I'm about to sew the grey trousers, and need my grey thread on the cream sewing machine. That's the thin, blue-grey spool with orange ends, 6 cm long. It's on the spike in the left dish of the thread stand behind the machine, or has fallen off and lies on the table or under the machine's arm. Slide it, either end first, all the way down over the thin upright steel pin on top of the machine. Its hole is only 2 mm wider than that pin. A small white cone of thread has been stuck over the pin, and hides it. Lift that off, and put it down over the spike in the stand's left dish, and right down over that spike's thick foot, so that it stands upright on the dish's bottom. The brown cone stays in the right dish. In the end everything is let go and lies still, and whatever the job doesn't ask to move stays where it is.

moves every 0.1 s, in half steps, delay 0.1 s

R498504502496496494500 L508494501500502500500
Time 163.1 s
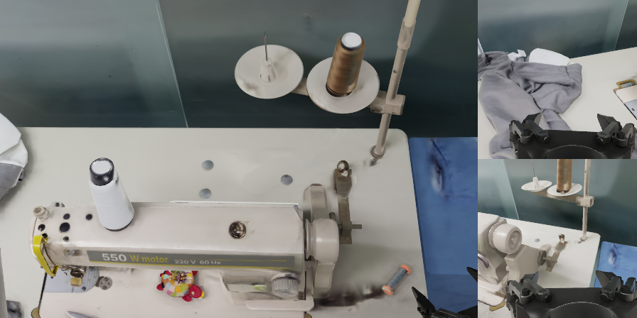C558 R564711327471557577594502534090e524692204 L337713331533561572592497461090e363687207

R494510504493492487500 L516488503502504498500
R490512505493488481500e544460469 L524482504502506498500
R490514505494484479500e555448462 L526482504502506498500e475472480
R486520499489482481500 L526480506502506498500e470466478
R490514501493484483493 L526488500500508498500
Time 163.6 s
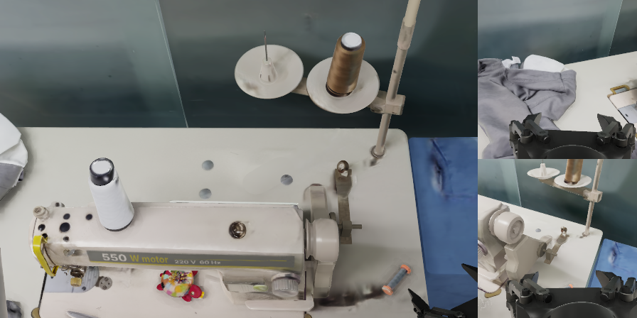C558 R562714328473564572591492541090e531686200 L341710332536559573591496458090e361685206

R492510503495486486493e541464485 L528484504500508498500
R494512504495486486495e543458483 L528482504500506498500
R490514499495484486500 L528480504502506498500e479476488
R494508500497490492500 L520488504e477472484
R496508502499492492500 L518492501500506500500
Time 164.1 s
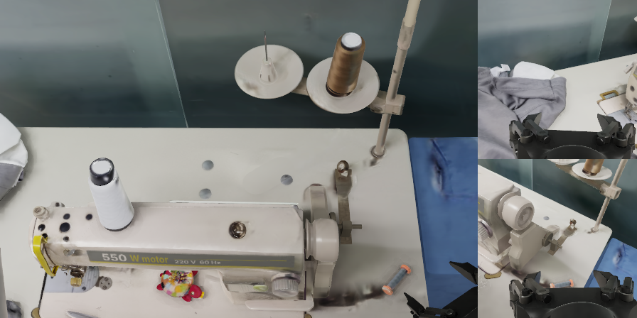C558 R560716329473570566584483552083e540679197 L347706333541557571589495454090e357682204

R496510502499488488500e529472492 L524486502500506498500
R496510502497486486500e535466493 L528480504502508498500
R494512500495486488500 L528480504502508498500e482482495
R496508502497490490500 L520486504e481478492
R498508502499490490495 L520490502500504500500
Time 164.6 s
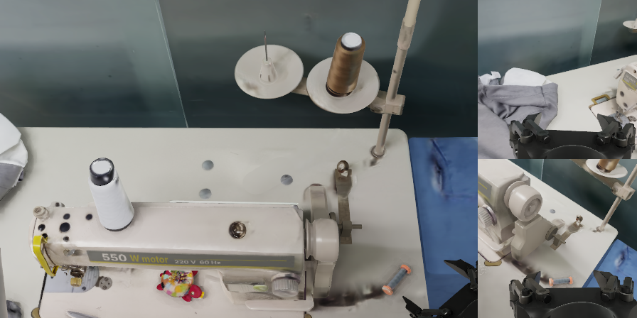C558 R560718330474574562577477560083e545674197 L352702334545556570586494450090e354678203

R498508502499488488495 L524486504502506498500
R498508502499488488500 L528482504502508496500
R496508504499488486500 L528480506502506496500e480482498
R498506504499490490500e520482502 L522484506e480476494
R496506504499490490500e520482502 L520490500500506500500
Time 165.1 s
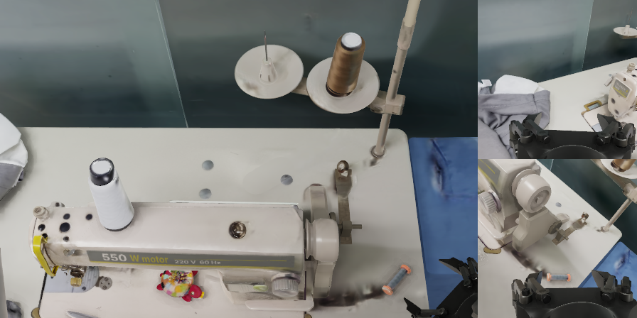C558 R559720330476577559568470567079e548672197 L357698335549553569584493446090e351676203

R498508504499488488500 L524488502502508498500
R494508504499486488500 L528484504502508498500
R496506504499486488500 L530482504502506498500e480480498
R496506504499490490500 L524484504e478474496
R496506504499490490494 L522490500500506500500
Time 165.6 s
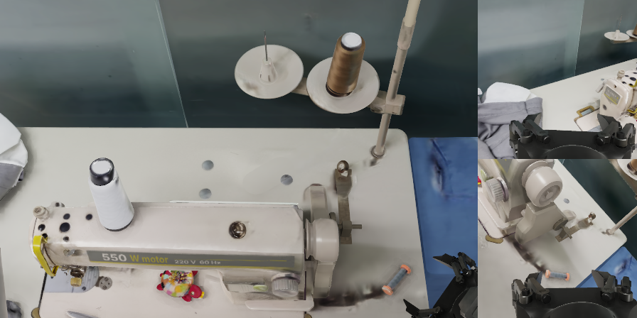C558 R559722331478580556558464573079e553668198 L362695335552552568582493443090e347673202

R494506506499488488494 L526488502502508498500
R491508507499488486500 L530486504502508496500
R489508507499486486500 L532484506502506496500e476478502
R492506503499488492500 L524488504e474468498
R494506504499490492500 L522494500500506500500
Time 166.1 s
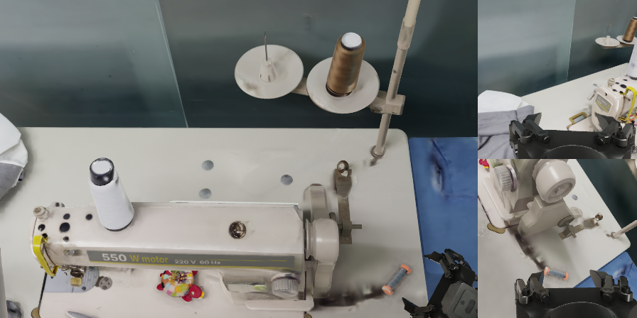C558 R557723332481582554547460579073e556666200 L368691337556550566579492439090e344669203

R494508504499488488500 L526490502502508498500
R490508505499486486500 L532486504502508498500
R489508507499486488500 L532486504502508498500e475476506
R492506505499490492500 L524488504e474468502
R494508504499490492494 L522494500500506498500
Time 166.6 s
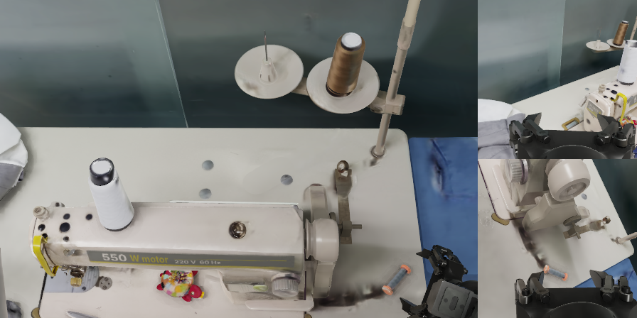C558 R556725334484584551535456583073e560664202 L373689337560548564575492435090e339665204

R492510503499488488494 L526492502502506498500
R490512505497486488495 L532490504502506498500
R488510505497484488500 L534486507502506498500e473474510
R494506504499488492500 L524490504502506498500e471464508
R496508504499488492500 L522496500500506498500
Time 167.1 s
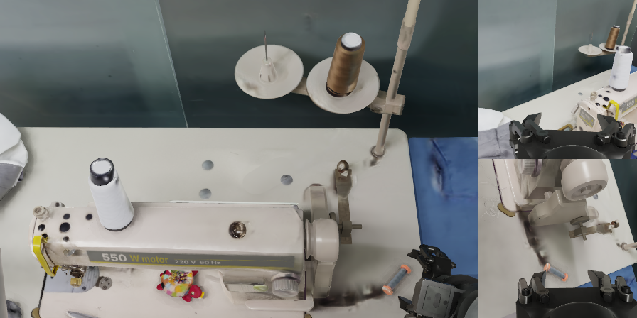C558 R554727334487587548522455587067e564661205 L380686338564546562572491431090e335662206

R498512504499488490500 L524494504500506498500
R496514504497486488500 L532492504502506498500
R496516502497486488500 L532490504502506498500e477478514
R496510502499488492500 L526492502502506498500e477472510
R496512500497488492493 L524496500500506498500
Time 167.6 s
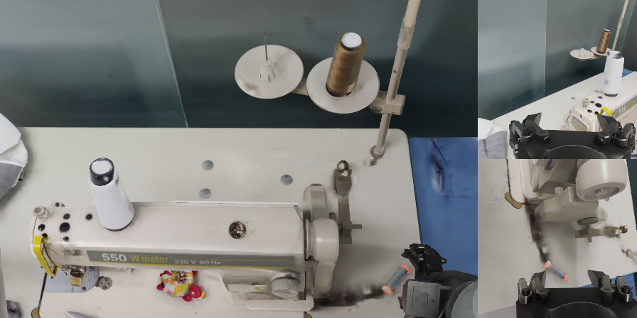C558 R553730335489588546509455589067e568658208 L386685339567544559569491428090e331658208

R502514502497488490493 L526496504502506498500
R500516502497486488495 L532494504502506498500
R502516500497486488500 L534492505502506498500e478482520
R500512500497488492500 L526494502502506498500e479476516
R500510500497488492500 L524498500500506498500
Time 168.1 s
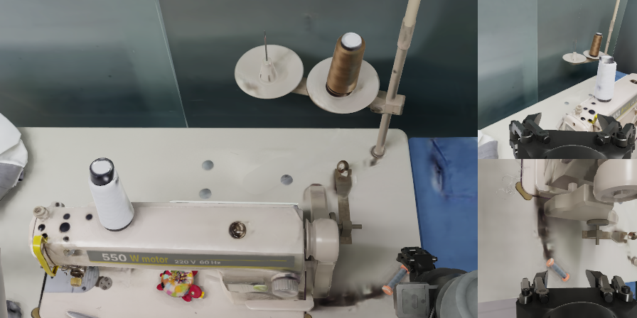C558 R553733335493590543496457590061e571655211 L392683341571542557566491425090e327655212

R502512500497488490500 L528498502500506498500
R502514500497486490500 L532496504502506498500
R502516500497486490500 L534494505502506496500
R504512500497490492500 L526496502502506498500e483486519
R500510498497488492494 L524496504502506498500e480482521
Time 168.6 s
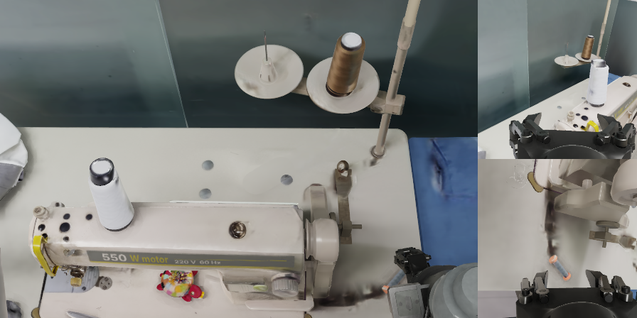C558 R553736336496592540483460590061e575652215 L398683341574540554562491422090e324653216

R502510498497486490494 L528498502500506498500
R502512498497486490495 L532498502500506498500
R502512498497486490500 L532496504502506498500
R500508498497488492500 L524496502502506498500
R500506500497488492500 L524498502502506498500
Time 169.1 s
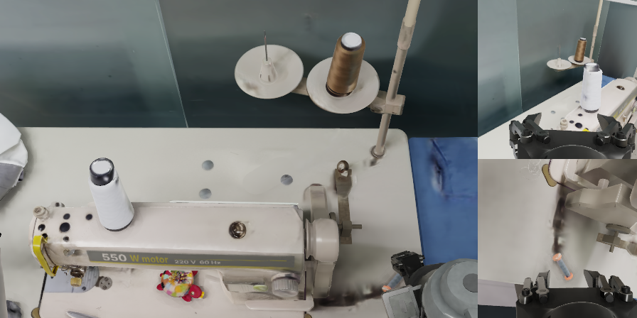C558 R554738335499593537470464589055e578649219 L404682342577538551558491419090e320651222

R500506500497486490500 L528498504502506496500
R500508498497486488500 L532498506502506496500
R498508498497486488500 L530498506502506498500
R496504498499488492500 L522498504
R496502500498488494500 L520498504500504498500
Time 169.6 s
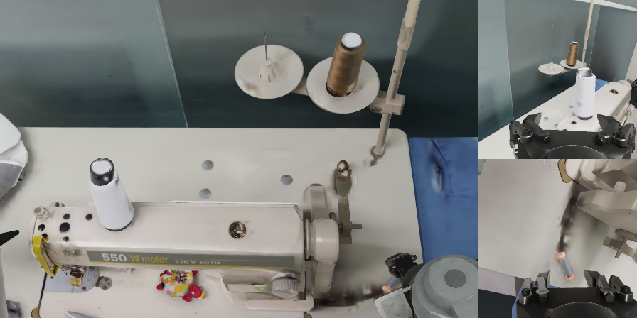C558 R554740335504593535458469585055e580645223 L411682344580536548554491416090e317649228

R496502500499488492500 L524496502500504498500
R496502500499488490500 L524498504502504498500
R494502498499490492500 L524498502502506498500
R496502500498490494500 L522498502
R496502500498490494500 L516498503502504498500
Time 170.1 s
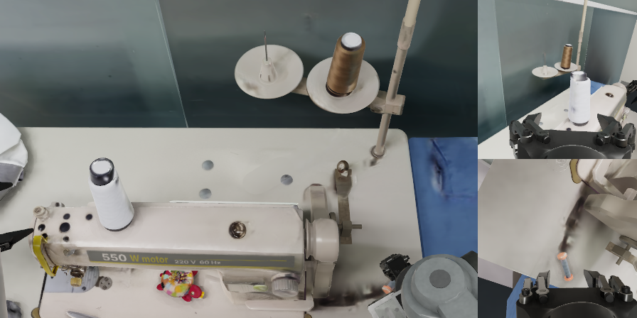C558 R553740335507593535448473581055e582643226 L416681344582534545551491414090e314648233

R498502500498494496500 L512498501
R496500498500494496500 L510500503
R496500498500492494500 L510498503
R494500498498492494500 L512498501500502500500
R494500500498492494500 L514498501
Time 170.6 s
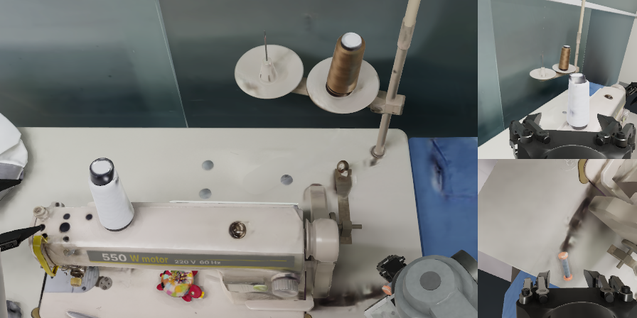C558 R553741334509593535442476578055e583641227 L419681345583533545550491414090e313646237

R498500500500492494500 L512498501500504498500
R498500500500492496500 L512498501
R496500498498492496500 L510500501
R496498502498494494500 L510498501502502500500
R496498500500494496500 L510498501
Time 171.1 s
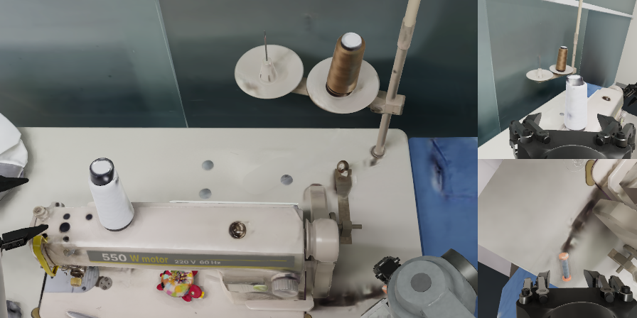C558 R552741334511593535437479575055e584640229 L422681345584533543548491413090e311644241

R498500500500494496500e500500500 L510498501
R498500500500494496500 L510498501500502498500
R496498500500494496500 L510498501
R496498500498492496500 L508500503
R496500498498492494500 L510500503500502500500
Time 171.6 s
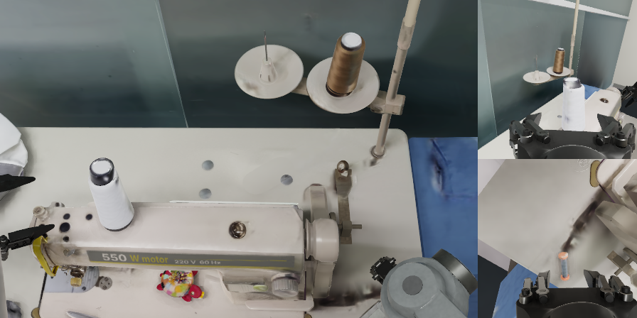C558 R552740334513593536433482572055e584639230 L424681346585532542547491412090e311642244

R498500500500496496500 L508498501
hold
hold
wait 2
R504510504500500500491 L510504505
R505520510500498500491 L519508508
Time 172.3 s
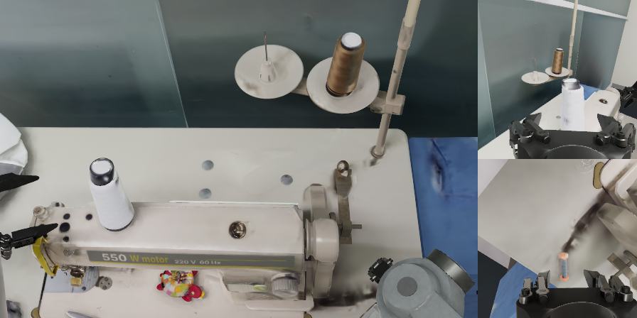C558 R551741334513592536431483570054e585638232 L425681346585532541546491412090e310640247

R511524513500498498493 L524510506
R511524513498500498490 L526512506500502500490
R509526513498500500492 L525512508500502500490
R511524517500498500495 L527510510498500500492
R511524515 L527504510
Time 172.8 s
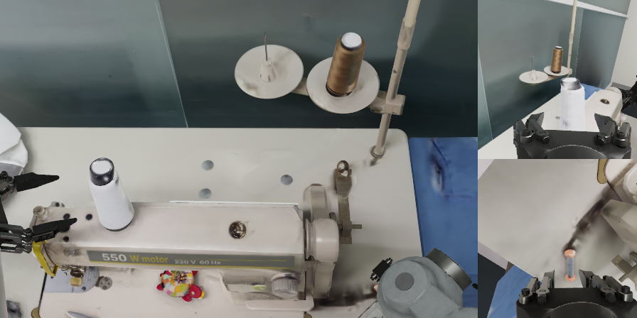C558 R553747337513593536430483570039e587633240 L431684348585532541546491412081e309638256

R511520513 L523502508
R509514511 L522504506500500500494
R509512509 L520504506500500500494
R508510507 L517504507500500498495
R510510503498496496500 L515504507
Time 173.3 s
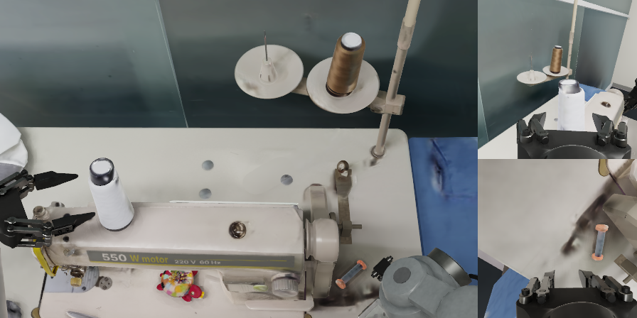C558 R554751340512592536431482570039e589623254 L436685350585532541546490412075e313652256

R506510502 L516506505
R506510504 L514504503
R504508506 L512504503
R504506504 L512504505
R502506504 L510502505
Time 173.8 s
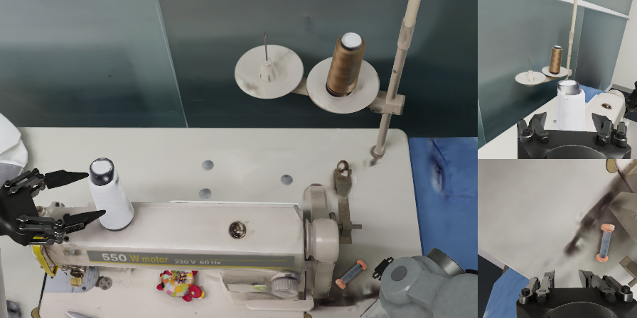C558 R555754340513592536430483569039e588617263 L440686351586532541546490412074e315658258

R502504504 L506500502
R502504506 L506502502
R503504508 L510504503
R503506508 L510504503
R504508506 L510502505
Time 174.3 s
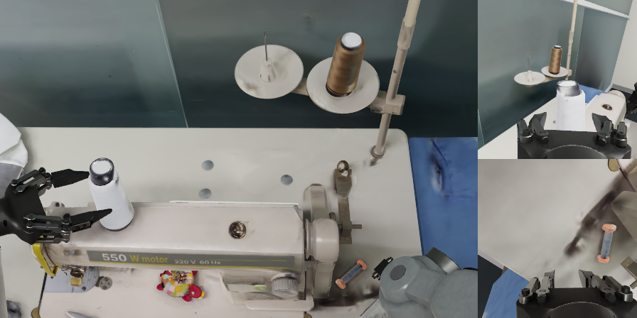C558 R555755341513592536430483569039e587617267 L441687352586532541546490412074e317662259

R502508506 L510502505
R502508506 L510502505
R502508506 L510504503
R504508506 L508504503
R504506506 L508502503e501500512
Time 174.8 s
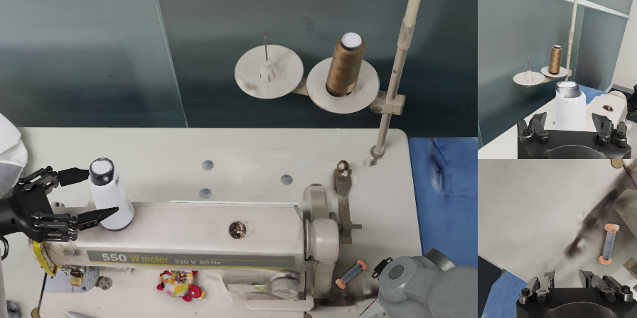C558 R555757341513592536430483569039e586616270 L444687353586532541546490412074e318665260

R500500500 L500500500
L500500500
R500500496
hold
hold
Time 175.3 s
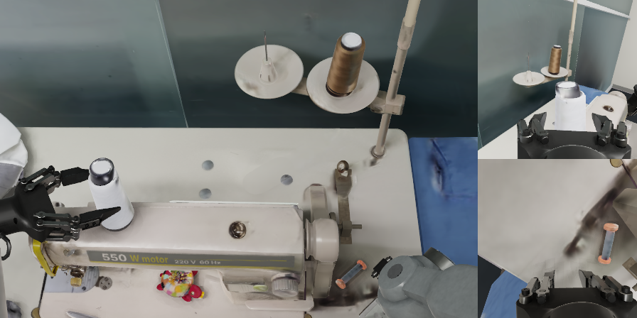C558 R555757342513592536430483569039e586616270 L444688353586532541546490412074e318664261

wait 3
R494490500502500504469 L500500500500500500460
R490478499503500508469 L500500500500500500460
R492478501503502508478 L500500500500500500460
R488480505505504510500 L500500500500500500460
R480480504505504512500 L500500500500500500460
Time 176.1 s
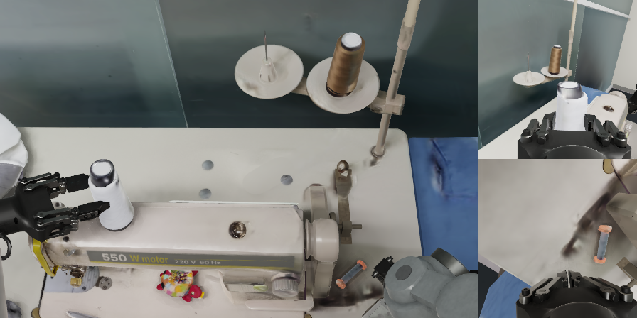C558 R553754341509593537430480568006e588619261 L444688353586532541546490412045e318664261

R476478504505504514505 L500500500500500500460
R481482509505504510505
R481486511507506511509
R477490506505504510507 Le496490506
R476494500503502510505 Le494488506
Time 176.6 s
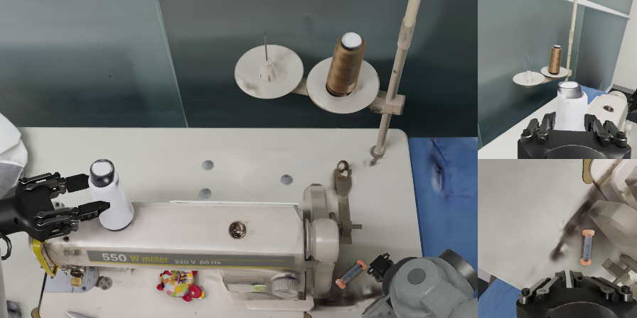C558 R549751341501592539433472569012e588632243 L444688353586532541546490412045e318664261

R476494500503502510500
R484496501504502506500
R486498501502502506505
R486498503502500506505
R486500503
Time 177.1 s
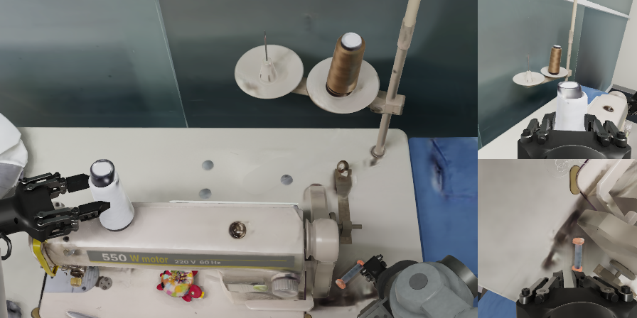C558 R544750341496591541436466569018e587635240 L444688353586532541546490412045e318663262

R488500501502502504500
R488500501502502504500
R488498501502502504500
R488500501502500504500
R488500501502500504500
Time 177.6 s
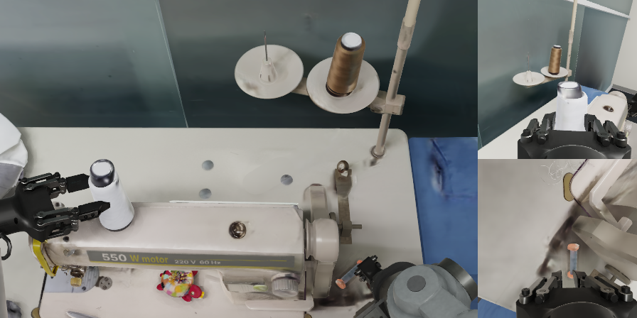C558 R541750341493590542437463569020e587635239 L444688353586532541546490412045e318663262

R490500499502502504500
R490500501
R490500501502502504500
R490498501
R490498501502500504500
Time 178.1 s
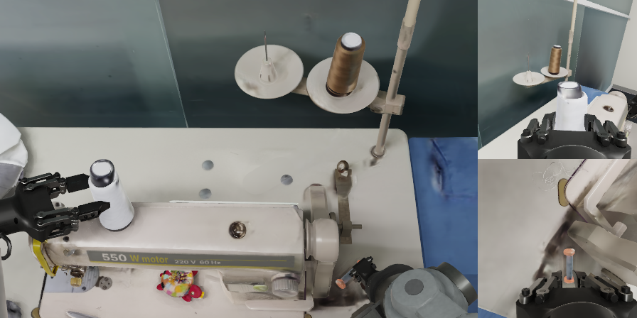C558 R539750341491590543439461569020e587636239 L444688353586532541546490412045e318663262

R490498501502500506500
R490500501
R496500502 Le496490504
Le496490504
hold
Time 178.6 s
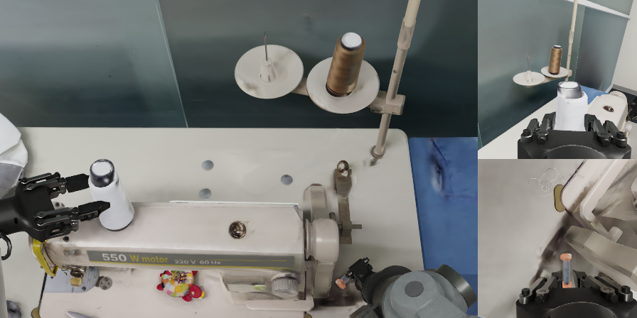C558 R536750341488589543440459568020e586636238 L444688353585532541546490412045e317662262

hold
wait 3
R500508504502500502508
R500516506502500502508
R504520506498502500506
R501516510
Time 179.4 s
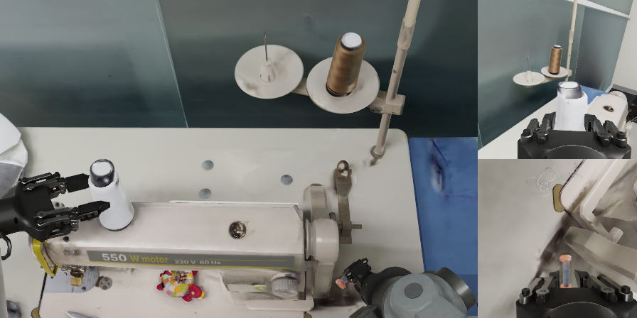C558 R536752341487589544441458568027e586637239 L444688353585532541546490412045e317662262

R501510512
R501510510e486548473
R500510506e483556465
R497510508
R499506508
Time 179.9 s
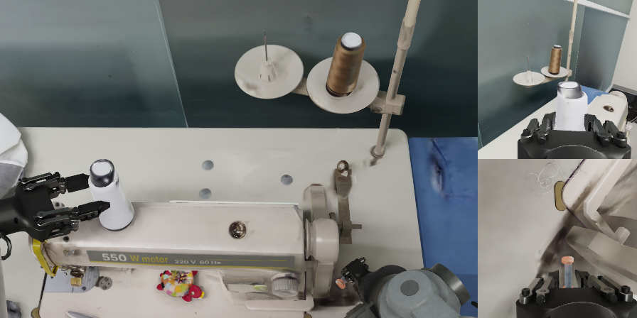C558 R536755343488589543440459569028e585645237 L444688353585532541546490412045e317662263

R500508504e484538479
R500510502e480546474
R500506506502502500473
R502502504502500500473
R502500502500500500482
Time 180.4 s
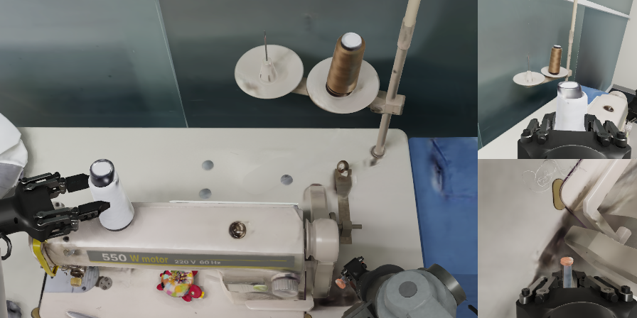C558 R535756344488589544440458568018e582651234 L444688353585532541546490412045e317661263

R502500500500500500484
R502500500500500500484
R502500500500500500484
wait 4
R506478496 L500480500
R515456493 L500458500
R520430496500504504490 L500428502
R522420498499510510490 L502416502506500500490
R528406504499516516490 L493406510508502499490
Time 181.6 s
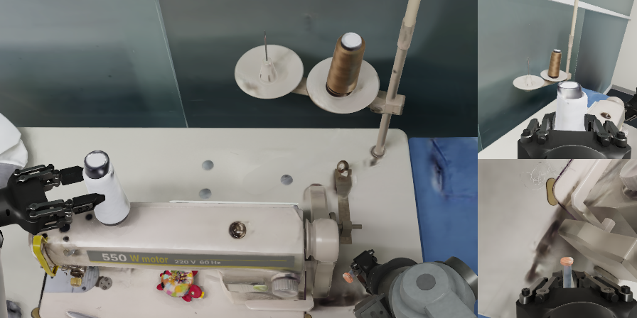C558 R538746344486589544443456570018e583646231 L444679353585532541546489412045e316659264

R529396508500522520490 L483404519510502499490
R525420514503518514490 L476440524508500501490
R513452511503512508490 L480478521506500500490
R506470504499508508490 L478502520e490474501
R504470504499506508490 L476504522e490472501
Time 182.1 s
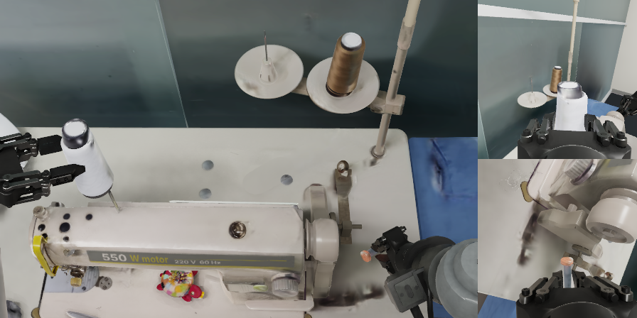C558 R543728345481587546459451577018e579648221 L440666356586530541545493411045e314654265

R508468507502506506490 L476506520502500500490
R510468507502506506490 L480504521
R506468504502506506490 L478506522504500500490
R506472506502506504490 L481504519
R504472506502506506490 L481506519
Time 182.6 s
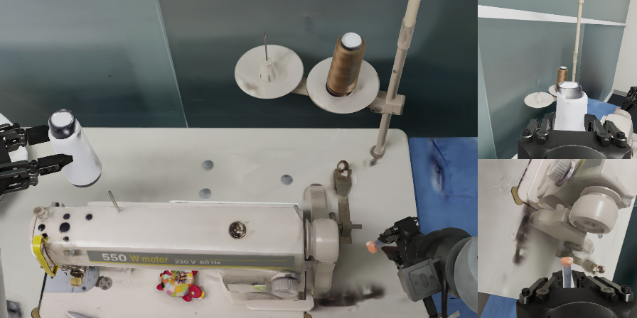C558 R545721346479586547465449579018e578649219 L435667361586529541544495411045e313651265

R502470506501506508490 L478506520
R504468506501506508490 L478504522
R504468504499506508490 L478504522504500500490
R506468504501506508490 L478504520
R506468506502506506490 L476506520
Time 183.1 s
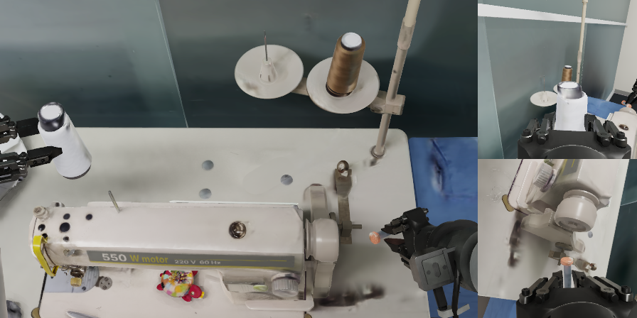C558 R545714347475584548473446580018e577651219 L431669365587528541544496410045e312650265

R506468506501506508490 L476506522
R504472506502504506490 L481504519
R500474502502504506490 L483504519504500500490
R494472500499504508490 L483504519
R492468499501504510490 L478504522
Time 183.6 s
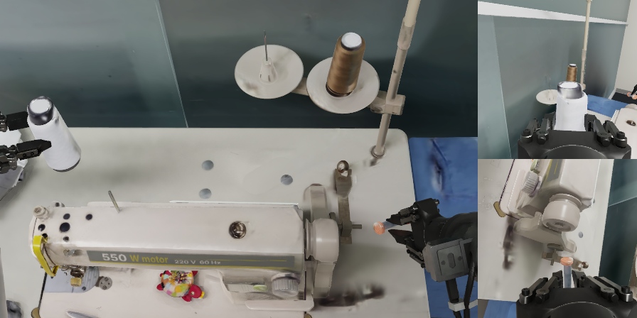C558 R546707347472582549480445581018e576652218 L426670369587528541544497410045e312650266

R492468499501502510490 L478504522
R490470497501502508490 L478504522502500498490
R492468497501502508490 L480504521
R490468497501504510490 L480506521504500500490
R494474500501504508490 L485504517
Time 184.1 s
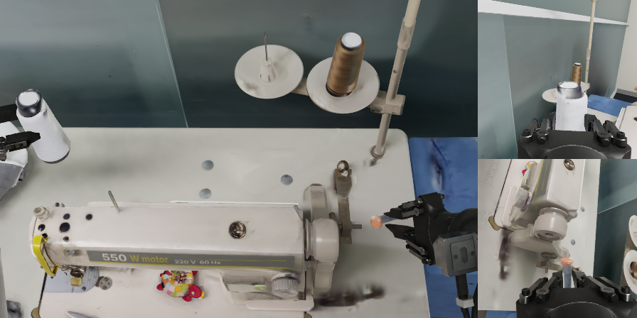C558 R544700347466580550486443581018e575654217 L420672373587528541543498410045e313651267

R488478499499502508490e504490498 L485504517
R480480496499500508490e506486498 L483502519
R478480496499498508490 L480504521
R476480496499498510490 L480504521502500498490
R478480496501498510490 L481504519
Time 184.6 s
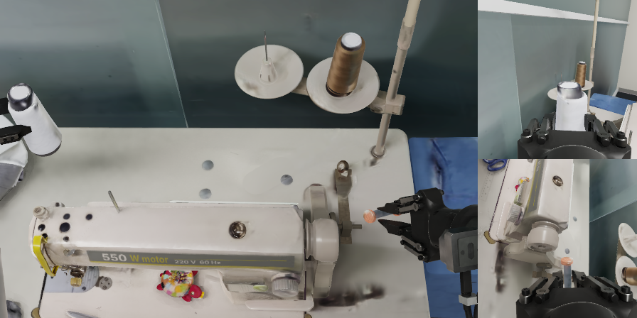C558 R540695346460577550491442581018e575653216 L416673377587527541543499410045e314652268

R478478496501498508490 L480504521
R476478496501498508490e504488496 L482504521504500500490
R480480498499500508490e506484498 L485502517
R478488496497498508490 L487502513
R474488496499496508490 L491500511
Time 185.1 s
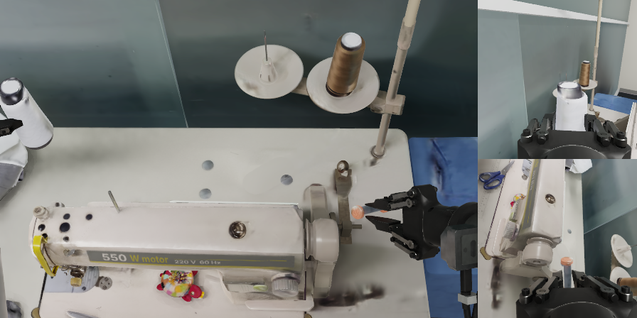C558 R535690345454573550495441581018e575652216 L412675381587526541543500410045e314654269

R472486498499496508490 L491502511
R470486498499496510490 L491500511
R470486498499496510490 L491502511
R470486496499498510490e504488498 L491500509502500498490
R470486496499498510490e506486498 L491502509
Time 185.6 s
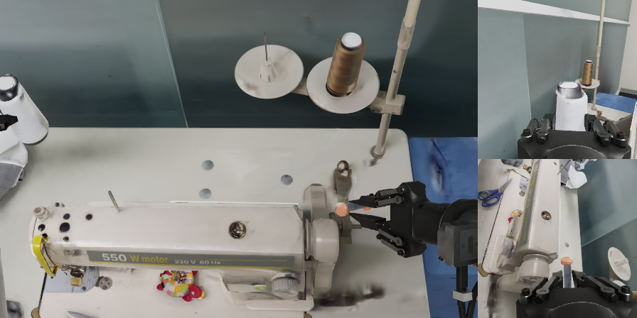C558 R529686345446569549498441581018e576651217 L409675383587526541543500410045e315655270

R476490496500496506490 L493502510e506514502
R478490498499496508490 L498500506
R472488498499496510490 L498496504
R470490498499498510490
R470488500499498510490
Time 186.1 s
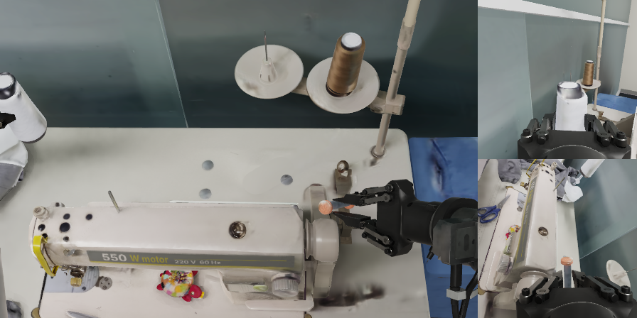C558 R523683344440564547501441581018e577650217 L408676384587526541543500410045e316656270

R468488498497496512490
R470488498497496512490
R472490500497496510490
R472490500497498510490
R470490500497498512490
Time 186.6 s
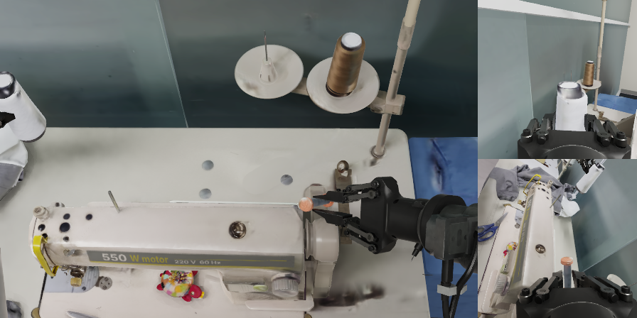C558 R516680344433559545504443582018e577649218 L408676385587525542543500410045e316656270

R468492500497498514490
R468492500495498514490
R468492498495498514490
R474494500495500510490
R474498500495500512490
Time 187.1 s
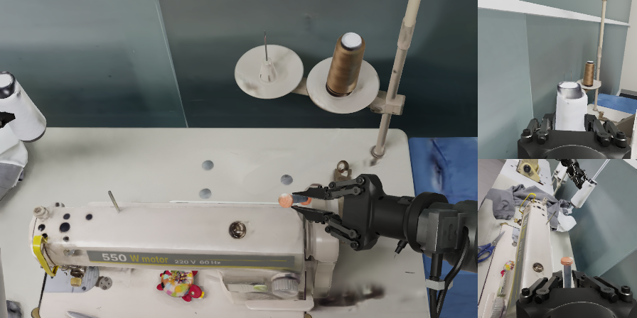C558 R509677344426552543510446584018e578649220 L408676385587525542543500410045e316656270

R470498502493500513490
R468500502493502513490
R468500504493502513490
R468500502493500513490
R470502502493500512490
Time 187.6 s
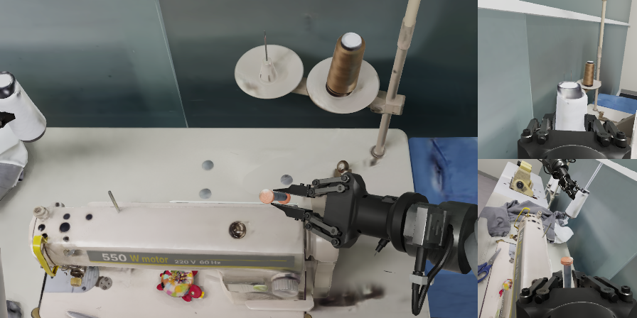C558 R502676345421545541517452586018e579648222 L408676385587525542543500410045e316656270

R472502504493502510490
R468502504491502511490
R466502503493502512490
R466504503493502510490
R466502503493502510490
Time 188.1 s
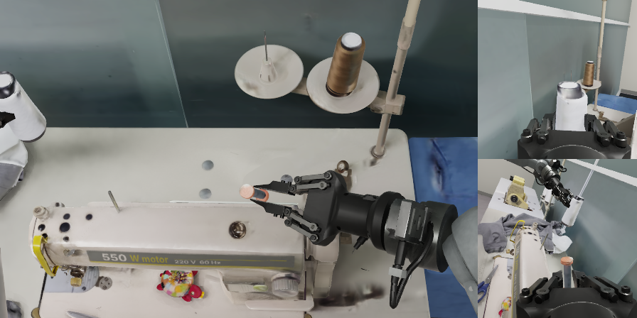C558 R496676346418540541524458588018e581646225 L408676385587525542543500410045e316656270

R466502501493500510490
R466502501493500510490
R466502501493502510490
R466502501493502510490
R466502499493502510490
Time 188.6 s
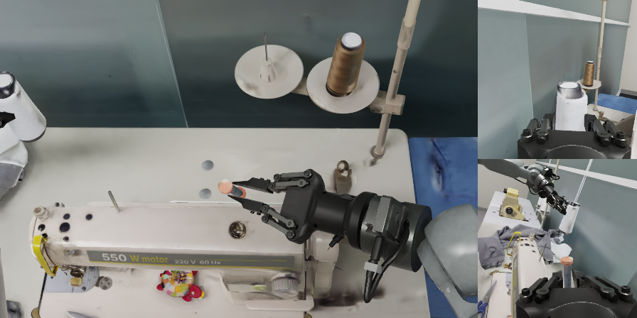C558 R488676348416534542530465589018e583644229 L408676385587525542543500410045e316656270

R466502499493500508490
R466502499493500508490
R466500501495502508490
R466500499495502510490
R464500497493500510490
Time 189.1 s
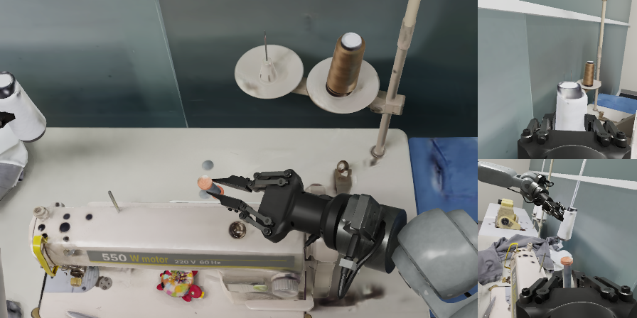C558 R481676349414529543535471589018e585641233 L408676385587525542543500410045e316656270

R464502497493500508490
R464500497493500508490
R464500495493500508490
R466500497493500508490
R472500496496500506490
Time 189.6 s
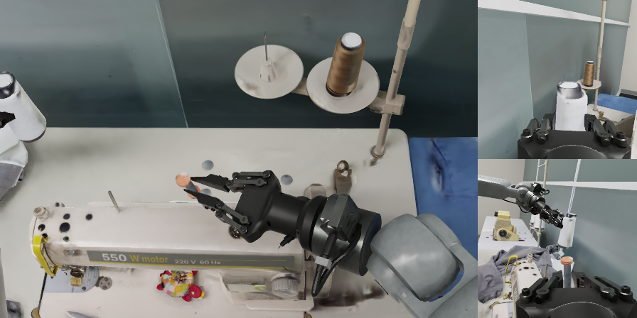C558 R474676350413525543539479590018e587636240 L408676385587525542543500410045e316656270

R472502494496500504490
R468502494494500506490
R465502491492500505490
R467506491492500503490
R469504492494498504490
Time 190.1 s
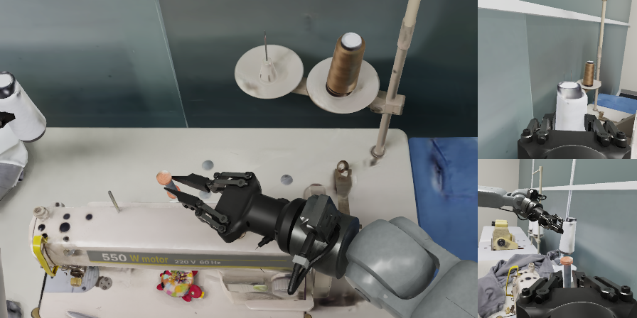C558 R467675350413521544542485590018e588627250 L408676385587525542543500410045e316656270

R473510490494498502490
R477512490494498502490
R477508488494500504490
R479506492494500502490
R481502492
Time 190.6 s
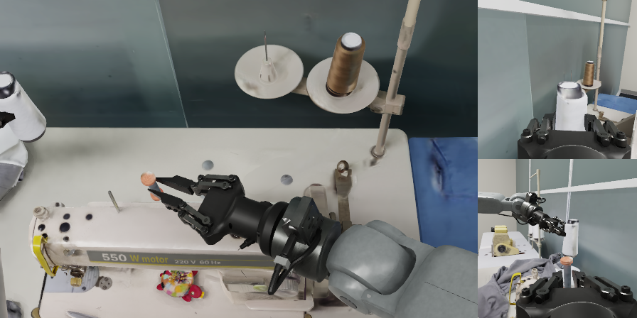C558 R462676350413520544544491590018e588616262 L408676385587525542543500410045e316656270

R488500495
R488502495498500502490
R488502497496500504490e494486524
R487504493
R486502495496500502490
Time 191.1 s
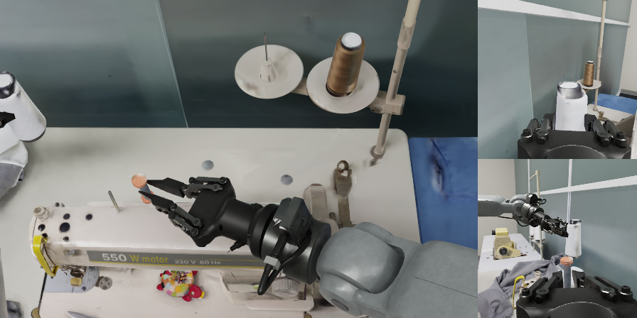C558 R459676349412520544544494590018e587613267 L408676385587525542543500410045e316656270

R488500495
R487502493
R488502495498500502490
R486502495
R486502495496500502490
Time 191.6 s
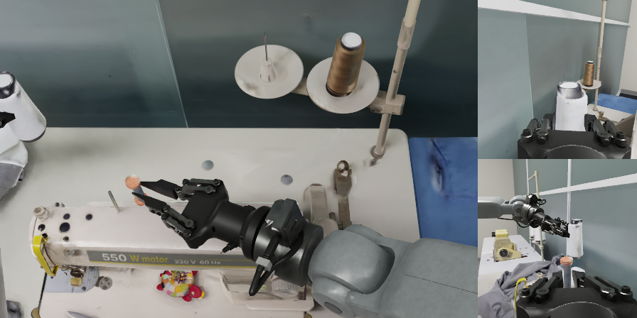C558 R457676349413519544545496589018e586611271 L408676385587525542543500410045e316656270

R486500495
R486500495496500502490
R486500495
R490502495
R494500496
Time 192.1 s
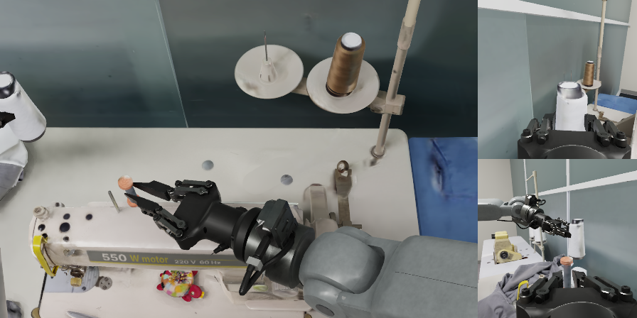C558 R455677349413519545545499589018e585610275 L408676385587525542543500410045e316656270

Re502506496
hold
hold
R498502496
hold
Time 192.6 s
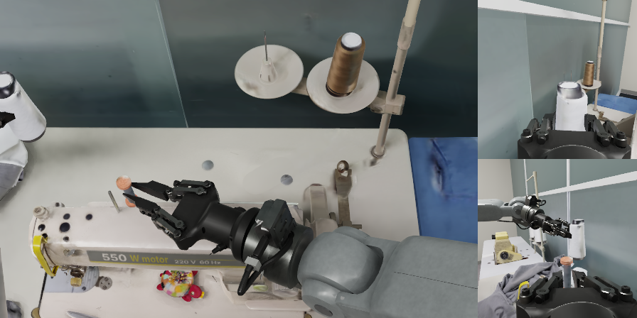C558 R454676348413519544545499589018e584610276 L408676385587525542543500410045e316656270

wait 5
R485502513498500502490
R472504522
R468506524498500500490
R479506512
R483502511
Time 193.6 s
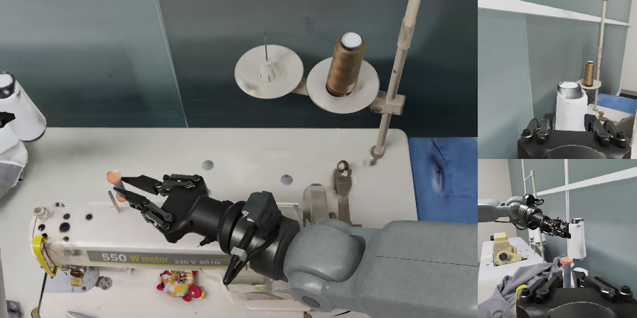C558 R450677352413520544545501589018e581608284 L408676385587525542543500410045e316656270

R485502515498500500490e492506519
R483500515e495508518
R487500511
R489502511
R491502511
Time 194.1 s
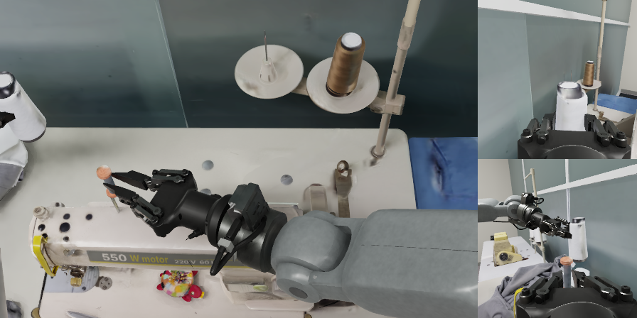C558 R446678354412520544545502589018e579609289 L408676385587525542543500410045e316656270

R491498511
R491498509
R493498510498500500490
R495498508e500508500
R498498506e502508498
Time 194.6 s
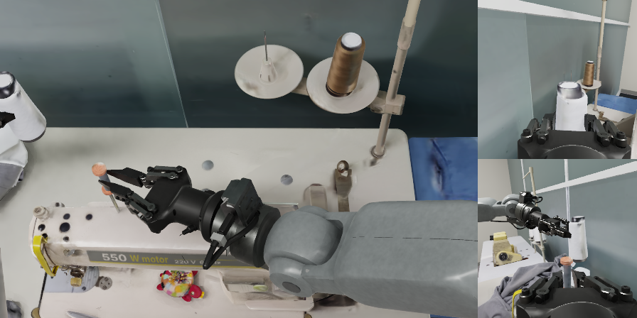C558 R444679355412521543545503589018e578609292 L408676385587525542543500410045e316656270

R502496504
R502498504
R502498504
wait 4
R500500498
R500500496
R500506496
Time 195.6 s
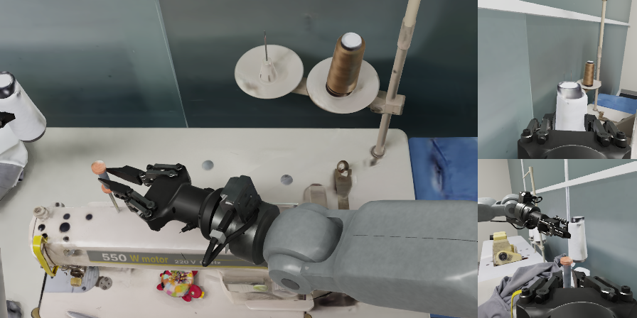C558 R444678356412521543545502589018e578609291 L408676385587525542543500410045e316656270

R500510498
R500512498
R502512498e502516500
R502514498e504518498
R502512500
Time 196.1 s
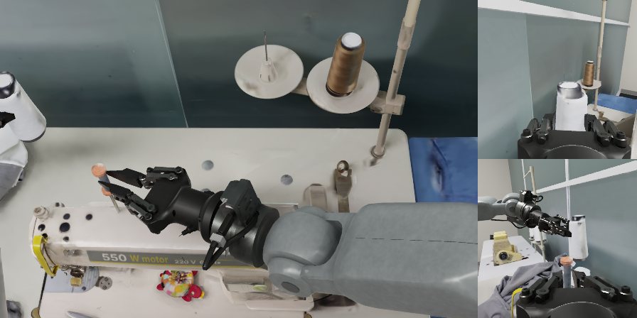C558 R444680355412521543545502589018e578611292 L408676385587525542543500410045e316656270

R500512500
R500512500
R500514498
R500516498
R500516498e502518500
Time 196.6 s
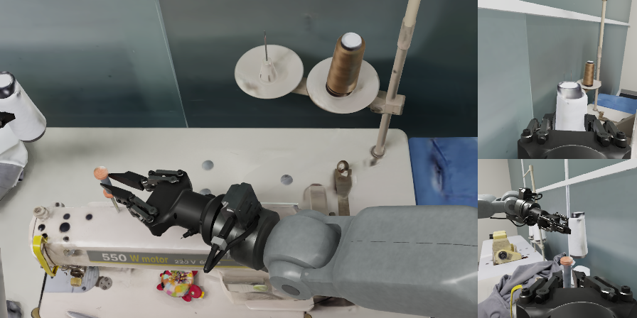C558 R444682355412521544545502589018e578613292 L408676385587525542543500410045e316656270

R500516498e502520498
R502514498
R502514498
R502516498
R500518498
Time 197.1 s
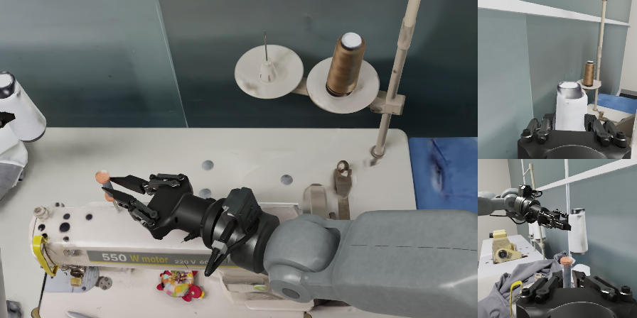C558 R444684355412520544545502589018e578615293 L408676385587525542543500410045e316656270

R500518498
R500516498e502518500
R502514498e502520496
R502514500
R502514500
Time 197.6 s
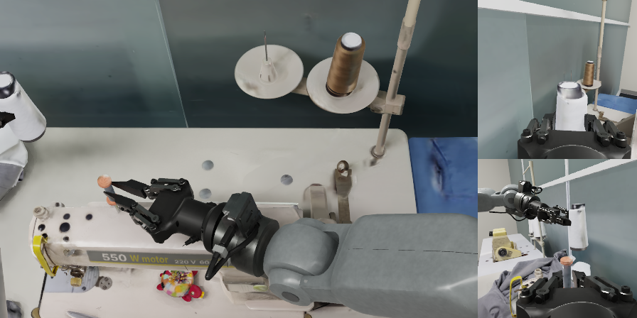C558 R444687355412521543545502589018e578618293 L408676385587525542543500410045e316656270

R500516498
R500516498
R500516498e502518500
R500514498e502520496
R502514498
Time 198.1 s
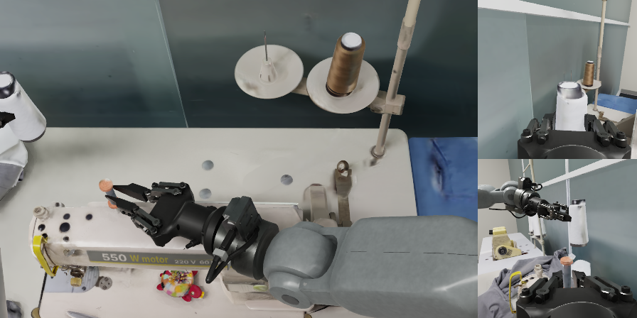C558 R444690355412521543545502589018e578620294 L408676385587525542543500410045e316656270

R502514498
R502516498
R502518498
R502518498
R502518498e502518498
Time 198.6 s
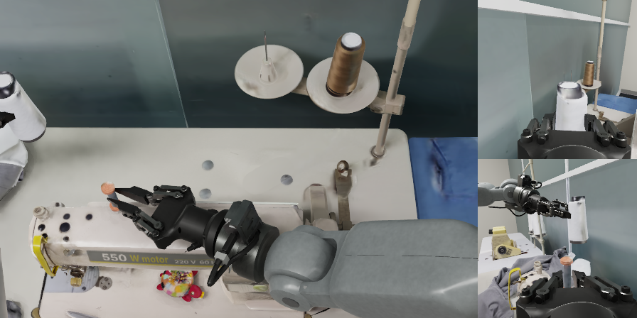C558 R444692355412520543545502589018e578622294 L408676385587525542543500410045e316656270

R502518498e502520496
R502516498
R502516498
R502512498
R502510498
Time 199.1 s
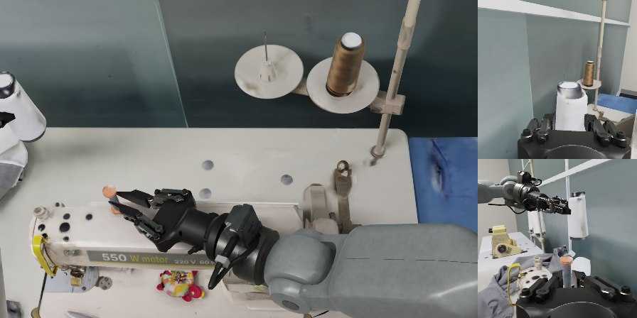C558 R444695355412520543545502589018e578624294 L408676385587525542543500410045e316657270

R502508498
R502508498
R502506498
R502506498
R502506498
R502506498
R502506498500500500521 L512496505
R502506498500500502521 L521492510
R500502500500500502518 L527490510502498500490
R498496500500500500506 L523492508
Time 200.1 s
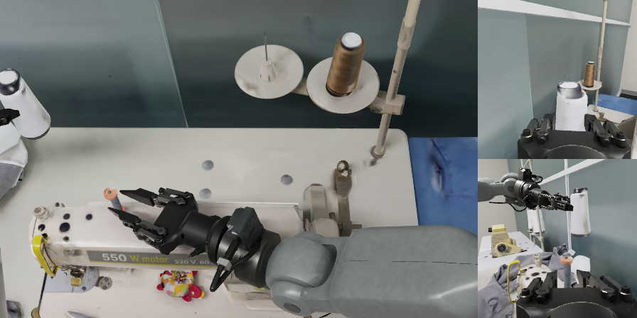C558 R445696355412520544545503589035e578625294 L410675386587525542543500410045e317658272

R502494496 L526492506
R508492495e512508477 L527490510500498500490
R515496493e514510471 L529488512
R516494495 L529488510500498498490
R516496495 L527488510
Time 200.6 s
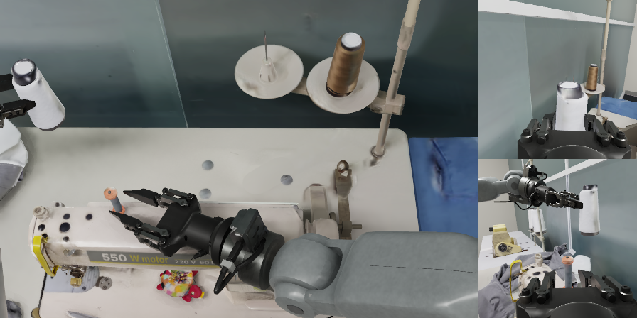C558 R447696354412521543545503589038e580625291 L416673389586525544545500411045e319661275

R514494495 L529490508
R517496493 L529490510500498500490
R519494491 L529490510
R523492490 L529488510500498500490
R525488490 L527488510
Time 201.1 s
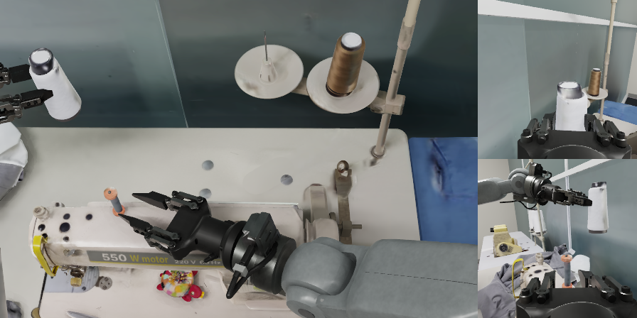C558 R450695352412521543545503589038e582625285 L423671392585525545547499412045e322665280

R527488490 L527488510500498500490
R527488490 L529490510
R527488490 L529488510502498500490
R527488490 L529488510
R523490494 L524492506
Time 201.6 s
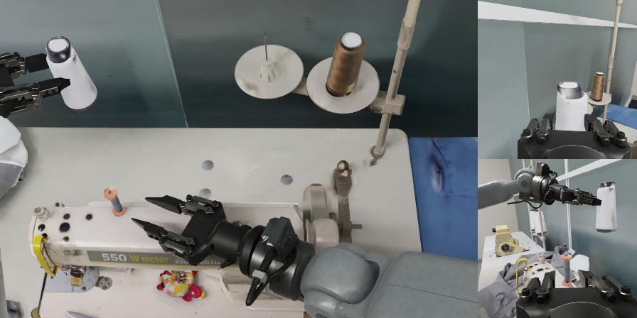C558 R456692349412521543545503589038e585624276 L429669395584525547549499413045e326668284

R521490494 L523492508500498500490
R521488492 L523492510e505494518
R525486490 L529488508e504492522
R527484490 L527488510500498500490
R527484492 L527488512
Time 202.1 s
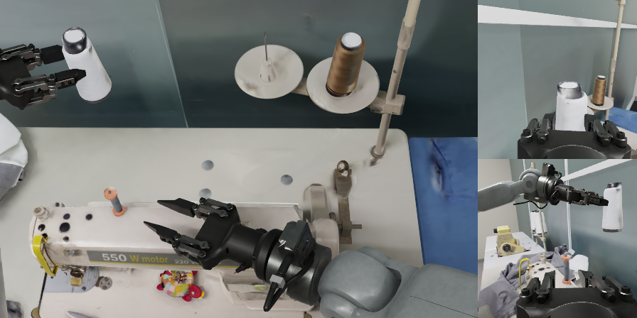C558 R461690346412521543544503590038e587623266 L435667397584525549551499414045e328668289

R525484492 L529488508500498498490
R525484492 L529488510e506492523
R520486496 L521494508e499484518
R516488499 L519492508500498500490
R514490497 L519494514
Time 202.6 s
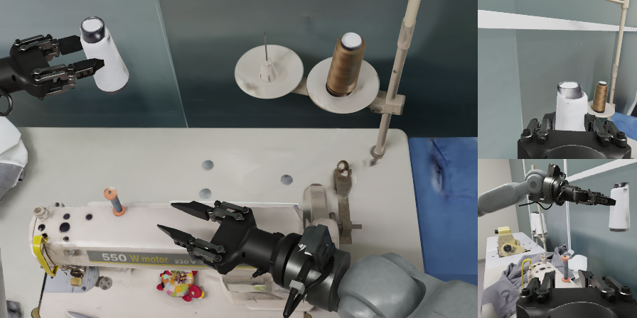C558 R466687344412521543545503589038e589624254 L442665400583525550552498415045e331668294

R512488495 L529490510
R514488497 L527490512500498500490e506486525
R512488497 L525490514e502482524
R514490497 L525490510502498500490
R514490495 L527492512
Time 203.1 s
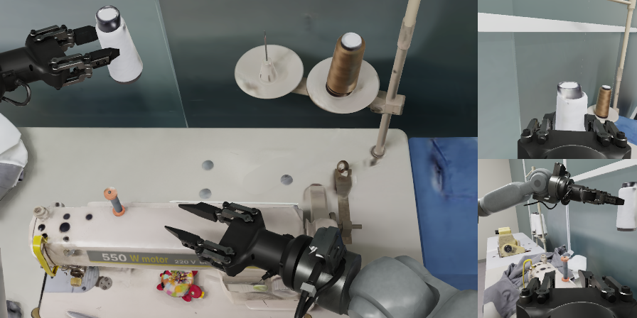C558 R469685342412521543545503589038e588625248 L448663403582524552554498416045e333667299

R512492499 L521496508500498500490
R506494500 L519494510e502482520
R502496502 L523492510500498500490e500476524
L525492512
L527494514500496500490
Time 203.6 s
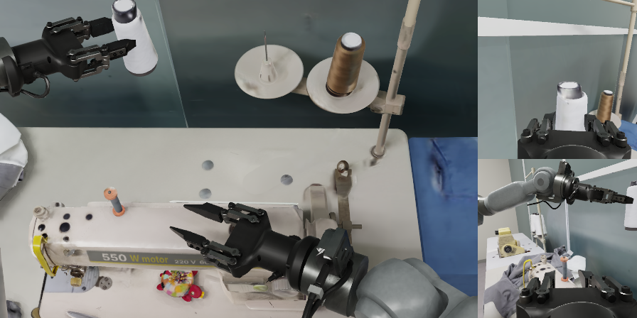C558 R471684342412521544545503589038e588625245 L454661405581524553555498417045e336665304

L529494512
L529494510e510482525
L525492512500498500490e506476527
L517494511
L521496510
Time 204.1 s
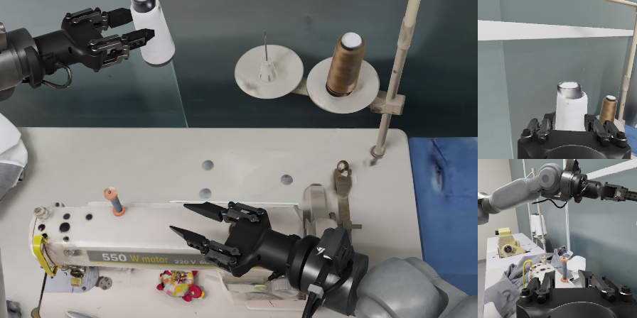C558 R471684342412520544545503589038e588625245 L460659408580524555557497418045e339663310

L525498512500498500490
L527496512500496500490e510482523
L527496512e508476525
L525494512500498500490
L525496514
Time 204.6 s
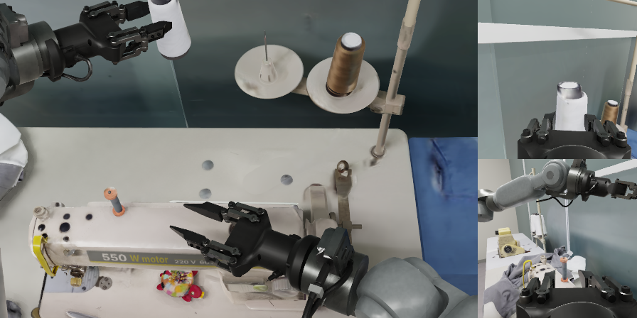C558 R471684342412520544545503589038e588625245 L466659411579524557559497419045e342661315

L527496512500498500490
L519498512e509480519
L521498510500498500490e506476521
L521498514
L527498514500496500490
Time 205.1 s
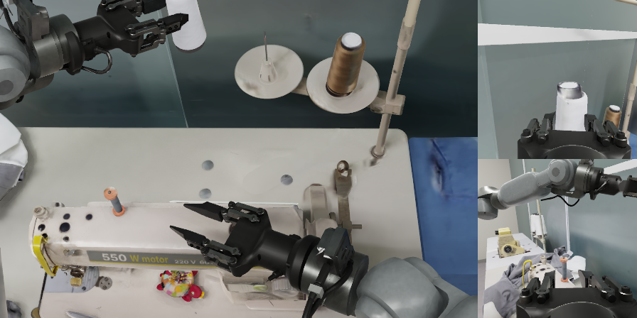C558 R471684342412520544545503589038e588625245 L472658414578524558560496420045e346658319

L527498512
L527498510e516482521
L525498514500498500490e514478521
L525496516
L521500510500498500490
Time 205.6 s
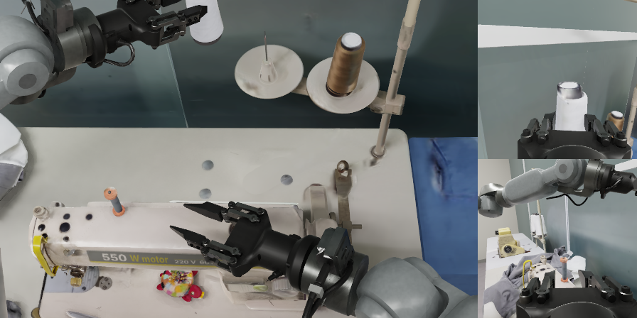C558 R471684342412520544545503589038e588625245 L479658417577524559562496422045e351656324

L521498512
L523500512500496500490e517484517
L527500512e519482519
L527500512
L527498514500498500490
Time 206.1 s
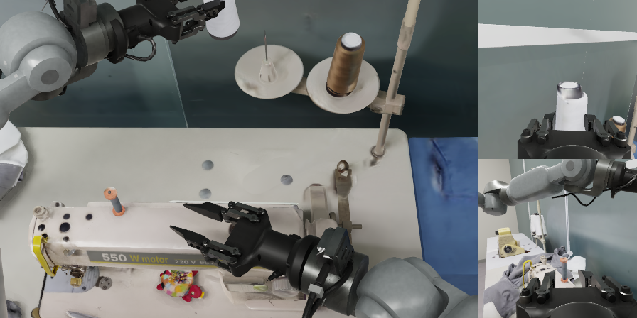C558 R471684342412520544545503589038e588625245 L485658419576524561563496423045e356654328

L525498516500496498490
L527498514
L519500512e517484513
L519504512500496500490e515482513
L519506514
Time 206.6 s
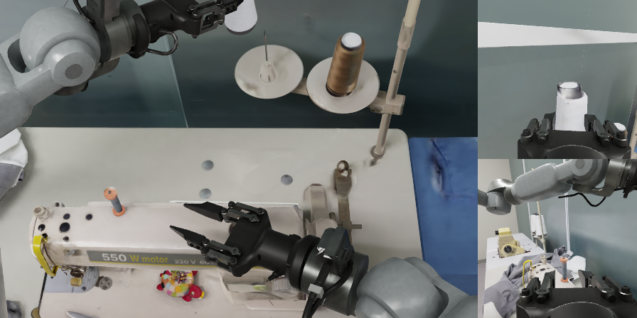C558 R471684342412520544545503589038e588625245 L491658422574524562565495424045e362654331

L527510510
L525510514500498500490
L523510514
L525510512500496500490
L515508511
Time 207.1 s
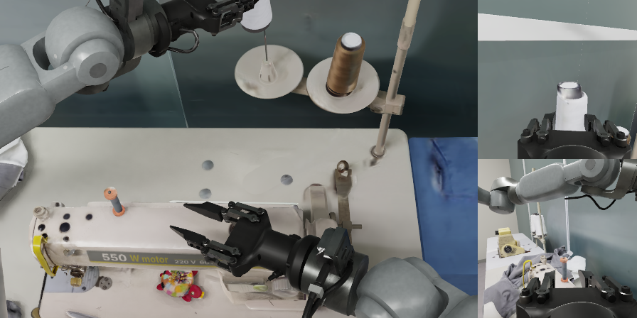C558 R471684342412520544545503589038e588625245 L498660425573524564567495426045e368653333

L510516505
L502526504
L504536500
L506534498
L506532500
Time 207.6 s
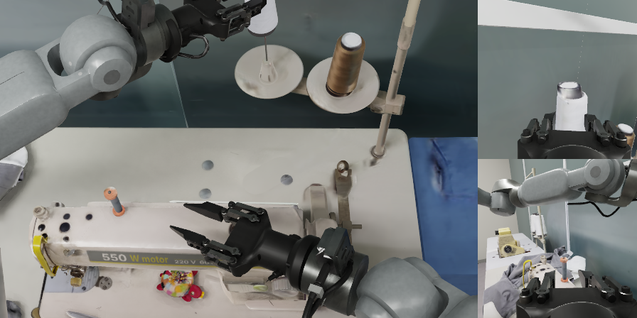C558 R471684342412520544545503589038e588625245 L500665426572524565567495426045e371655333

L504526500
L502526500
L502526500
L504528498
L502524498
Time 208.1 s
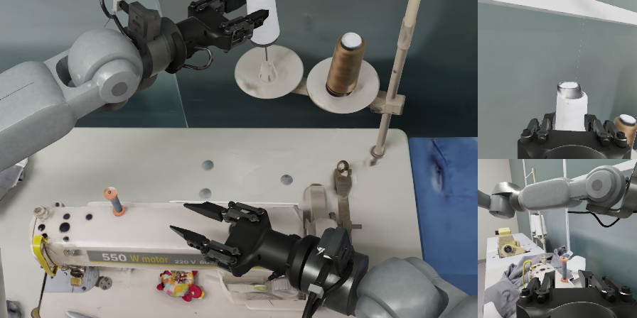C558 R471684342412520544545503589038e588625245 L500671426572524565567495426045e372657333

L502522498
L502520500
L502518500
L502516498
L502514498
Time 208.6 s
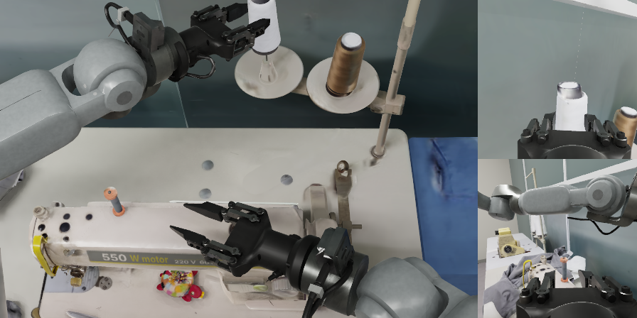C558 R471684342412520544545503589038e588625245 L501676426572524565567495426045e372659332

L502514498
L502512500
L500512500
L502510498
L502512498
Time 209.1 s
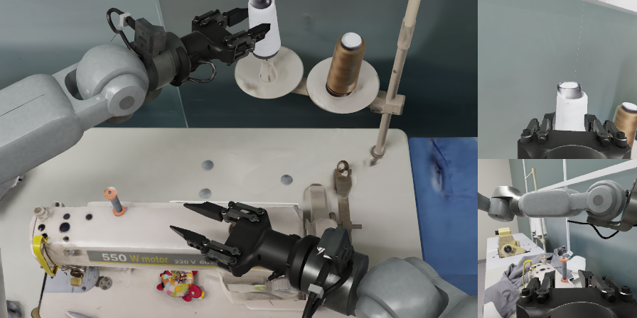C558 R471684342412520544545503589038e588625245 L501679426572524565567495426045e373660332

L502512498
L502512498
L502512500
L502512500
L500512498
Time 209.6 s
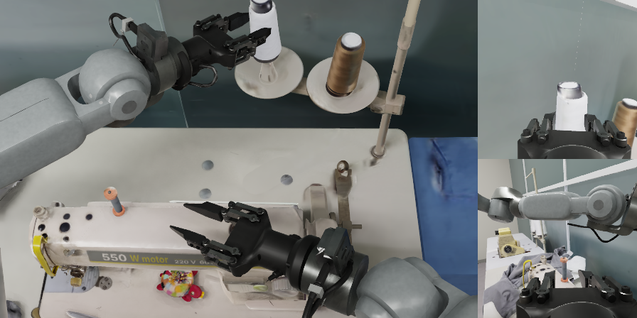C558 R471684342412520544545503589038e588625245 L501681426572524565567495426045e373661331

L502512498
L502508498
L502504500
hold
hold
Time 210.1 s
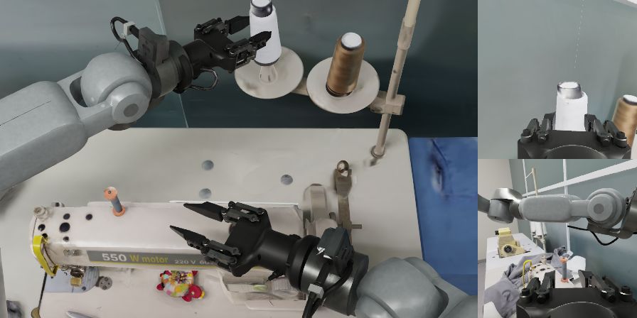C558 R471684342412520544545503589038e588625245 L501683426572524565567495426045e374662331

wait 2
L500512500
L500524500
L500528500
L502526500
L502522500
L500524500
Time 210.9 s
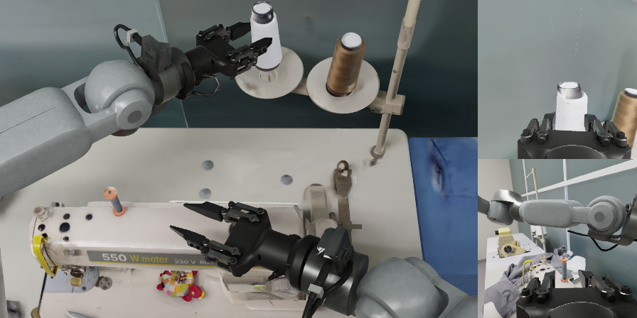C558 R471684342412520544545503589038e588625245 L502687426573524565567495426045e374663331

L500522500
L500518500
L500518498
L500516500
L502514500
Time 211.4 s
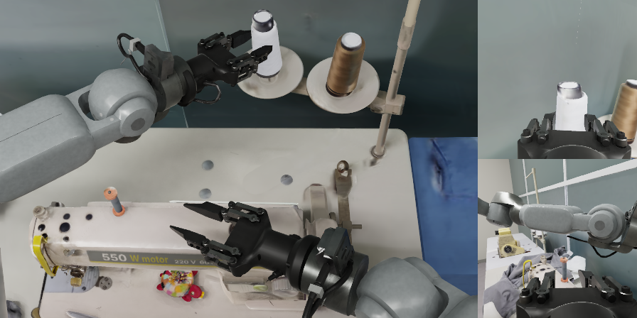C558 R471684342412520544545503589038e588625245 L502692426573524565567495426045e375665330

L502512500
L500512500
L500512500
L500510500
L500510498
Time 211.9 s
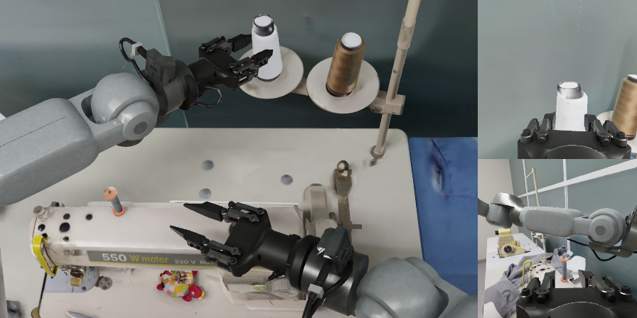C558 R471684342412520544545503589038e588625245 L502694426572524565567495426045e376665330

L500512498
L500512500
L502512500
L500512500
L500512498
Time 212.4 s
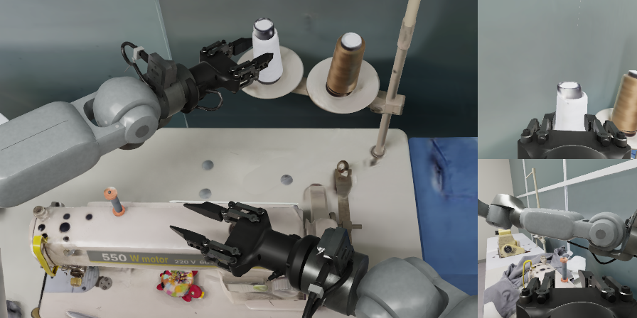C558 R471684342412520544545503589038e588625245 L502697426573524565567495426045e377666329

L500512500
L500510500
L500510500
L498510498
L498510498
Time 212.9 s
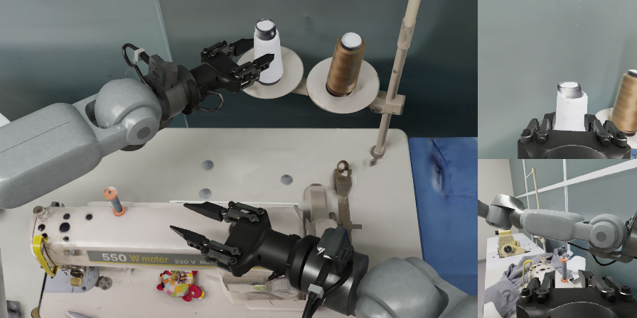C558 R471684342412520544545503589038e588625245 L503697427573523565567495426045e377667329

L498510498
L498510498
L498510498
L498510498
L498508498498500502531
L498508498498500502531
L498506498500500500528
L498494504502500498510
L498494504
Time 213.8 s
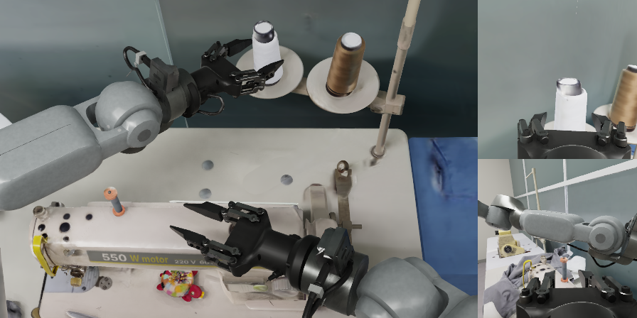C558 R471684342412520544545503589038e588625245 L503699426573524564567495426074e377667329

L498496504
L500496502
L500496502
L490492493
L481492486
L477492480
L486496479
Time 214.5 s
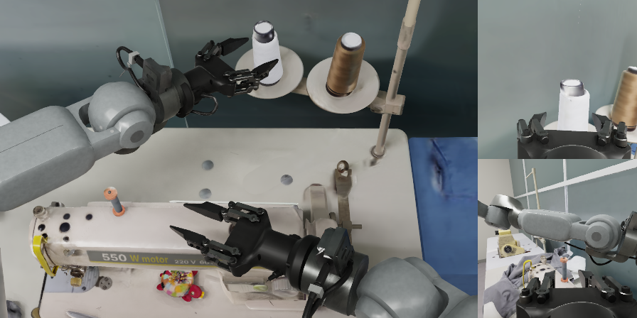C558 R471684342412520544545503589038e588625245 L500698425573524565567495426074e374667328

L488492479
L486488479
L482486479
L484486477
L484486477
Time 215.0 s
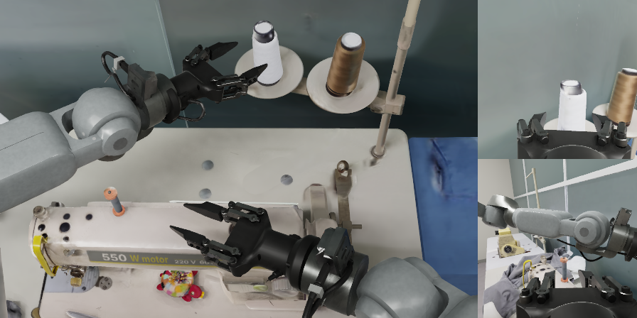C558 R471684342412520544545503589038e588625245 L495695421573524565567496426074e367666326

L484486479
L485488481
L472464468
L459438455
L463432459e452498474
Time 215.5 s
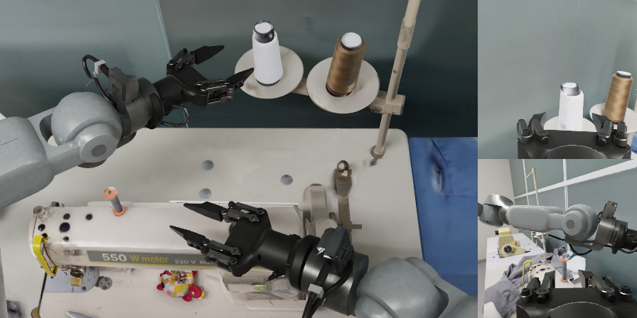C558 R471684342412520544545503589038e588625245 L488690415572524565568495426074e360665324

L479442466e468504477
L492474477
L497492492
L502502496
hold
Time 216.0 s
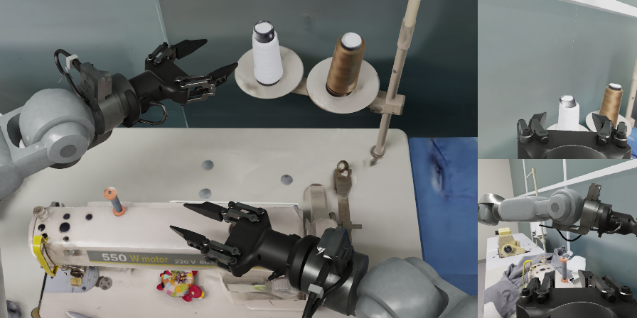C558 R471684342412520544545503589038e588625245 L484681410573523565567495426074e353664320

hold
hold
hold
hold
hold
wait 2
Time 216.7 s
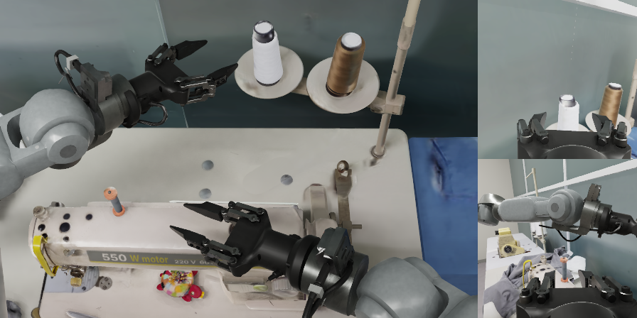C558 R471684342412520544545503589038e588625245 L484681410573524564567495426074e353665320

hold
hold
hold
hold
hold
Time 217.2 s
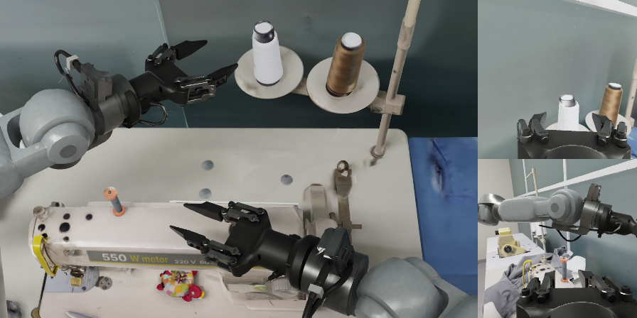C558 R471684342412520544545503589038e588625245 L484681410573524564567495426074e353665320

hold
hold
hold
hold
hold
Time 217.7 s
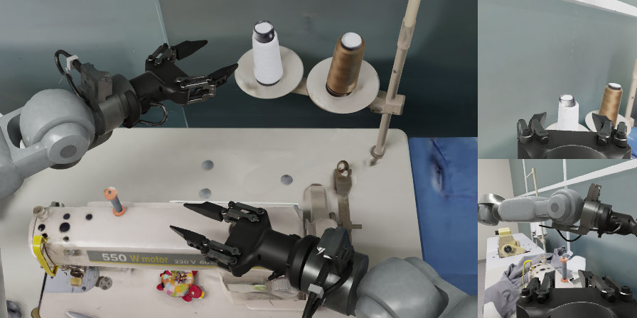C558 R471684342412520544545503589038e588625245 L484681410573524564567495426074e353665320

done
